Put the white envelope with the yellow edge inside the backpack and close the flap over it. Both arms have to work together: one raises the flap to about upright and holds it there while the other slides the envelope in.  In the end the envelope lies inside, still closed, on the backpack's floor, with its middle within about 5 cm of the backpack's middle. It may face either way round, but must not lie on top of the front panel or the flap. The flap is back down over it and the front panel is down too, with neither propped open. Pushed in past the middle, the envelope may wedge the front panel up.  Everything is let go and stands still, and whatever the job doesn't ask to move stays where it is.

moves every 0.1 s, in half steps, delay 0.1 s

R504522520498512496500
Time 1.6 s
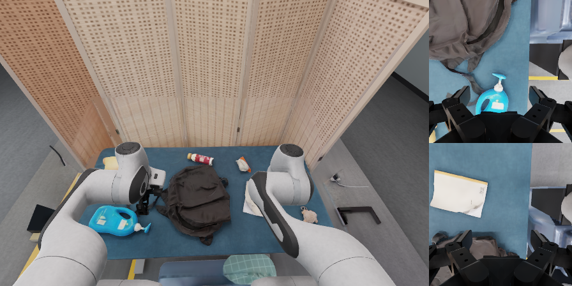C546 R559697348500600500504500400085e563612230 L436698344498600498501498400085e437611228

R508544539495524493500
R511556548494530492500
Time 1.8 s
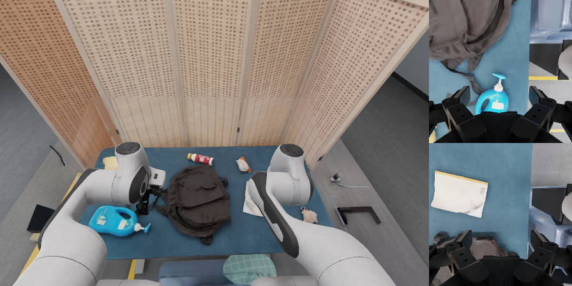C546 R559697349500600501502501400085e563612231 L436698344498600498501498400085e437611228

R514574559490534491495
R518584567488538489495
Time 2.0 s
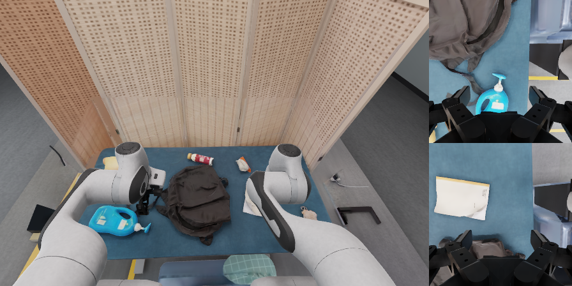C546 R559700351502600501494501400085e562610234 L436698344498600498501498400085e437611228

R518576564488534489495
R518576570487534488500
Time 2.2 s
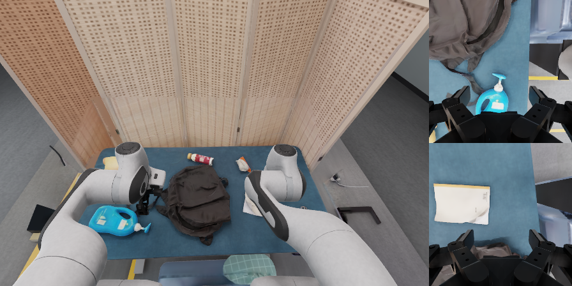C546 R560706355503600499484500401080e560608241 L436698344498600498501498400085e437611228

R518576573488536486500
R518568567489534488500
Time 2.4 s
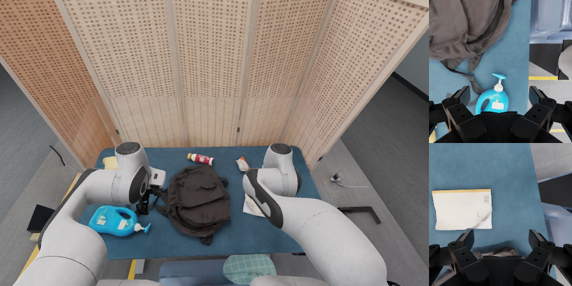C546 R561711359505600497476498403080e559605249 L436698344498600498501498400085e437611228

R518572570489534488495
R519576571489536488495
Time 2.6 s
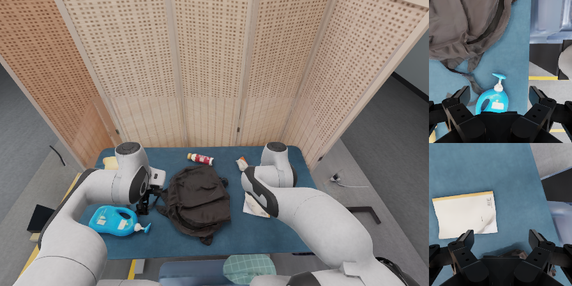C546 R561715364507600494467497406080e559604258 L436698344498600498501498400085e437611228

R518570567489534488495
R516574569489536488500
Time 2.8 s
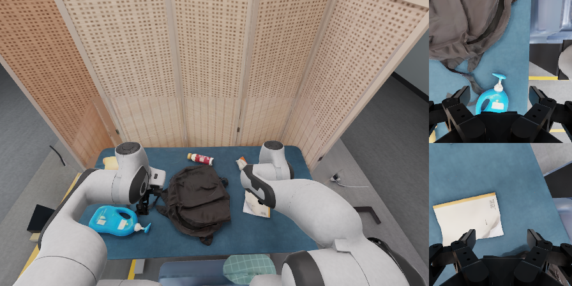C546 R562720368509599492459496409075e559604266 L436698344498600498501498400085e437611228

R515578573489536488500
R515572567491532489500
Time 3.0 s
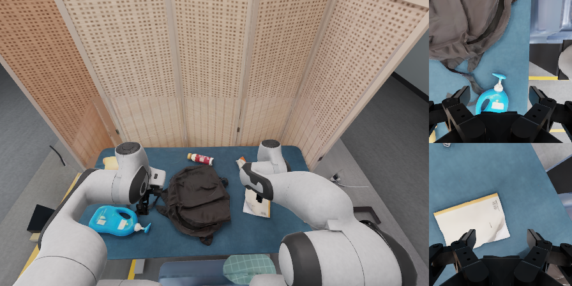C546 R563724372510599489450495413075e560604274 L436698344498600498501498400085e437611228

R515576570491534489495
R515580573491536489495
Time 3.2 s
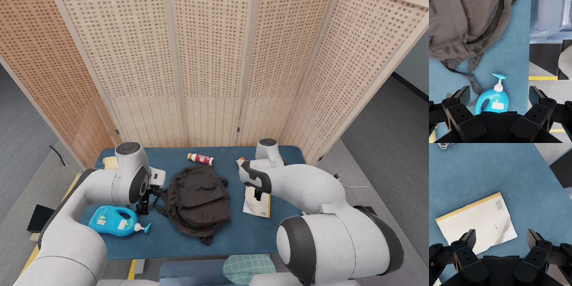C546 R564729376511598486443495418074e561605282 L436698344498600498501498400085e437611228

R515574567492534488500
R515578570492534488500
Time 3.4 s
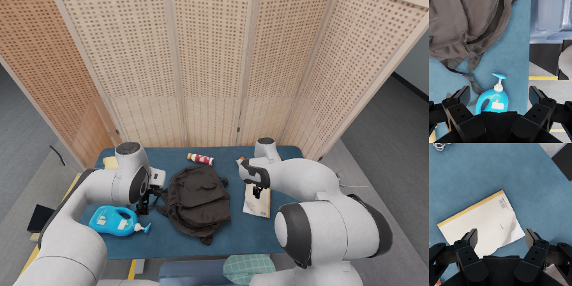C546 R565733380512598483435495424070e562607290 L436698344498600498501498400085e437611228

R516582571491536489500
R518574564491534489500
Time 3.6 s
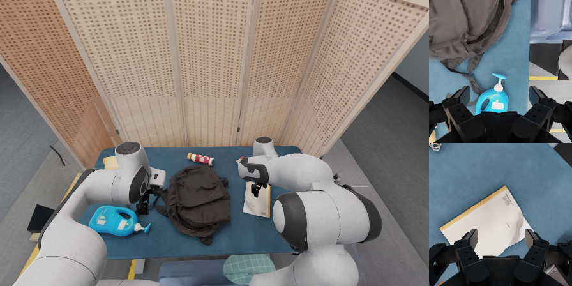C546 R565738384513597481429496430070e563609297 L436698344498600498501498400085e437611228

R520576567491534489495
R523578567489536488495
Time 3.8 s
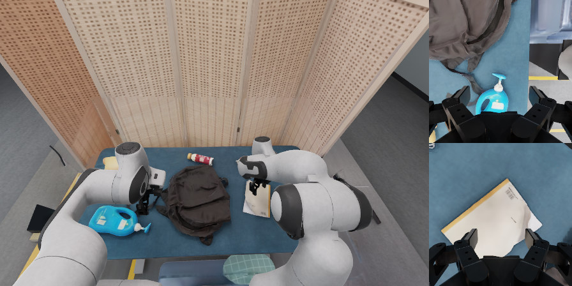C546 R566743389512597479423496437069e564613304 L436698344498600498501498400085e437611228

R522570560489534488495
R520572561488534486500
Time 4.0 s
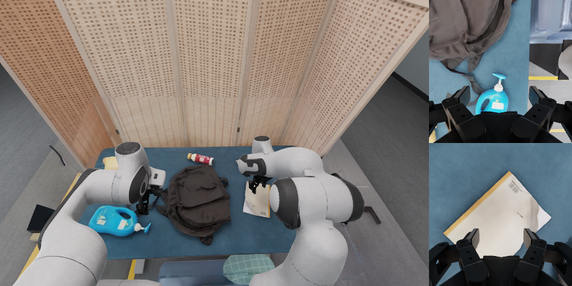C546 R567747393512597477417496444065e564616311 L436698344498600498501498400085e437611228

R517570559488532486500
R516564554488528486500
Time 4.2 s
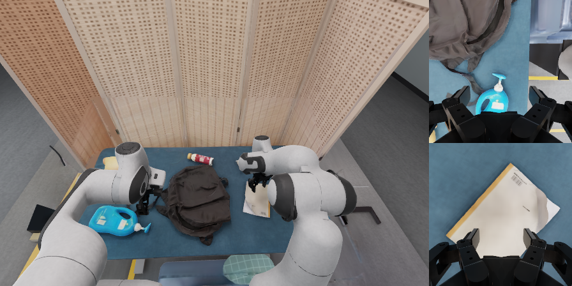C546 R568752397511596474413497452064e565621317 L436698344498600498501498400085e437611228

R512556546489524488500
R509550529492516490500
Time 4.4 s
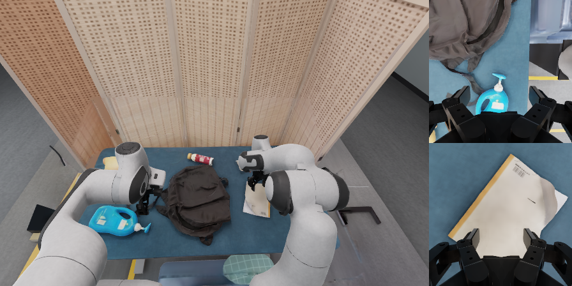C546 R569756401511595471409498458064e565625322 L436698344498600498501498400085e437611228

R507544517494508492500
R505540507494504495500
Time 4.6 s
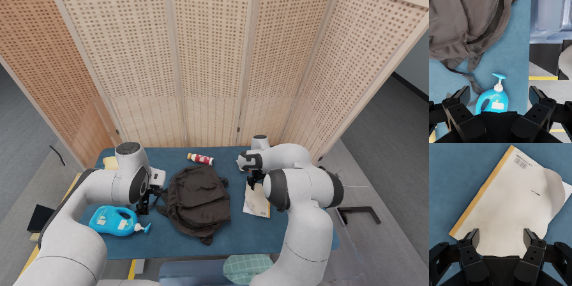C546 R569759403512595470408499461064e565628325 L436698344498600498501498400085e437611228

R503534503496502496500
R504530504497502494500
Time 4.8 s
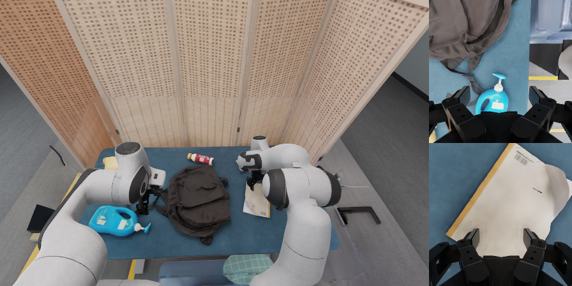C546 R569762403512594469408499462064e565630327 L436698344498600498501498400085e437611228

R504528504
R506528505
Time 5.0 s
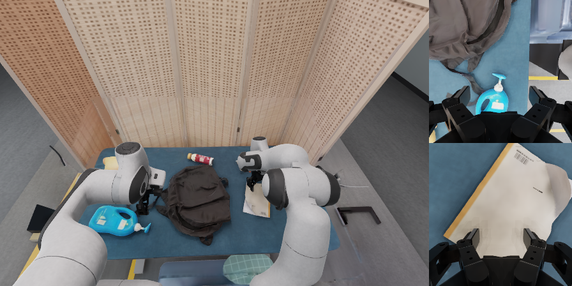C546 R569763403512594468407499462064e565630327 L436698344498600498501498400085e437611228

R505530507
R506530508
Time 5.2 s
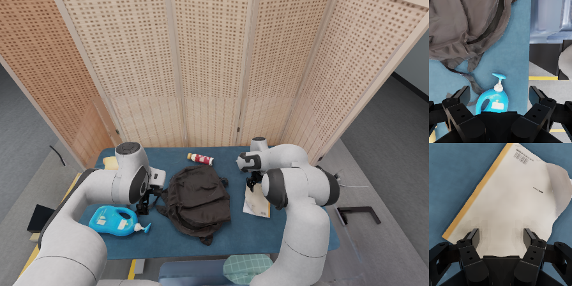C546 R569764403512594468407499462064e565631328 L436698344498600498501498400085e437611228

R506528508
R506522508
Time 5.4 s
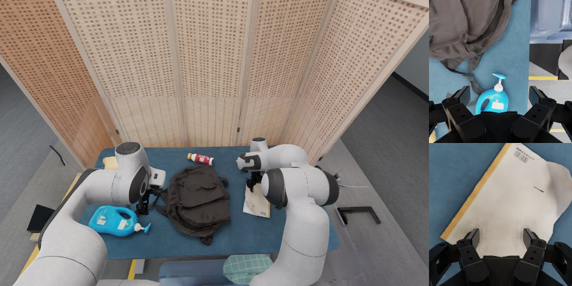C546 R569765403512594468407499463064e565631328 L436698344498600498501498400085e437611228

R506518508
R506516508
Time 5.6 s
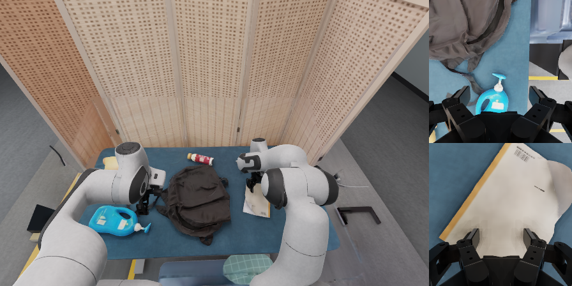C546 R569765403511594468407499463064e565632328 L436698344498600498501498400085e437611228

R506516508
R505514507
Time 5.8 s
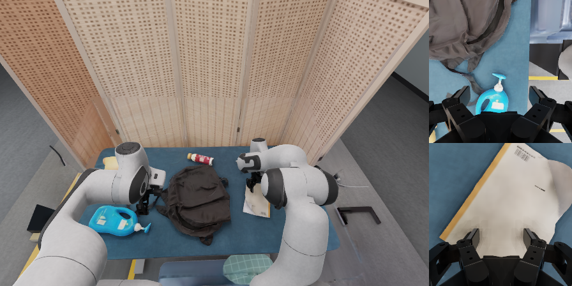C546 R569766403512594468407499463064e565632329 L436698344498600498501498400085e437611228

R503512506
R503508503
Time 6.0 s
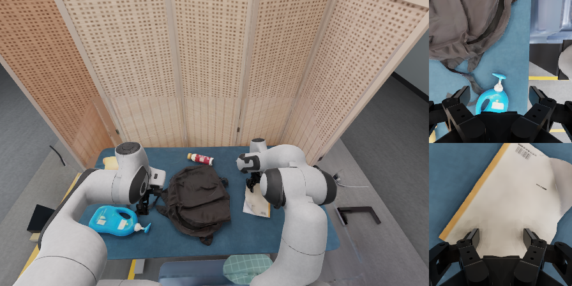C546 R569766403513594468407500463064e565633329 L436698344498600498501498400085e437611228

R503508503
R503508500
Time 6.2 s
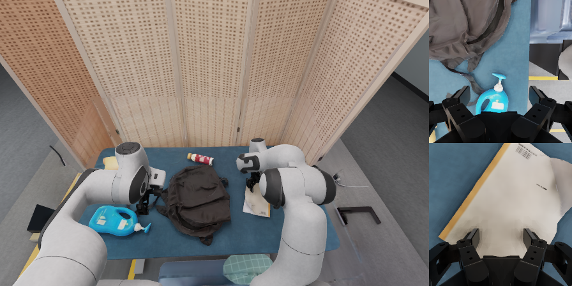C546 R569766404513594468407501463064e564633329 L436698344498600498501498400085e437611228

R503508500
R503508500
R503508500
R503508500
R503508500
R503508500
R503508500
R503514500
R503520500
R503526500500500500505
R503530500500500500505
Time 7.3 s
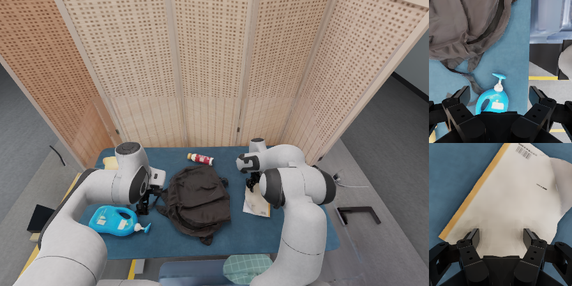C546 R569766404514594468407501463065e564633329 L436698344498600498501498400085e437611228

R502530491500500500512
R502528483499502501507
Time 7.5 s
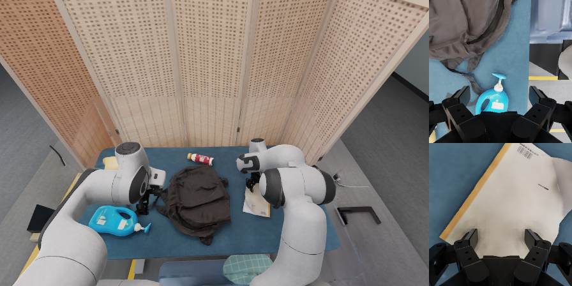C546 R570767404514594468407501463069e564633330 L436698344498600498501498400085e437611228

R503526467499502501512
R505520453500502503506
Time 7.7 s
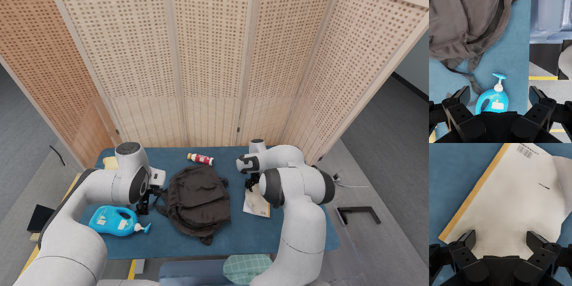C546 R570768403514594468407501463076e564634330 L436698344498600498501498400085e437611228

R505514429500502503509
R507508409
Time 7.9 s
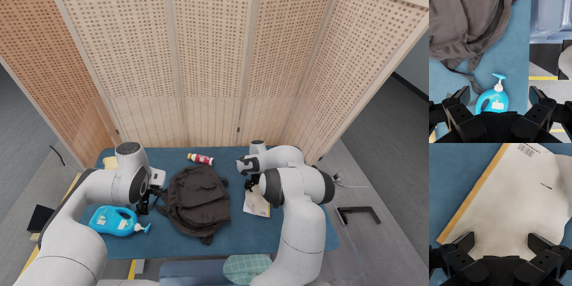C546 R570770403514594468407501463082e564634330 L436698344498600498501498400085e437611228

R507498391
R507488382499502501500
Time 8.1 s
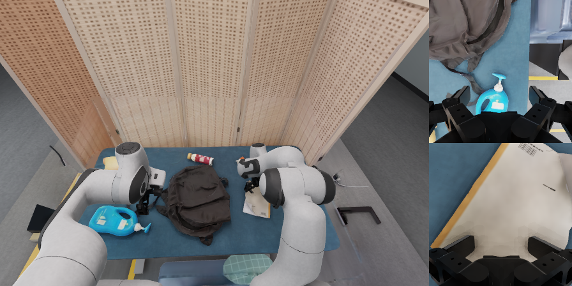C546 R571772399514594469407501464085e565633330 L436698344498600498501498400085e437611228

R507484372
R507486369497504500500
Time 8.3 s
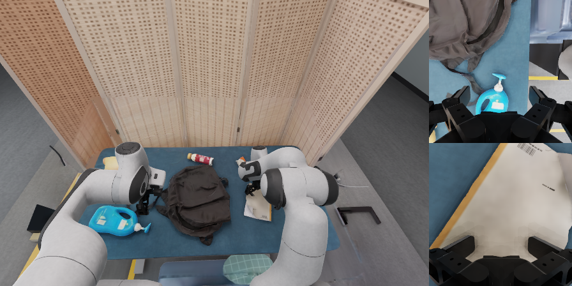C546 R572772394513594469407501464085e565630327 L436698344498600498501498400085e437611228

R507488369
R507488372
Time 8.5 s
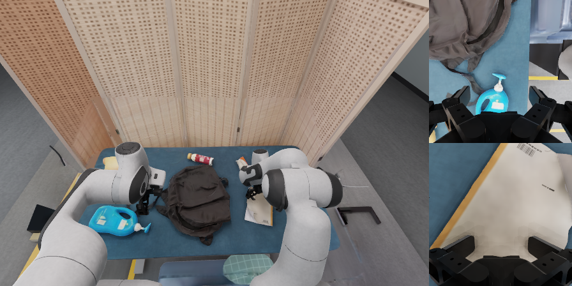C546 R572772388514594468406502465085e565627324 L436698344498600498501498400085e437611228

R507488372499502501500
R507488372
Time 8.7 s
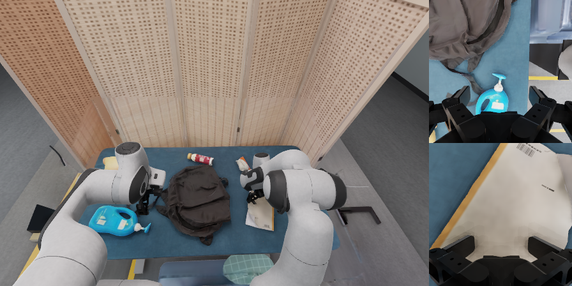C546 R573772381514594468406502465085e565625322 L436698344498600498501498400085e437611228

R507488372497504503500
R506488374
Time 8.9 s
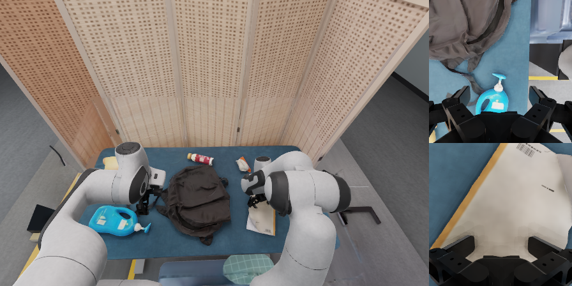C546 R574772375513594468406502466085e565622319 L436698344498600498501498400085e437611228

R506488374
R508488375500504503500
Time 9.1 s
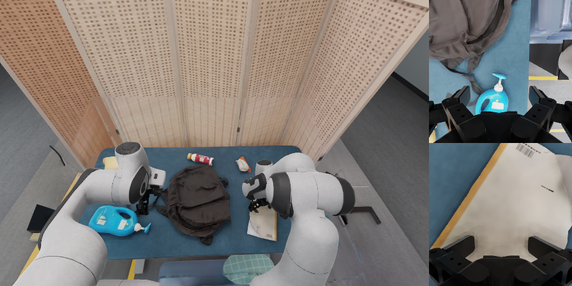C546 R574772369513594467406501467085e565620316 L436698344498600498501498400085e437611228

R508488375 L509510502497484497500
R509488373 L517520505494468495500
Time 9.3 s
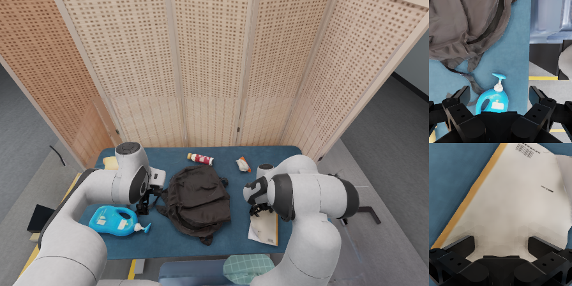C546 R575772365513594467406501467085e565619314 L436698344498600498501498400085e437611228

R507486372 L527530508492454490500
R507486372499504501500 L532540512490446491500
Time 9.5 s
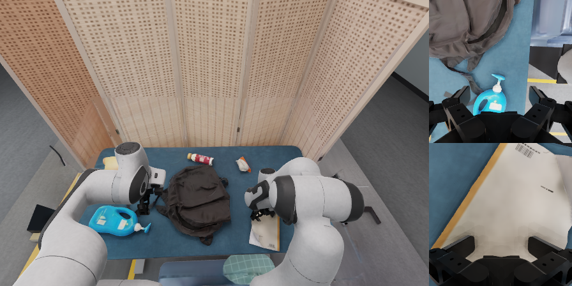C546 R576772357512594467405501468085e565616310 L437698344499600497509498400085e438611228

R506488374 L533546514488444489500
R506488376 L533548517488442489500
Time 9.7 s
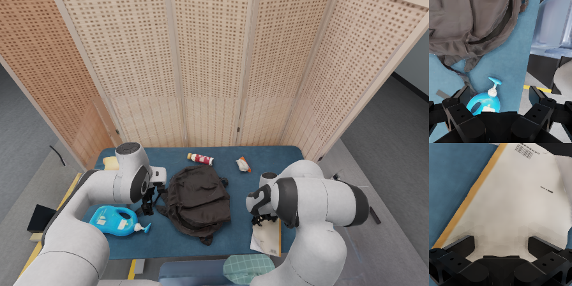C546 R576772350512594467405501468085e565614307 L439700345502600496522495402085e438610230

R504488388 L533548517488442489500
R503488398500504503500 L533548517488442489500
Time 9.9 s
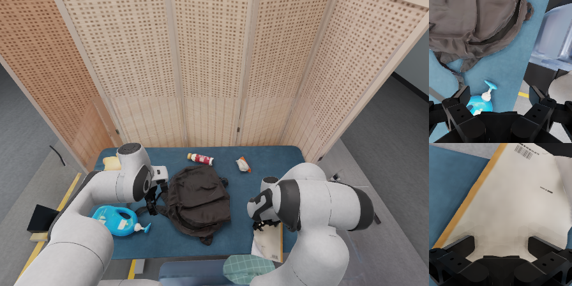C546 R577772344513593467405502469085e565613305 L441703345506600494535492407085e439609233

R502486421 L532546515488442489500
R500486441 L532546515488442489500
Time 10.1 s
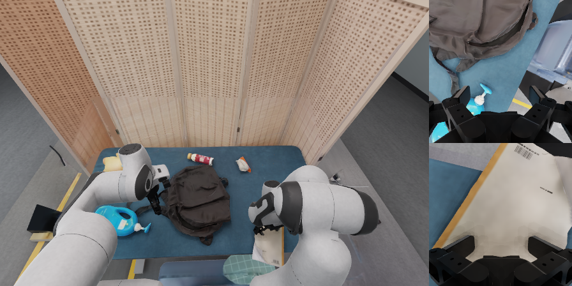C546 R577772340512593467405501469085e566612303 L444705346509599493547489413085e440608236

R499480456 L532546515488442489500
R498474463 L533548514488442489500
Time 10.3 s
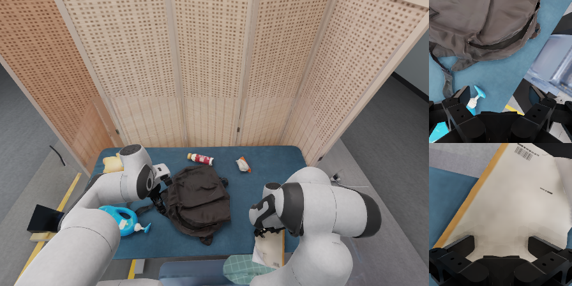C546 R578771338512593466405501470085e566611301 L446708347513599492559486420085e440607239

R498452466 L532548512488442489500
R498432466 L533548511488442489500
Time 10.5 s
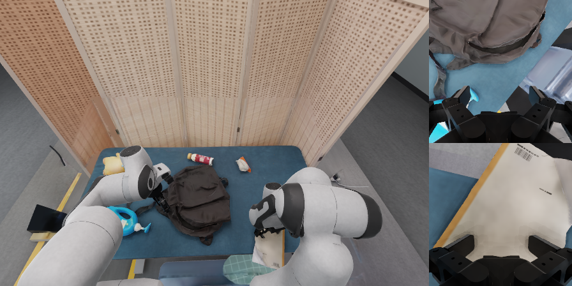C546 R578771338512594467405501470085e566611300 L448710348517598492569482430085e441607241

R505422453505512512495 L532546512488442489500
R507422442511522523495 L532546512487442491500
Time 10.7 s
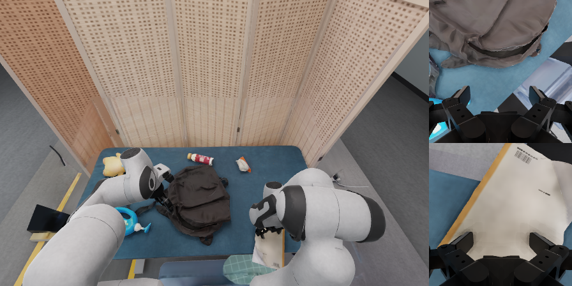C546 R578768338512594467404502471085e566609297 L450713349521597492578478441085e441606243

R514428437515528535491 L532546512487442491500
R521434438516532539500 L532546512488442489500
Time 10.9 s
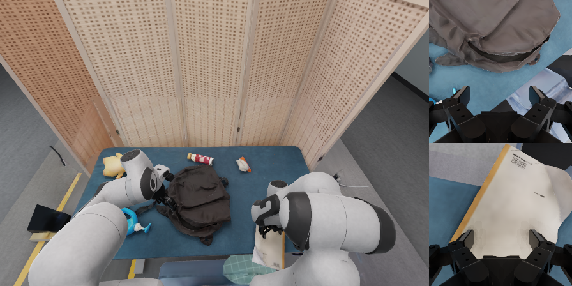C546 R579764337506595469403498476080e566607291 L453715350525597493585475453085e441606245

R527444446518532540491 L532548512488442489500
R525454455521532540495 L530548511488442489500
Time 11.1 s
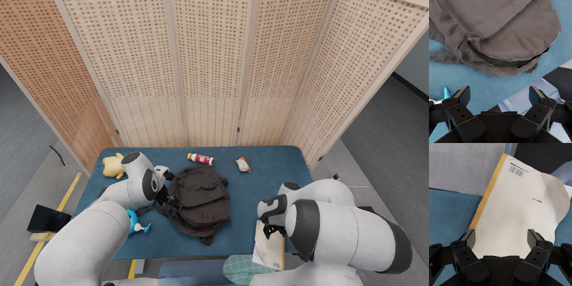C546 R582760334496596472402491485076e567606284 L455718351528596494589471466085e441605247

R526468456522532541491 L530548511487442491500
R524478452522532541495 L530548511487442491500
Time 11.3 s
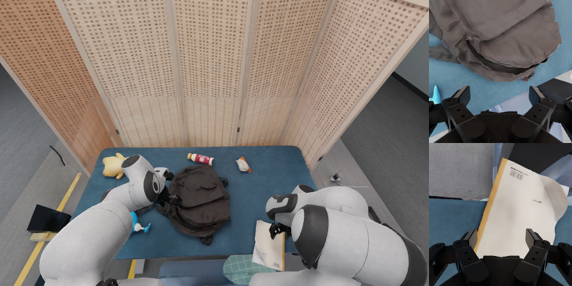C546 R586757333485596478402483493071e569605279 L457720351532595496592468479085e441605248

R524484444521532543490 L532548510487442491500
R521486441521532543494 L532548510487442491500
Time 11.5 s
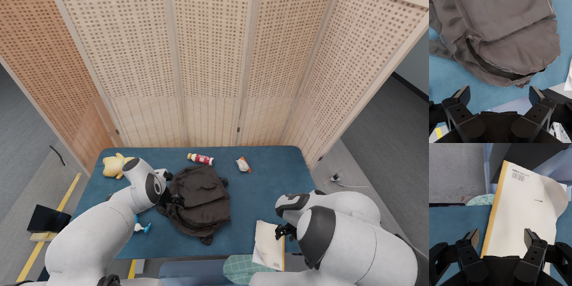C546 R591757331475596484403475501066e571605277 L459723352535594499594465493085e442605250

R517486437523532543490 L532548510487442491500
R512486438525532541495 L532546510487444491500
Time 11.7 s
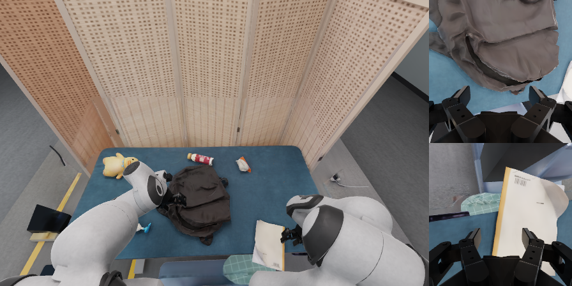C546 R595757326466593490406467509060e573605276 L461725353537593501593463508085e442604252

R507486436526534543490 L533546508488444489500
R502486438526534543494 L534546510488444489500
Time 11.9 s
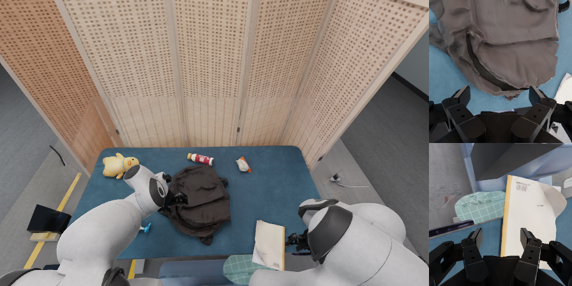C546 R598756321457590497410458516056e574605274 L463728354539592505589461521085e442604254

R497488438526534543490 L536548508488444492500
R494492441526532543495 L536550508487444491500
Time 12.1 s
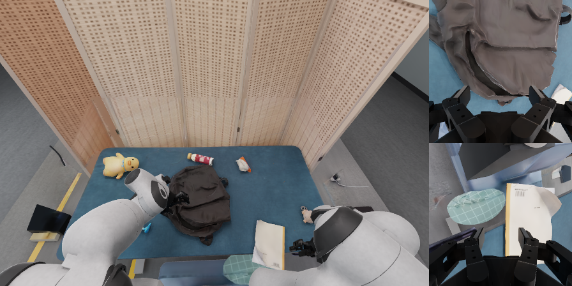C546 R600756316450586506416449522050e576605272 L465730355541591508584458534085e442604256

R487500448526532540490 L536554505487442491500
R484506456526532540494 L533558505487442491500
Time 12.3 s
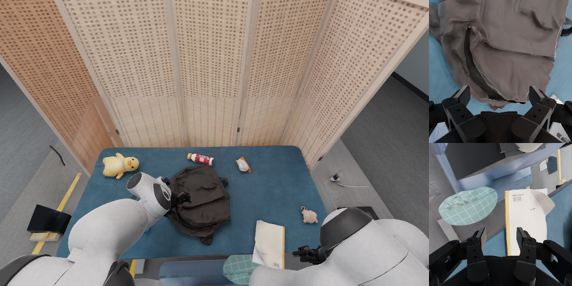C546 R602755311443581515424441526045e578605272 L468733356542590512577457547085e442604258

R479516470525530538495 L527568503487452494500
R476522481523528534500 L520574502488462495500
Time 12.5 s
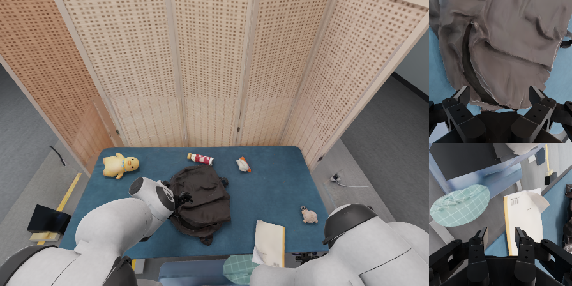C546 R602755307438575524432433530040e581606275 L470736357543589517569456558085e443604261

R478522491520522529500 L516570501489470498500
R479522500518518525500 L513564504491478498500
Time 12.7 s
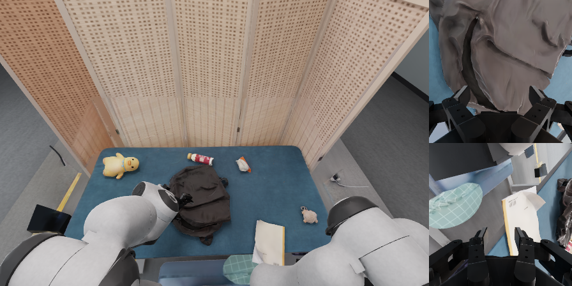C546 R602756305435570530438429532040e585608279 L471739357543588519563456564085e443604264

R481516510519514520500 L513554509494484497500
R482512516519514517500 L512546511496490499500
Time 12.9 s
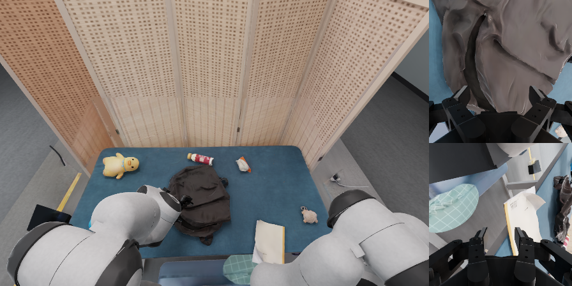C546 R601759302433565535445424535040e590611287 L471744356542589520557457570085e443604270

R481508521519512515500 L510542509497492500500
R481504524519512512500 L510538509497492500500
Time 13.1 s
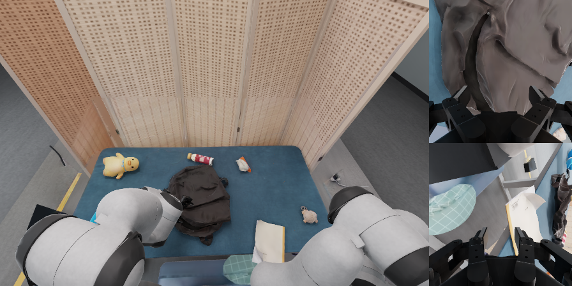C546 R601761302431562537448422535040e593614291 L472746357542588520555458572085e443604273

R480502525520510510500 L510534507499494501500
R482500526520512510500 L512534505499494501500
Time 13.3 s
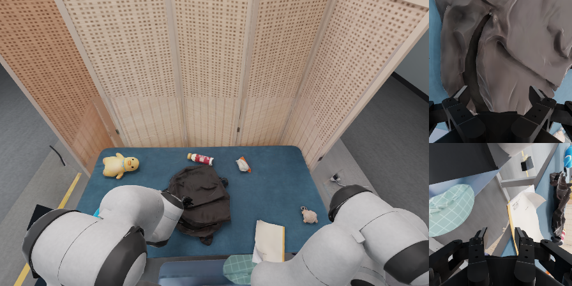C546 R601762301431561539451421536040e596615293 L472748357542588520553458574085e444605276

R482500526520512510500 L510534504499494501500
R483498525520510507500 L510528504
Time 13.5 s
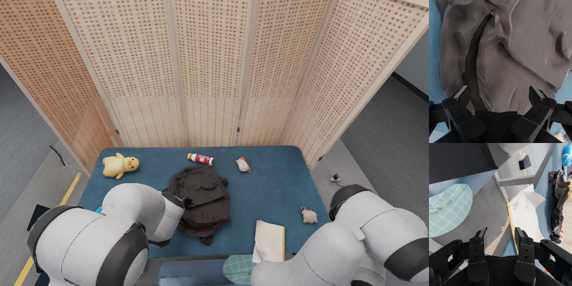C546 R601762301430559540453419536040e597617294 L472750357542588521552458575085e444605278

R483496525519508506500 L507522504
R483494528519506503500 L507518504
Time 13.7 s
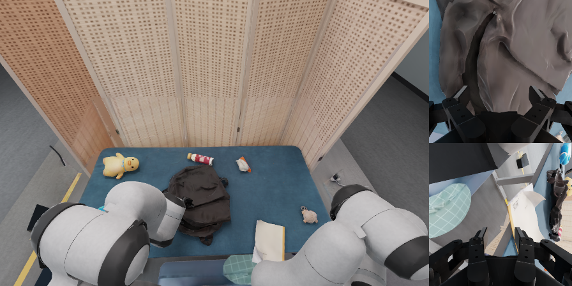C546 R601763301430558542455419536040e599618295 L472751357542588521551458575085e444605280

R483492531519506503500 L507514504
R483490531517506502500 L506514503
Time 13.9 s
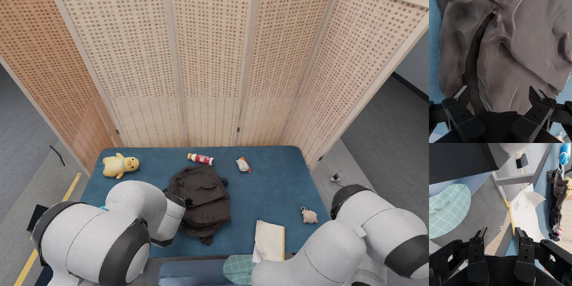C546 R601763301430557542455418536040e599618296 L472751358542588521551458575085e444606280

R483490531517506502500 L506512503
R486492522516504501500 L507512501
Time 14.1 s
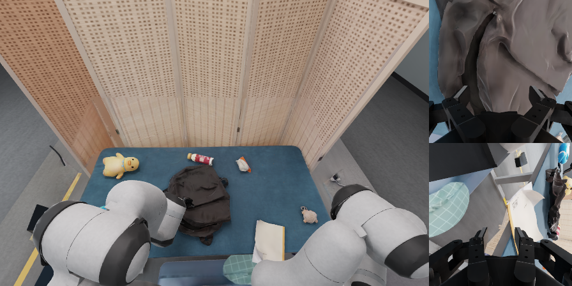C546 R601763302430556544456417535040e599619296 L472751358541588522550458575085e444606281

R486494512510504501500 L504510501
R490498505506502500500 L504506501
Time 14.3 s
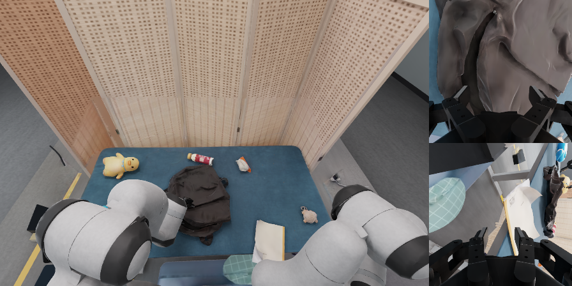C546 R600762304430554546456416532040e600619295 L473752358541589521551458575085e444606282

R492498500
R496500502
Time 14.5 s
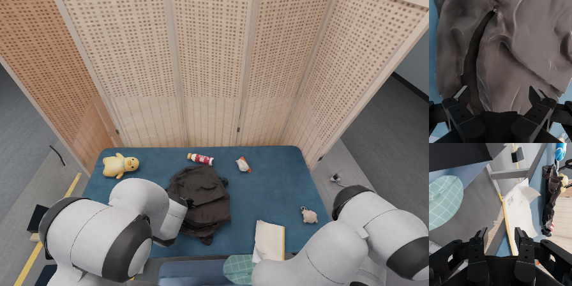C546 R599762304430553548457415531040e600619295 L473753358541589521551459575085e444606283

hold
L499496499
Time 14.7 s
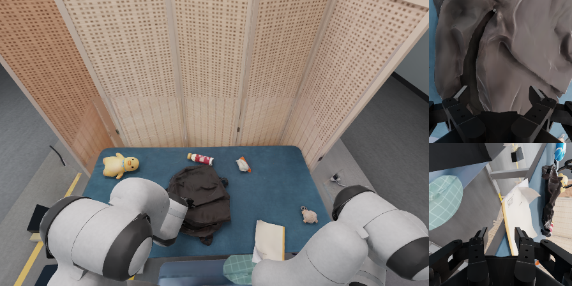C546 R599762304430553548457415530040e600619295 L473753358541589521551459576085e444606284

L499496499
L499496499
L499496499
L499496499
L499496499
L499496499
R486514512508498512500 L499518504
R470528524517496526500 L500538508
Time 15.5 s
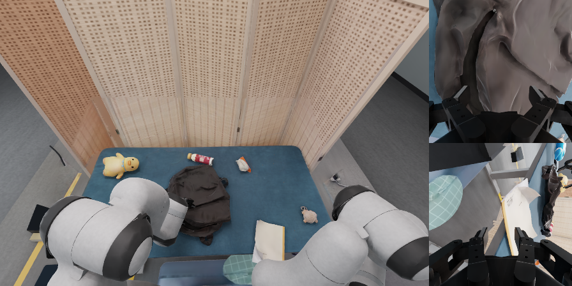C546 R599762305430553548457415530040e600619295 L473753358541589521551459575085e444606284

R456534528523494540500 L500550508
R456544519527492548500 L503560511
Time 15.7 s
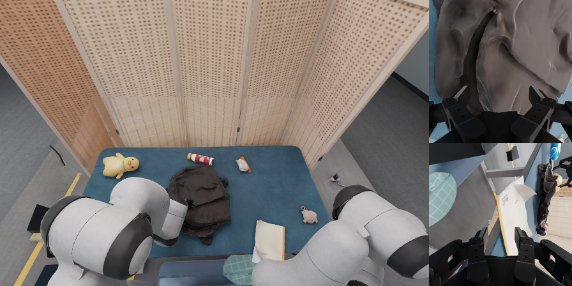C546 R596762308428547551461412526040e603621297 L473754358541588523551457575085e444607285

R454544515528492550494 L503552511499502499500
R453540517530494551494 L502542513
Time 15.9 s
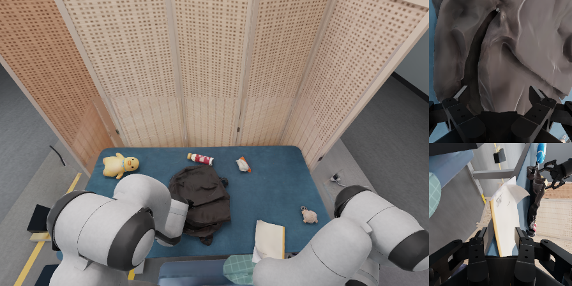C546 R592763311422535552470406519040e609628301 L474757358541588523551457575085e445608288

R461530516526496545488 L499524513508500491500
R471520514523496540494 L498510514516498488500
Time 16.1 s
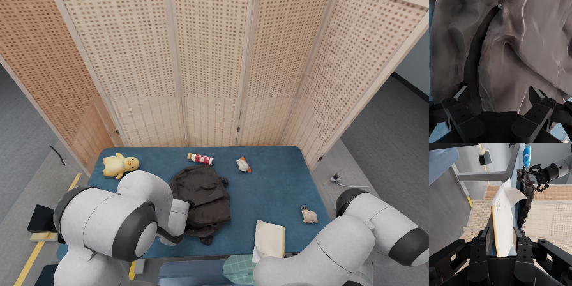C546 R587765312417522552482402512034e616637305 L474760358542588523551457574085e445609292

R490512508514498526488 L496498513526500480500
R503506503508500515494 L496492510531500474500
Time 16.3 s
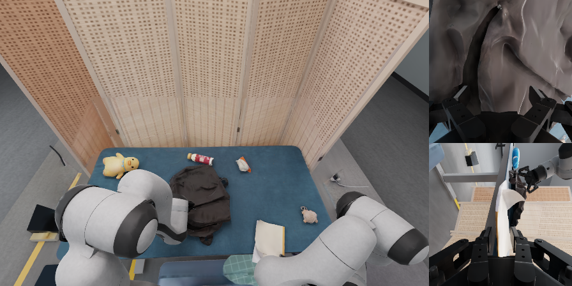C546 R584767313415511552491401506028e621645307 L474760358544586527550452572085e444609293

R510500498505500507478 L497484503534504468500
R511494497504500504484 L498476496535506467500
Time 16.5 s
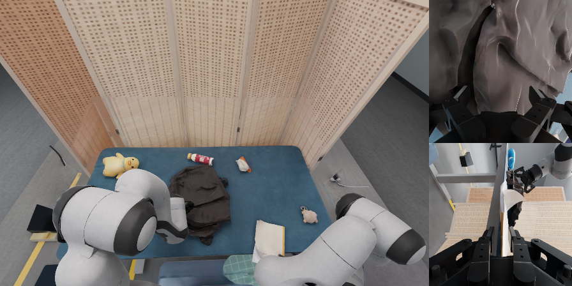C546 R584768314415508552494400505022e622648308 L475760360549580533547443568085e443609293

R511494497504500504478 L495466490536506466500
R510494495503500506489 L494458486536508466500
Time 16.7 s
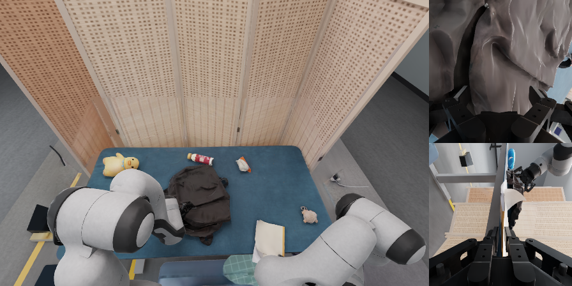C546 R584768314415507552494400504009e622649308 L476758360556573539543434561085e442609293

R508498494502500504494 L492446488538508464500
R505500491500498503495 L491436492538508464500
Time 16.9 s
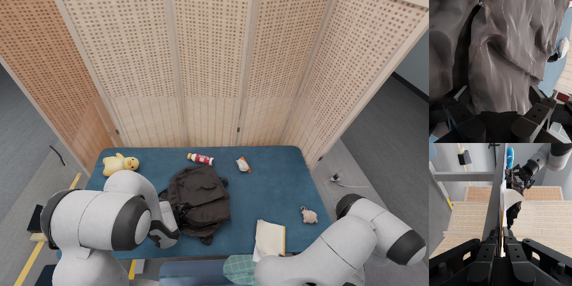C546 R585767315415507553494400503005e623649307 L476756359563564544538425554085e439609292

R501470487499498504495 L489434501528502466500
R498440485499496504495 L486434506517496469500
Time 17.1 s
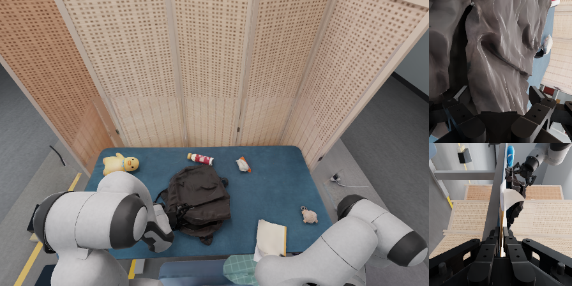C546 R586767314416506553494400503005e623649307 L475753359568554549532417546085e437609292

R498424485 L486440509510492474500
R496400496 L492434515506488470500
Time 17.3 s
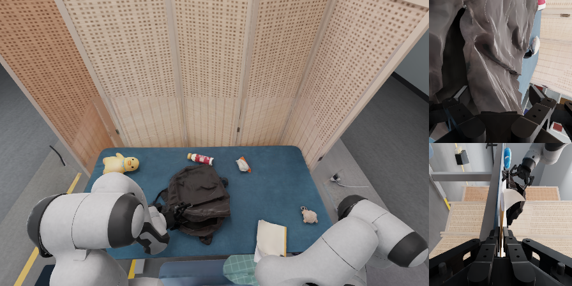C546 R585765313415504553496400502005e623648306 L474749361570547553525413543085e436608291

R488380508496496496495 L497428516502484464500
R468386536491488492495 L501426520499482462500
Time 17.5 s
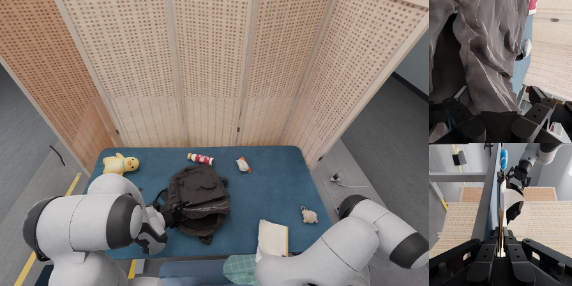C546 R586760312415503553497400501005e622644304 L473746363571542557519411542085e435608290

R451402558489482488495 L503430521497480462500
R436420571488476486495 L504436522498480463500
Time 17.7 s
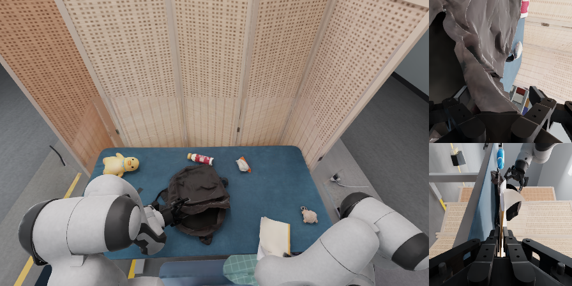C546 R586753314414504552497400502005e617637303 L473741365572536560510410542085e435607288

R427440575488474484495 L503442524497480465500
R425454578488474484495 L504448525497480465500
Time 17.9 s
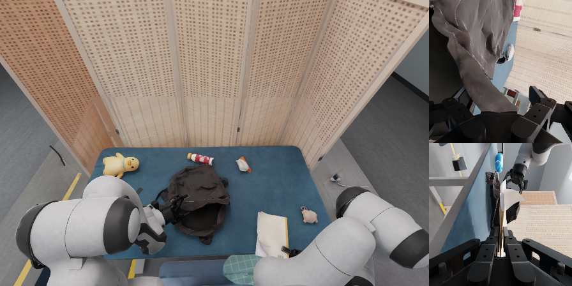C546 R583747319411506546495400503005e610630302 L474737368571531564501409542085e435607287

R428462580489478485495 L503452527497480465500
R444474562489488488495 L504462517499486472500
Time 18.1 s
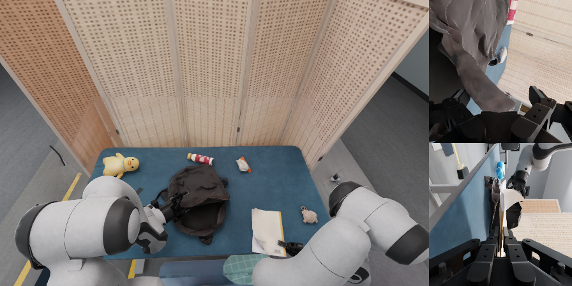C546 R579744324408510538492400505005e603625303 L473734370569526567493409542085e435607287

R449476556491490489495 L506470514497490473500
R456480549491494489495 L508476510496490475500
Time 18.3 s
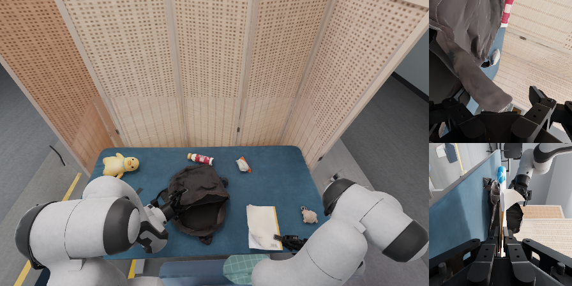C546 R575742329406512533489401505005e598622303 L473732373568522570486410541085e435607287

R459480546491494489495 L508480510496490475500
R460480545492496490495 L509484508496492478500
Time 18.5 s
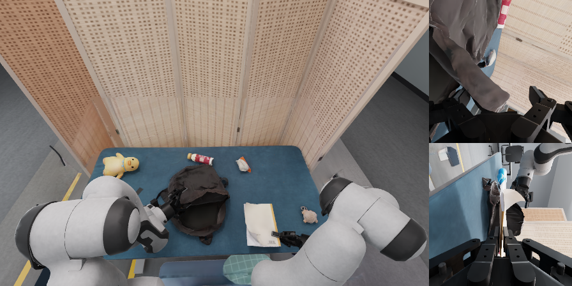C546 R573741332405514530488401506005e596620303 L473730374566519572482410540085e435607287

R462480539492496490495 L510488507497494479500
R466482534492498490495 L509492505496496480500
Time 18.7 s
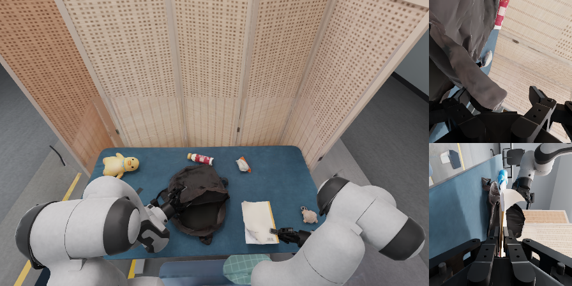C546 R571740335405515527487401507005e594619302 L473729375565517574478411539085e435607287

R470486530494500492495 L510494504498496482500
R474488525494502492495 L510498501496498483500
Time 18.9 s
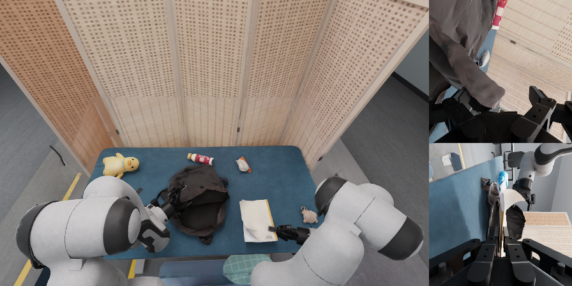C546 R570739337404516525485401507005e592618302 L473728376564515575475411539085e435607287

R478492518495502493495 L509496505496494480500
R482494514495504493495 L506494508496492475500
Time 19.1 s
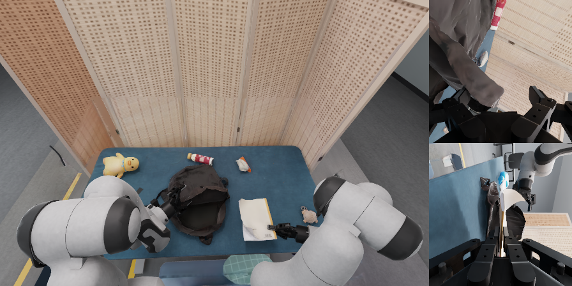C546 R569738338404517524485401508005e591617302 L473728376564514576473412538085e435607288

R485494511497504494495 L506492511497490470500
R485494511497506494495 L506496508496492472500
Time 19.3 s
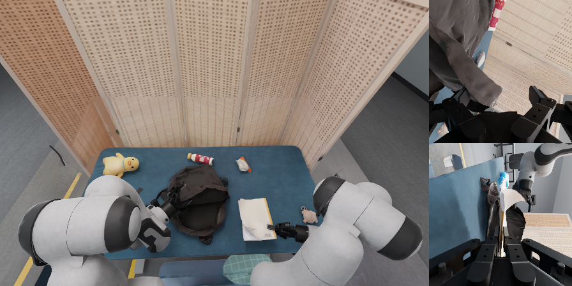C546 R569738338404517524484402508005e591617302 L472727377562511578469413537085e435608289

R485494511497506494495 L507500504496494478500
R485494508497504494495 L508502500496498483500
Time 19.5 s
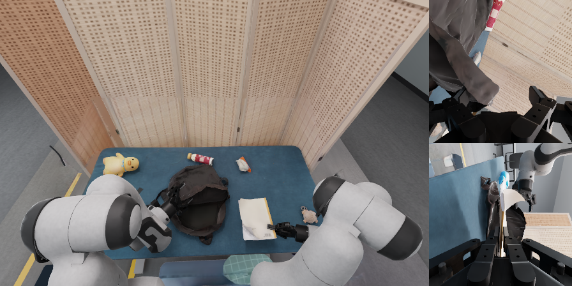C546 R569739339405518524484402508005e590617302 L472726378560508579464414536085e435608290

R486492504 L510502498496500486500
R492494500 L510500498497500489500
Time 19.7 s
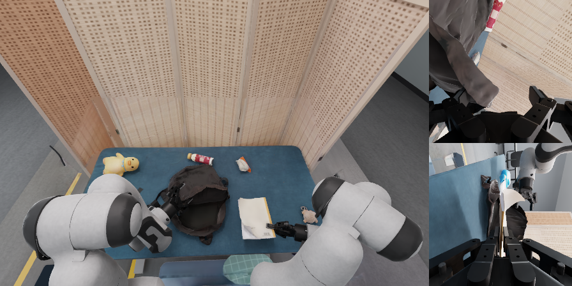C546 R568738340405519525483402509005e589616301 L472727378560508580462415536085e435608291

R497496500 L508500500497500489500
L507500498497502492500
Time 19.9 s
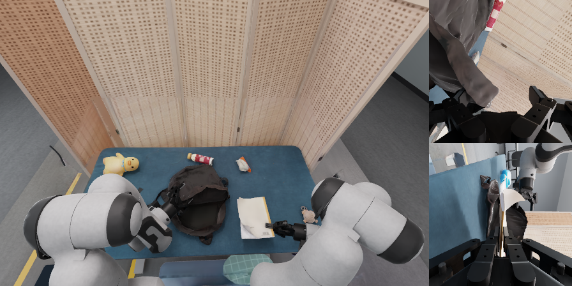C546 R566737340405520525482402509005e588615299 L472727378560507580461416537085e435608291

R504504498 L506500497500502494500
R504506498
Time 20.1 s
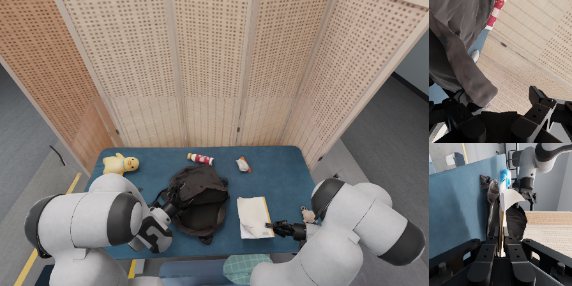C546 R566737340405520525482402509005e587614298 L473727378560506580459417537085e435609292

R504506498
R504504498
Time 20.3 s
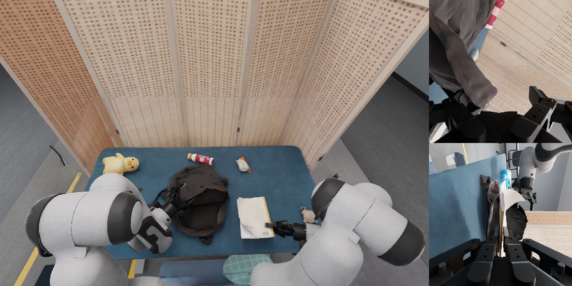C546 R566737340405520525481402509005e587614298 L473727378560505580458417537085e435609293

R504504498
R504504498
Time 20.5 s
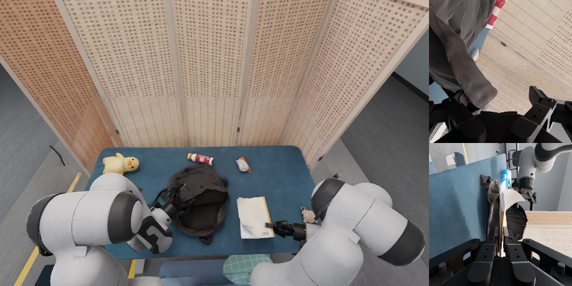C546 R566737340405520525481402509005e587614298 L473727378560505580458417537085e435609293

R503504500
R503504500
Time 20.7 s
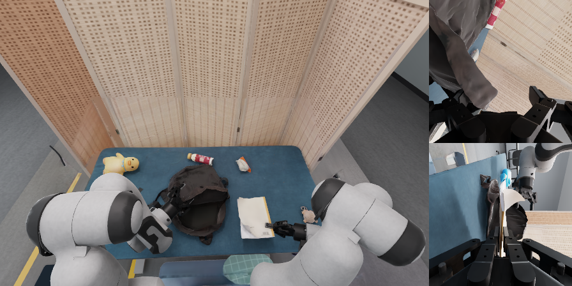C546 R567737340406520526481402510005e588614298 L473727378560505580458417537085e435609293

R501504499
R501504499
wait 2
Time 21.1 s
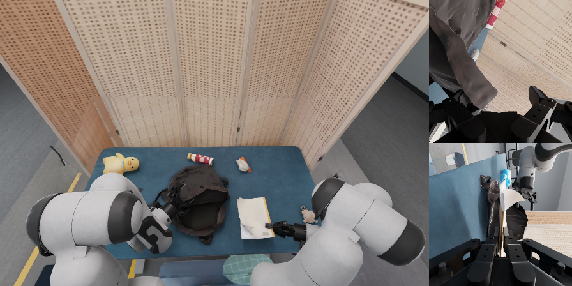C546 R566738339405520526482402510005e588615299 L473727378560505580458417537085e435609293

R503500503
R503498503
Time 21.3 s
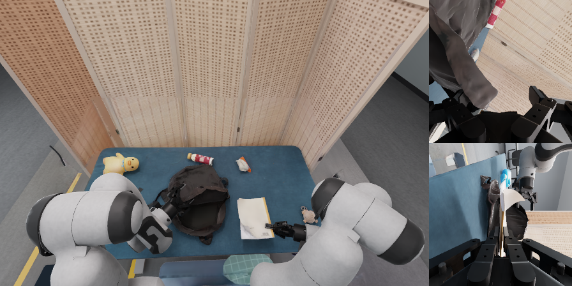C546 R566738339405520526482402511005e588615299 L473727378561505579458417538085e435609293

R503498503
L497498503
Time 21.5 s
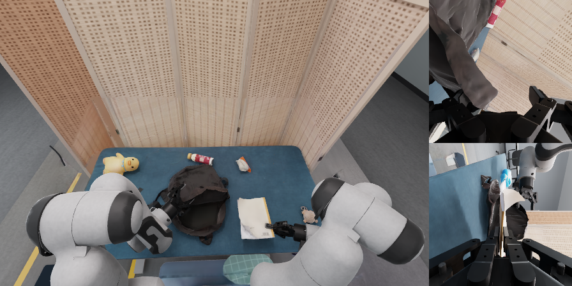C546 R567738339405520526482402510005e588615299 L474727378561505579458417538085e435609293

L497498503
hold
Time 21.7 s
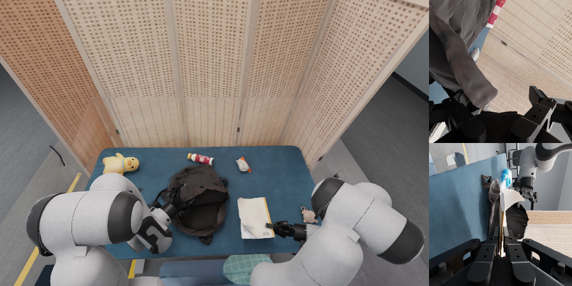C546 R567738340406521526482402510005e588615299 L473727378561505579458417538085e435609293

hold
hold
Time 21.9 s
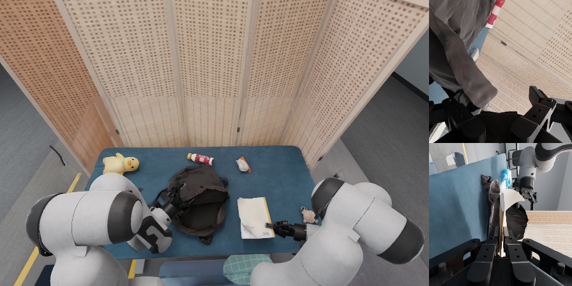C546 R567738340405520525482402510005e588615299 L473727378561505579458417537085e435609293

hold
hold
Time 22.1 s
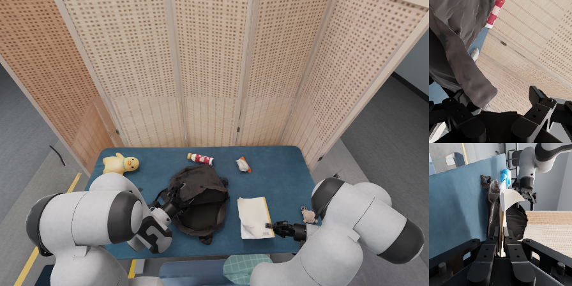C546 R567738340405520525482402510005e588615299 L473727378561505579458417537085e435609293

hold
L499500504
L498500511
L495478509507500495500
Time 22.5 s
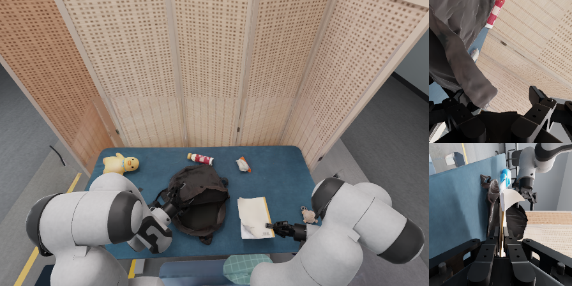C546 R567738340405520526482402510005e588615299 L473726378561505579458417537085e435609293

L492458506514500488500
L488430508519500485500
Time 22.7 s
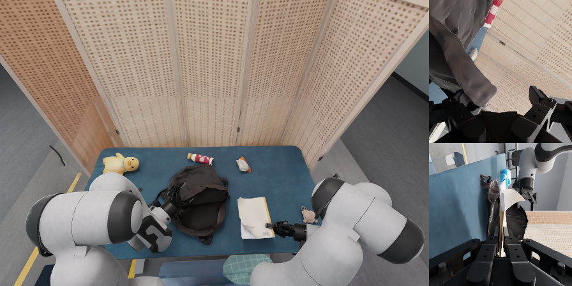C546 R567738340405520526482402509005e588615299 L473725379561503579458417536085e435609293

L483414507520500483500
L481402515516500485500
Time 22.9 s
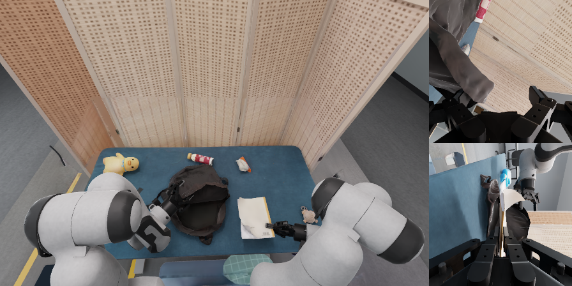C546 R567738340405520526482402509005e588615299 L473720380561496579455416531085e434609292

L479392524512500487500
L481394534507500490500
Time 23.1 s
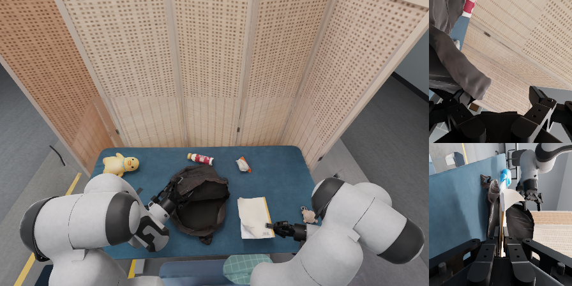C546 R567738340405520526482402509005e588615299 L471714382561491579452416527085e434608290

L482402541504500493500
L487436529
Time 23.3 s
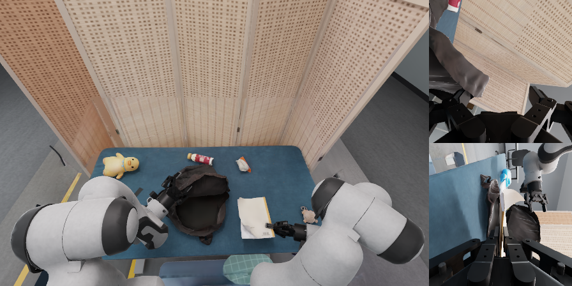C546 R567738340405520526482402509005e588615299 L470706385560486579450417524085e435606285

L492466515
L497490503
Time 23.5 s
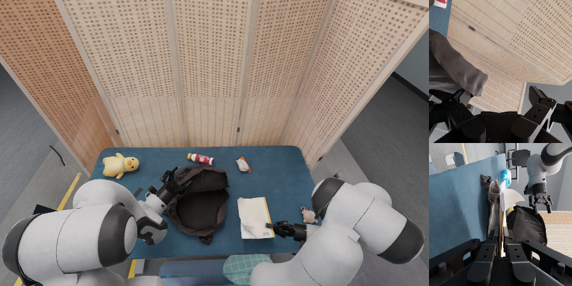C546 R567738340405520526482402509005e588615299 L469701387560485578449417523085e435605281

L499502499493500499500
L499506499493500499500
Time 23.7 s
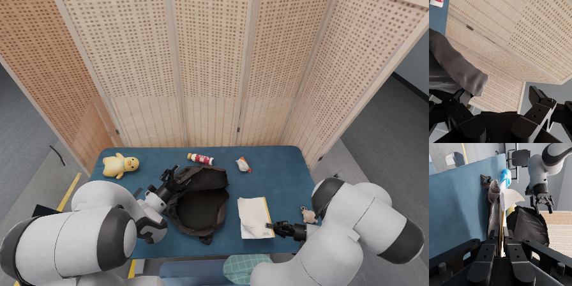C546 R567738340405520526482402509005e588615299 L469700388560485578450417523085e436605279

L499504499493500499500
hold
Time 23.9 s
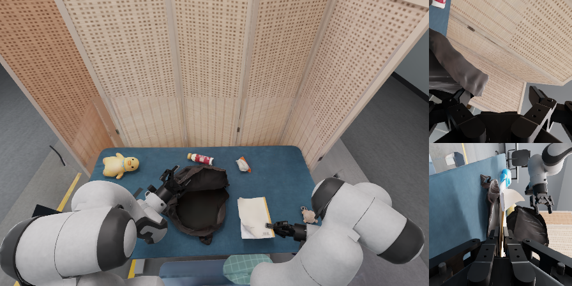C546 R567738340405520526482402509005e588615299 L469700388560486579449417524085e436605279

hold
L501496499
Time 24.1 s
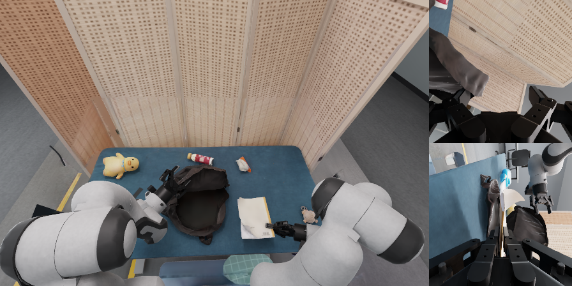C546 R567738340405520526482402509005e588615299 L468701388560487579449418525085e436605279

L503496497
L503498497
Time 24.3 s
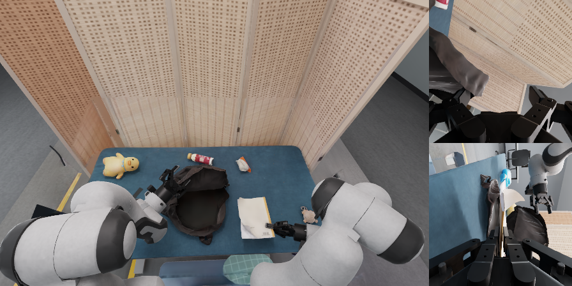C546 R567738340405520526482402509005e588615299 L468700388560487579449418525085e436605278

hold
hold
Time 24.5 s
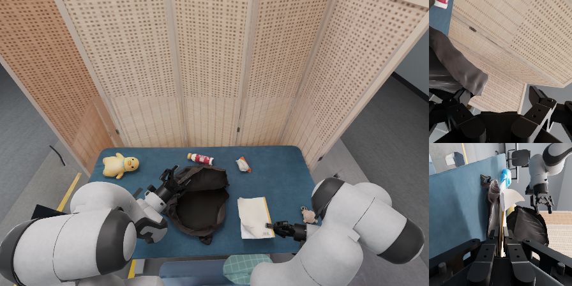C546 R567738340405520526482402509005e588615299 L469700388560487579449418525085e436605278

hold
hold
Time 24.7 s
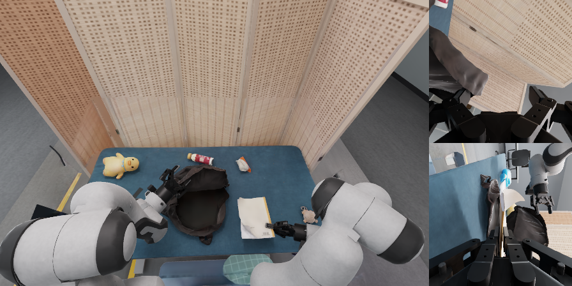C546 R567738340405520526482402509005e588615299 L469700388561487579449418525085e436605278

hold
hold
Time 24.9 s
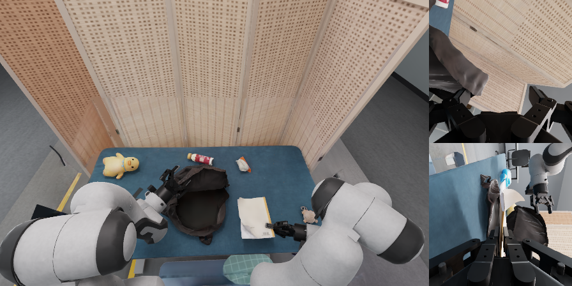C546 R567738340405520526482402509005e588615299 L469700387560487579449418526085e436605278

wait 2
R471498511499494499495
R443496521496490496495
R421494531495486493495
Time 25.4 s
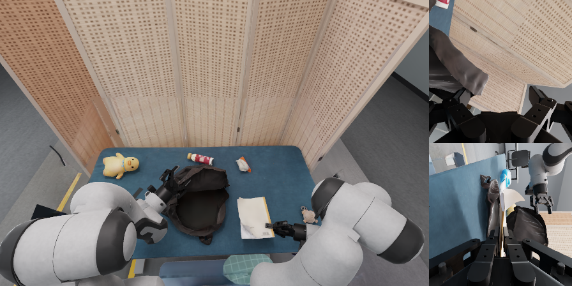C546 R566738340405519524482402509005e588615300 L469700387560487579449418526085e436605278

R406494539492484490495
R399492541489484488495
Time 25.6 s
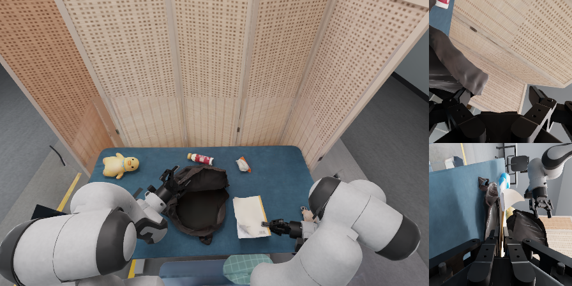C546 R561738342404519520482402508005e586615301 L469700387560487579449418526085e436605278

R401490538491486486495
R403492533491492486495
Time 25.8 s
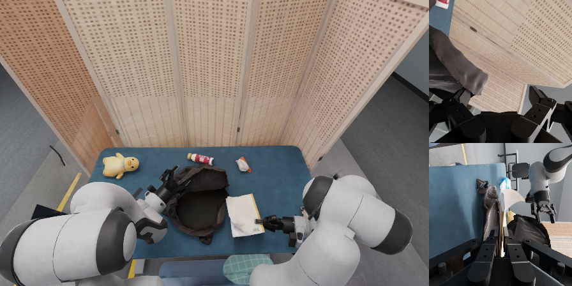C546 R553738345403520514481402508005e583615302 L469700387560487579449418526085e436605278

R405496528492498485495
R408500522491502486495
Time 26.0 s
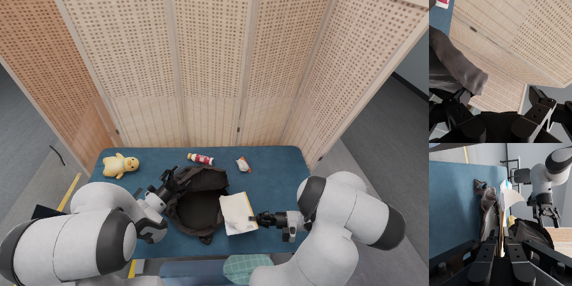C546 R546738348403522510479403508005e580614303 L469700387560487579449418526085e436605278

R407506516491504486495
R407508513492506488495
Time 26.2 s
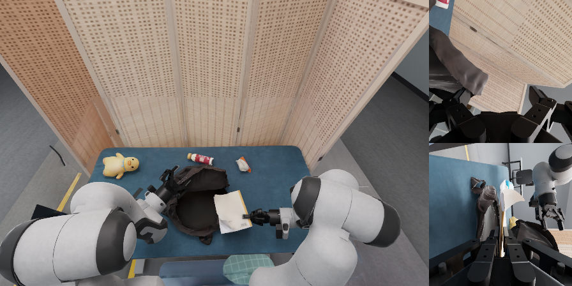C546 R539738350403524508477403509005e576613303 L469700387560487579449418525085e436605278

R409512512494506486495
R409514515494506486495
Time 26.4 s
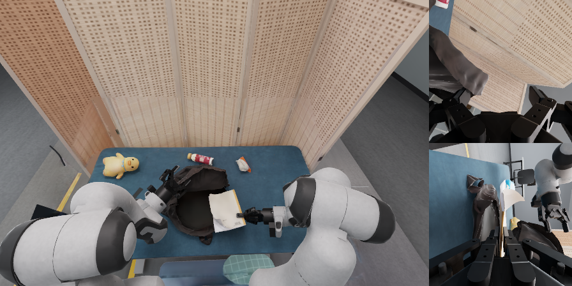C546 R532739352404525508475404510005e574613303 L469700387560487579449418525085e436605278

R410516519492504485495
R420514520491504486495
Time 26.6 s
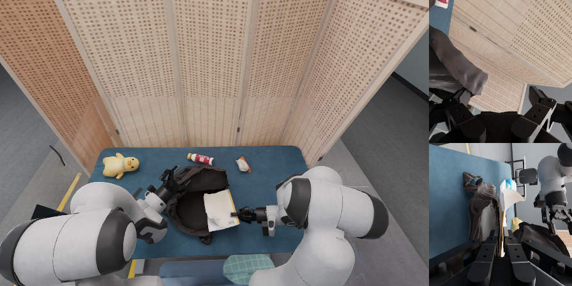C546 R525741353404527508474404510005e571613304 L469700388560487579449418525085e436605278

R424518528491506486495
R427522539491506486495
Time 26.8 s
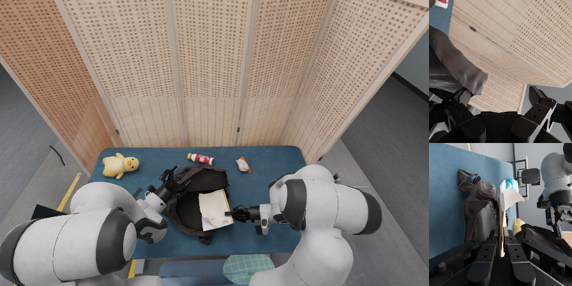C546 R518742354405529508472405511005e568613304 L469700387560487579449418525085e436605278

R438522541491506486495
R437526549492504488495
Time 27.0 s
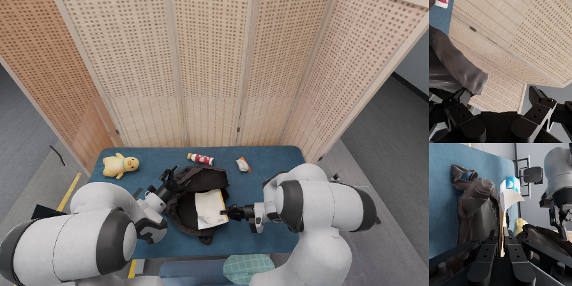C546 R513742357405531508470405512005e566613305 L469700387560487579449418525085e436605278

R438532557491504489495
R452532548492506490495
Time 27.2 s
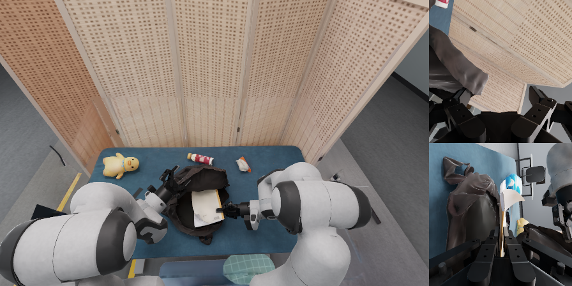C546 R509743359406532508469406512005e564613305 L469700387560487579449418525085e436605278

R449538554491506492495
R446540559491506492495
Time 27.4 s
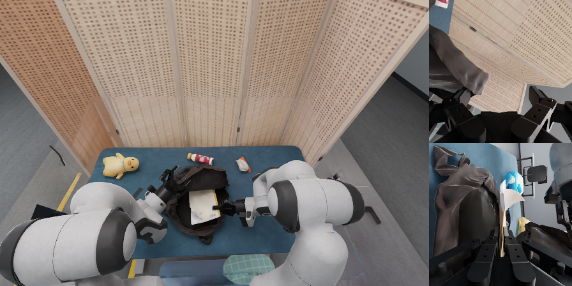C546 R504744363406534508467406513005e562614308 L469700387560487579449418525085e436605278

R459534549493506493495
R463532544494504495495
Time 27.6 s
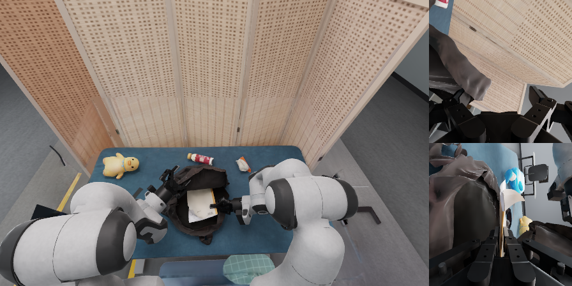C546 R500746366406535507467407513005e561616311 L469700387560487579449418525085e436605278

R469530537494504495495
R483524528494506495495
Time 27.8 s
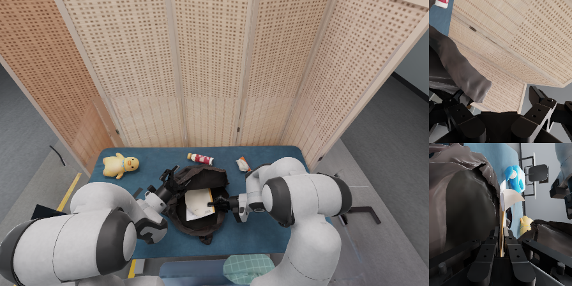C546 R497747369406534507467407513005e560618313 L469700387560487579449418525085e436605278

R490520520495506493495
R495514514495506488514
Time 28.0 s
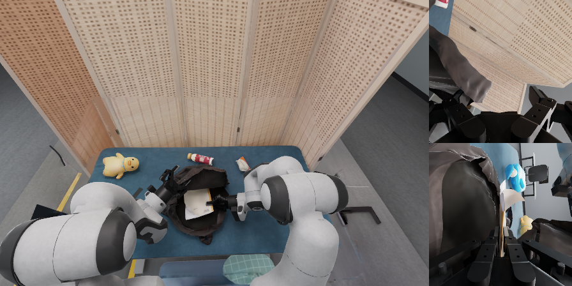C546 R496748370406534507467407513005e560619315 L469700387560487579449418525085e436605278

R498510511496506483511
R500514508499504472519
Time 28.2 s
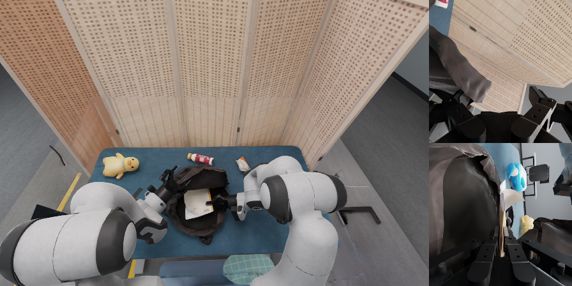C546 R496749371407535507466407513010e560620315 L469700387560487579449418525085e436605278

R503516506501504463509
R506516503503502455511
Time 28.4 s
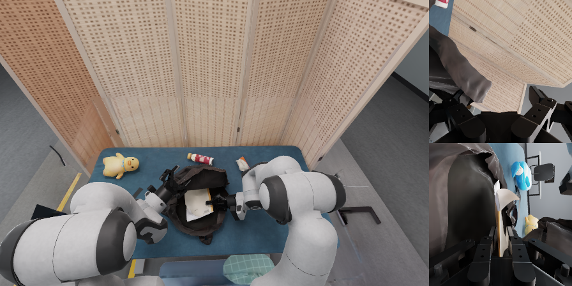C546 R496751371409540507461409513020e559619315 L469700387560487579449418525085e436605278

R507512501505502453505
R510508498505502453506
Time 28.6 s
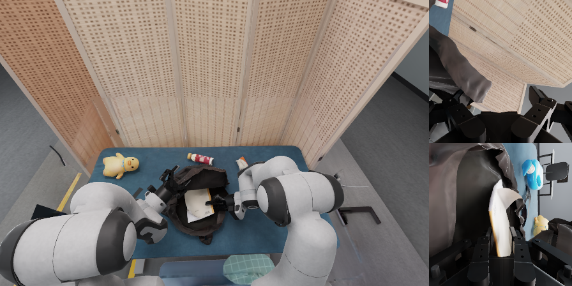C546 R496754372413549506452413511026e557619314 L469700387560487579449418525085e436605278

R512508495506502454500
R525490493503504467500
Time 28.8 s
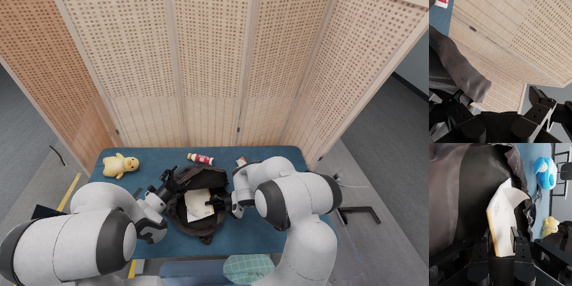C546 R496756372419558507442419508029e555617312 L469700387560487579449418525085e436605278

R538474488500504479500
R564444485498504487500
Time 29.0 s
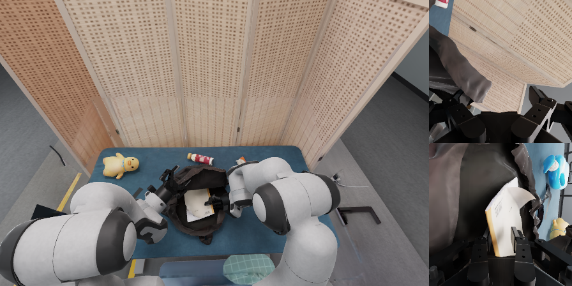C546 R496756373423563507437423507029e553616310 L469700387560487579449418525085e436605278

R590424481498506490500
R616402478500506492516
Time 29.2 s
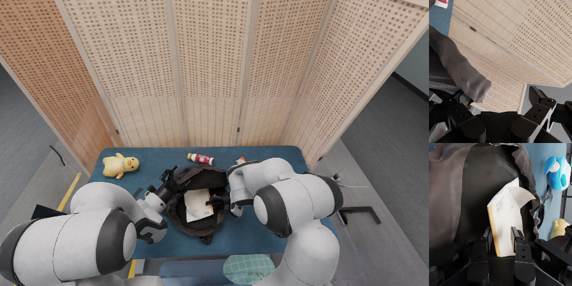C546 R499754373424565507435424507029e554615307 L469700387560487579449418525085e436605278

R630386472498506496516
R627398466500506497538
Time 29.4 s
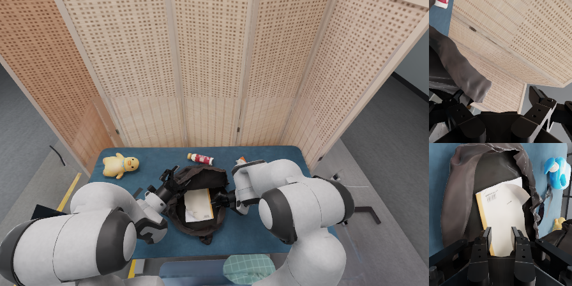C546 R507749373426566507434425506036e556611302 L469700387560487579449418525085e436605278

R618416464499508499526
R604438462497506497522
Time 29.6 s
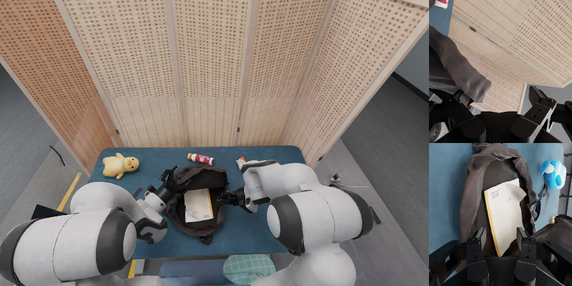C546 R516742372426566508434425506052e559608294 L469700387560487579449418525085e436605278

R577460465497506497510
R566470471497506497517
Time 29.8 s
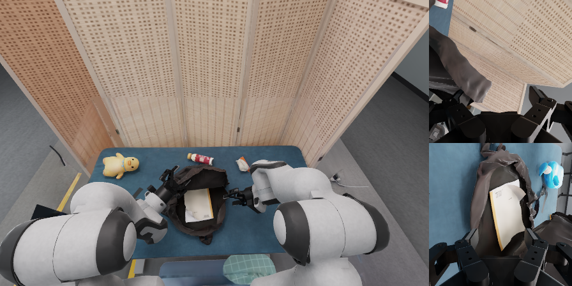C546 R524738371426566508434425506068e561606289 L468700387560487579449418525085e436605278

R557478476496504499517
R553480477496504499516
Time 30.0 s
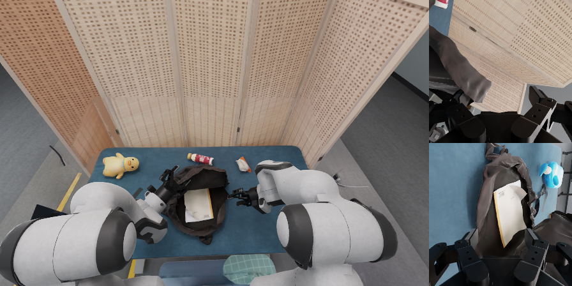C546 R528736370426566509434425506074e563606287 L468700387560487579449418525085e436605278

R548480479496504499505
R541480481497504497500
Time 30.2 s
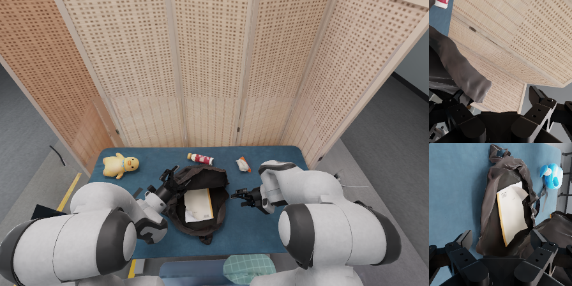C546 R532736369426566508434425506085e563606286 L468700387560487579449418525085e436605278

R534478483
R529478483
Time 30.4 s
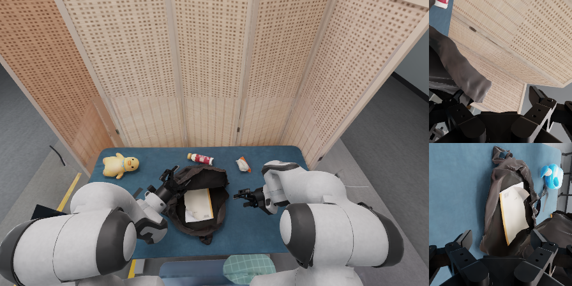C546 R535736368426566508434425507085e564606286 L468700387560487579449418525085e436605278

R526478483
R526480483497504497500
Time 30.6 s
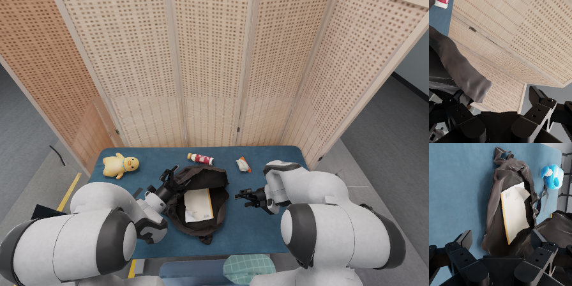C546 R536735368426566508434425506085e564606285 L468700387560487579449418525085e436605278

R528480484497506497500
R523482486497506497500
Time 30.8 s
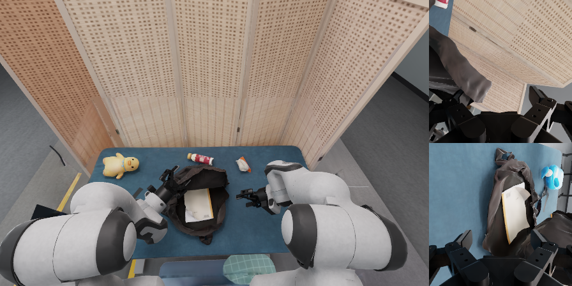C546 R538735368426567508434425506085e565605285 L468700387560487579449418525085e436605278

R518482486497506497500
R512482484
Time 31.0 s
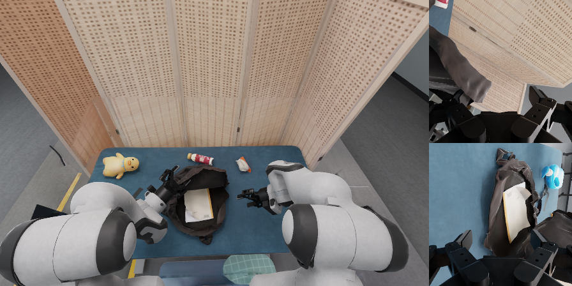C546 R539735368426567508434425506085e565605285 L468700387560487579449418525085e436605278

R509484484
R508484485
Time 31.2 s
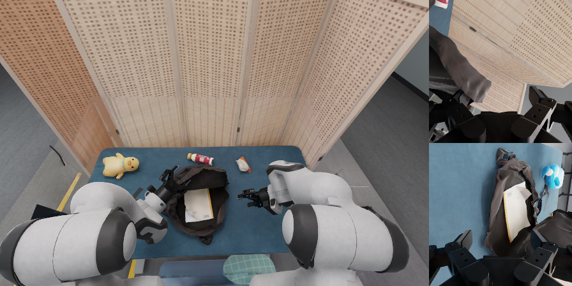C546 R539735368426567508434425506085e565605284 L468700387560487579449418525085e436605278

R508484485
R506484487
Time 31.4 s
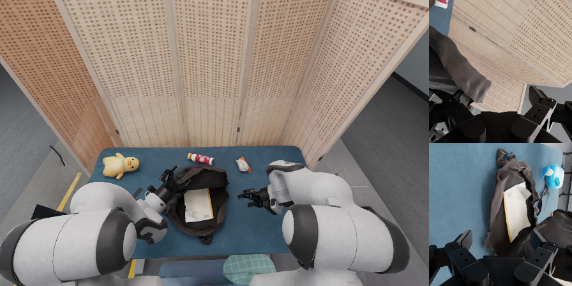C546 R539734368426567508433426507085e565605284 L468700387560487579449418525085e436605278

R504488490
R501492493
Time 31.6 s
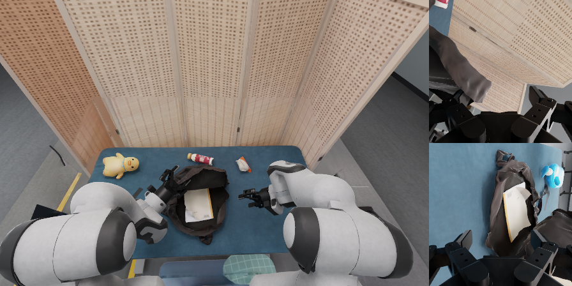C546 R540733367427567509433426509085e565605282 L468700387560487579449418525085e436605278

R498500496
R499504499
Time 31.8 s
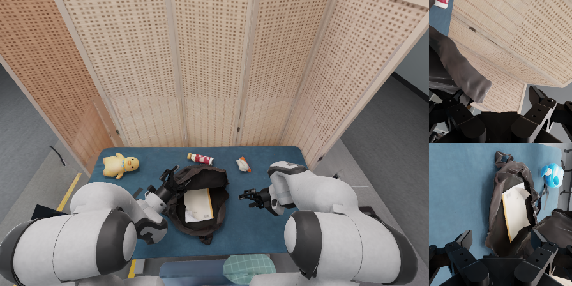C546 R540732366427567509433426509085e565604280 L468700387560487579449418525085e436605278

R499506501
R499506504
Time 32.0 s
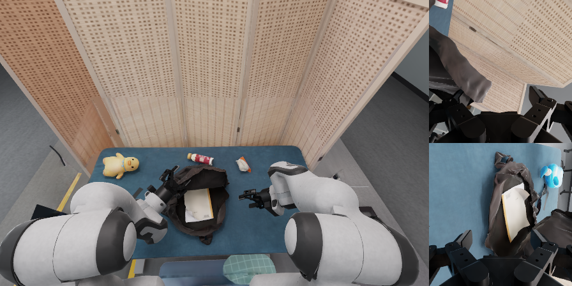C546 R540732366427567509433426509085e565604279 L468700387560487579449418525085e436605278

R499506504
R499506504
R500506506
R500506506
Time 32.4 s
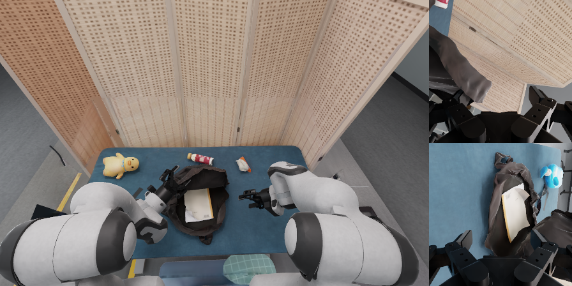C546 R540732366427567509433426509085e565604279 L468700387560487579449418525085e436605278

R502506507
R502506507
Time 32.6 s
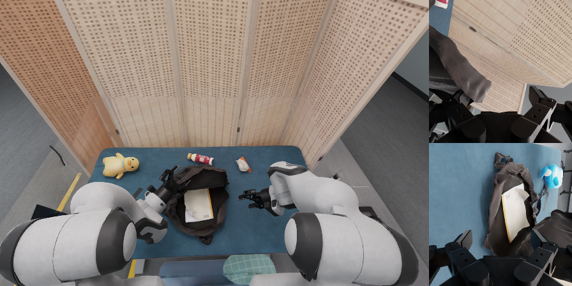C546 R540732365427567509433426509085e565604279 L468700387560487579449418525085e436605278

R502506507 L505526486
R502506507 L508552473
R502504507 L508554473
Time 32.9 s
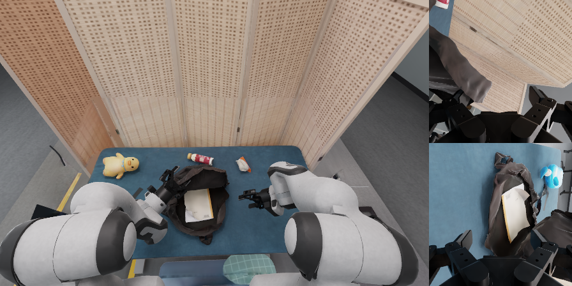C546 R540732366427567509433426509085e565604279 L469701387560487579450417525085e436605279

R502504504 L513570471497506503500
L516580474496510507500
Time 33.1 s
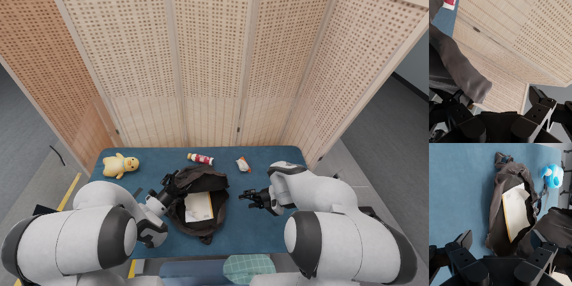C546 R540732366427567509433426509085e565605280 L470705384560488579450417525085e435605281

L516578477496512510500
L521582471492520517500
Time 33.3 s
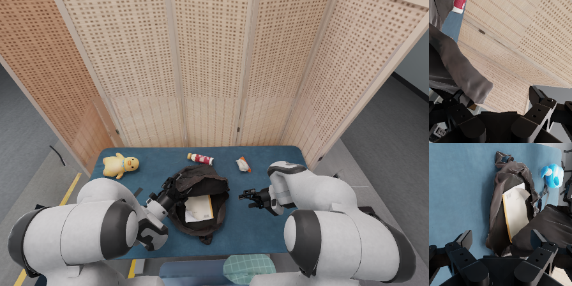C546 R540733366427567509433426509085e565605281 L471711382561491578453416527085e435606285

L524584468488526522500
L519568476490526520500
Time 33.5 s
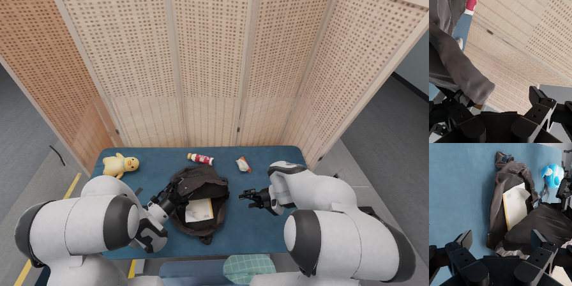C546 R540733366427568509433426509085e565605281 L473717379565495576457415531085e434608289

L517560469489528525500
L519554458486532530500
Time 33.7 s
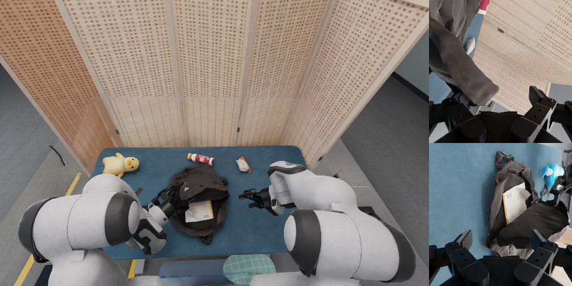C546 R540733366427568509433426509085e565605281 L475722376569501573464414535085e434608291

L520560445483534536500
L519562437485536538500
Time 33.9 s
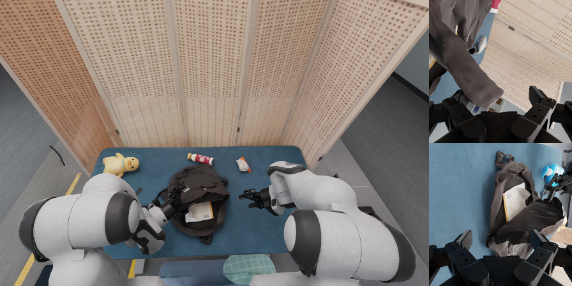C546 R540733366427568509433426509085e565605281 L476727373573509567473413541085e434608291

L515538454490528529500
L512540457490530529500
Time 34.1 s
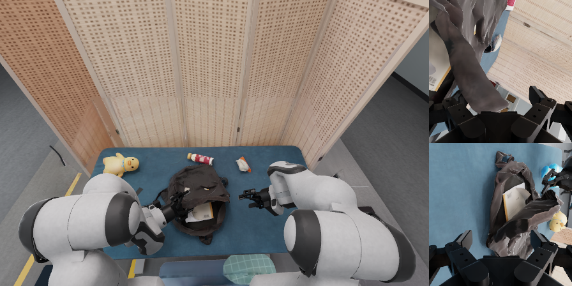C546 R540733366427568509433426509085e565605281 L478732368577519561484413547085e434608290

L510548453488532532500
L509558454485536538500
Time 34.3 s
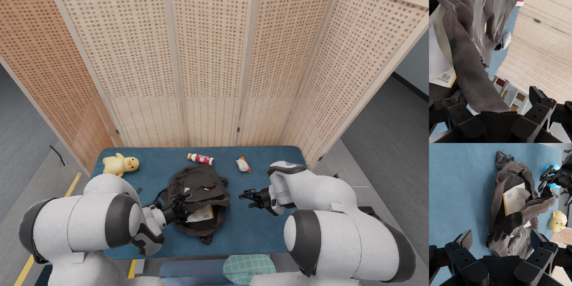C546 R540733366427568509433426509085e565605281 L479736365579525556493414550085e435608290

L508560459484536539500
L504552469485534535500
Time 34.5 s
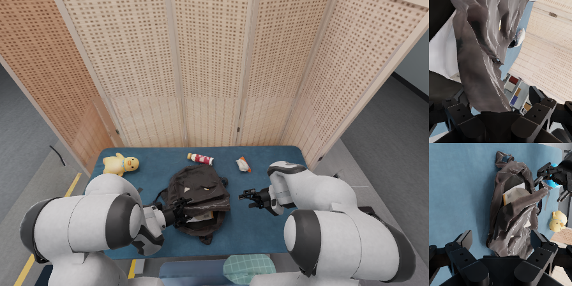C546 R540733366427568509433426509085e565605281 L479741360580535548505415553085e435608290

L499544477485530529500
L488528484488520519500
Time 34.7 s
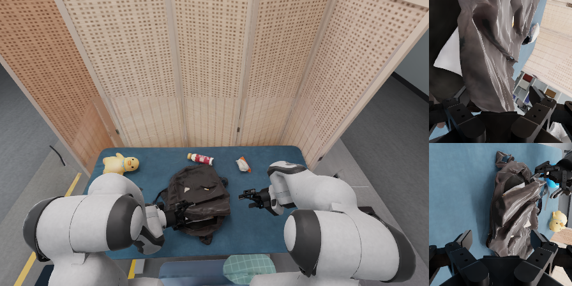C546 R540733366427568509433426509085e565605281 L480745357580543541517418554085e436608290

L477518487491512510500
L461492486492508506500
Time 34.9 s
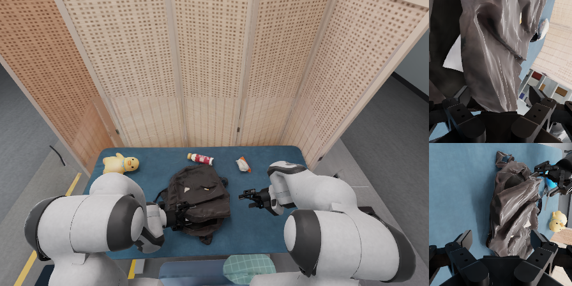C546 R540733366427568509433426509085e565605281 L480747356580548537523419554085e436608290

L447470482492504503500
L424432491493502502500
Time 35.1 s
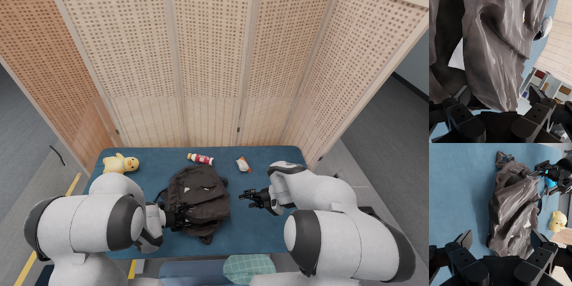C546 R540733366427568509433426509085e565605281 L478748355580549534525420555085e436608289

L411396498
L431406499
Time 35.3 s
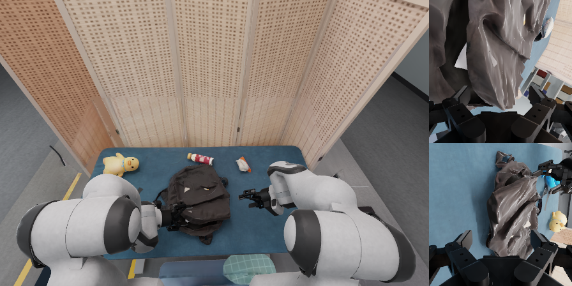C546 R540733366427568509433426509085e565605281 L474745355580550533527421556085e435607285

L456428495
L481460485
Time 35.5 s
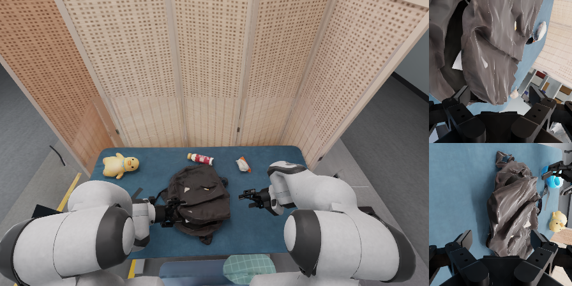C546 R540733366427568509433426509085e565605281 L468738357580550534526421555085e435605278

L495484479
L495496482493502499500
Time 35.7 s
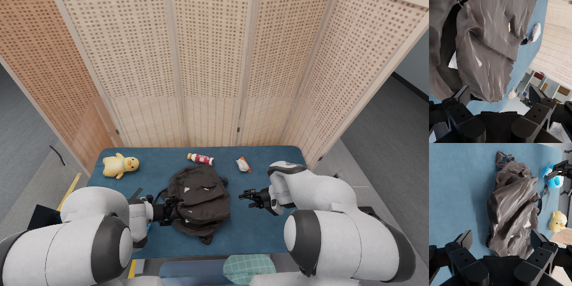C546 R540733366427568509433426509085e565605281 L467735356579550535526420555085e436604273

L494498486493502499500
L493494493
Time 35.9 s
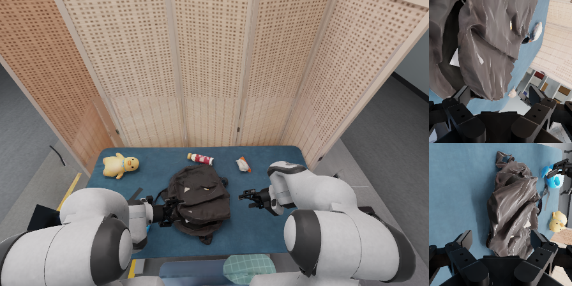C546 R540733366427568509433426509085e565605281 L467735355580550534526421556085e436604273

L491492498
L492492500
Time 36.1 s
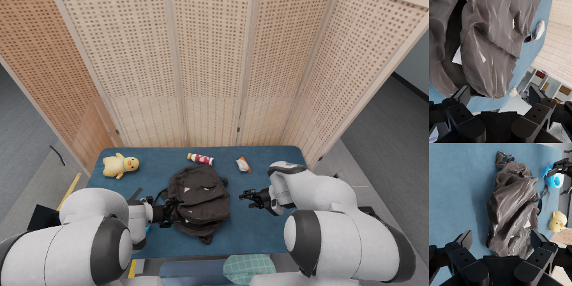C546 R540733366427568509433426509085e565605281 L467735354580550533526422557085e436604273

L496494502
hold
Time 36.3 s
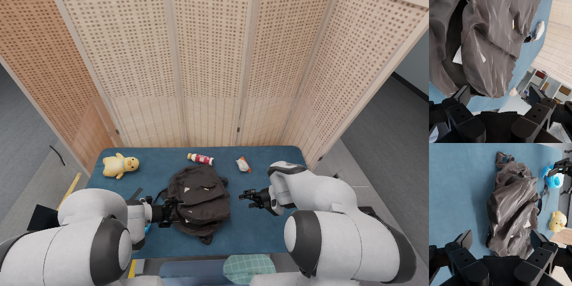C546 R540733366427568509433426509085e565605280 L466735354580550533526422557085e436604272

hold
hold
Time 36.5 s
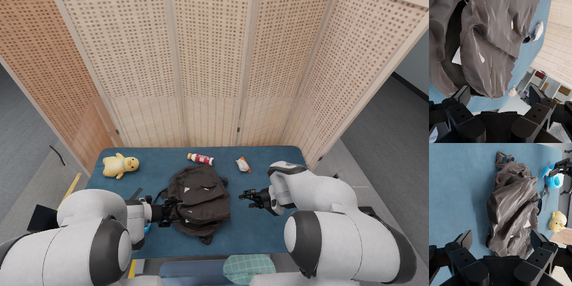C546 R540733366427568509433426509085e565605280 L466734355580550533526422557085e436604272

hold
hold
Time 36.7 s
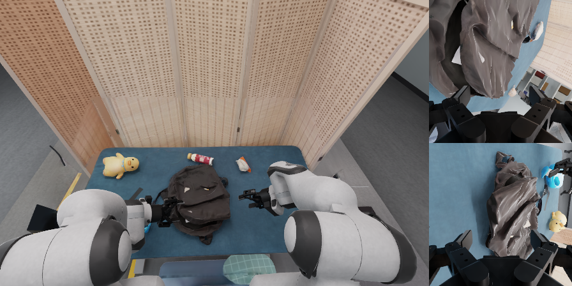C546 R540733366427568509433426509085e565605280 L466734355580550533526422557085e436604272

hold
hold
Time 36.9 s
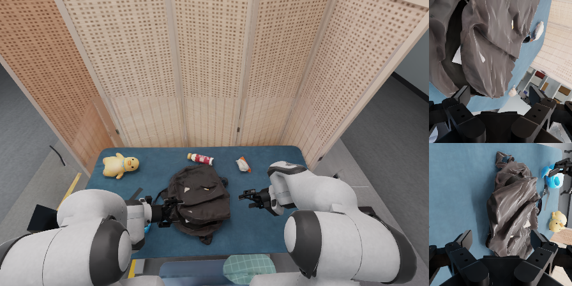C546 R540733366427568509433426509085e565605280 L466734354580550533526422557085e436604272

hold
hold
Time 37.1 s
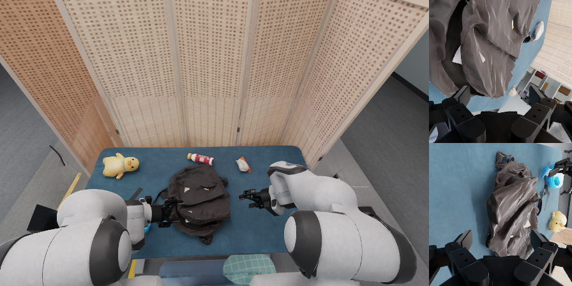C546 R540733366427568509433426509085e565605280 L466734354580550533526422557085e436604272

hold
hold
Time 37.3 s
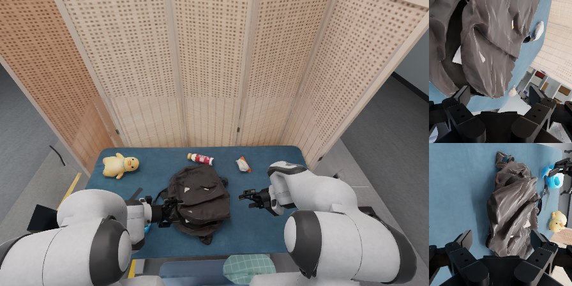C546 R540733366427568509433426509085e565605280 L466734354580550533526422557085e436604272

hold
hold
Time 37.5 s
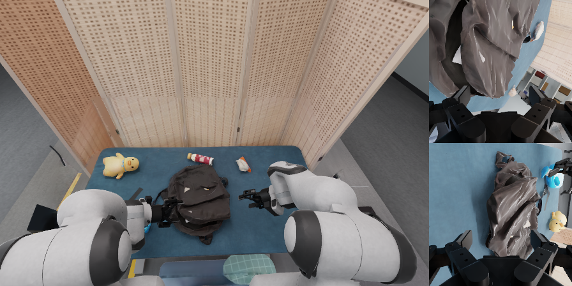C546 R540733366427568509433426509085e565605280 L466734354580550533526422557085e436604272

hold
hold
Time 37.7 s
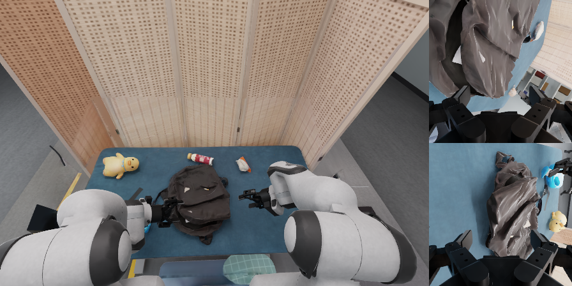C546 R540733366427568509433426509085e565605280 L466734354580550533526422557085e436604272

done
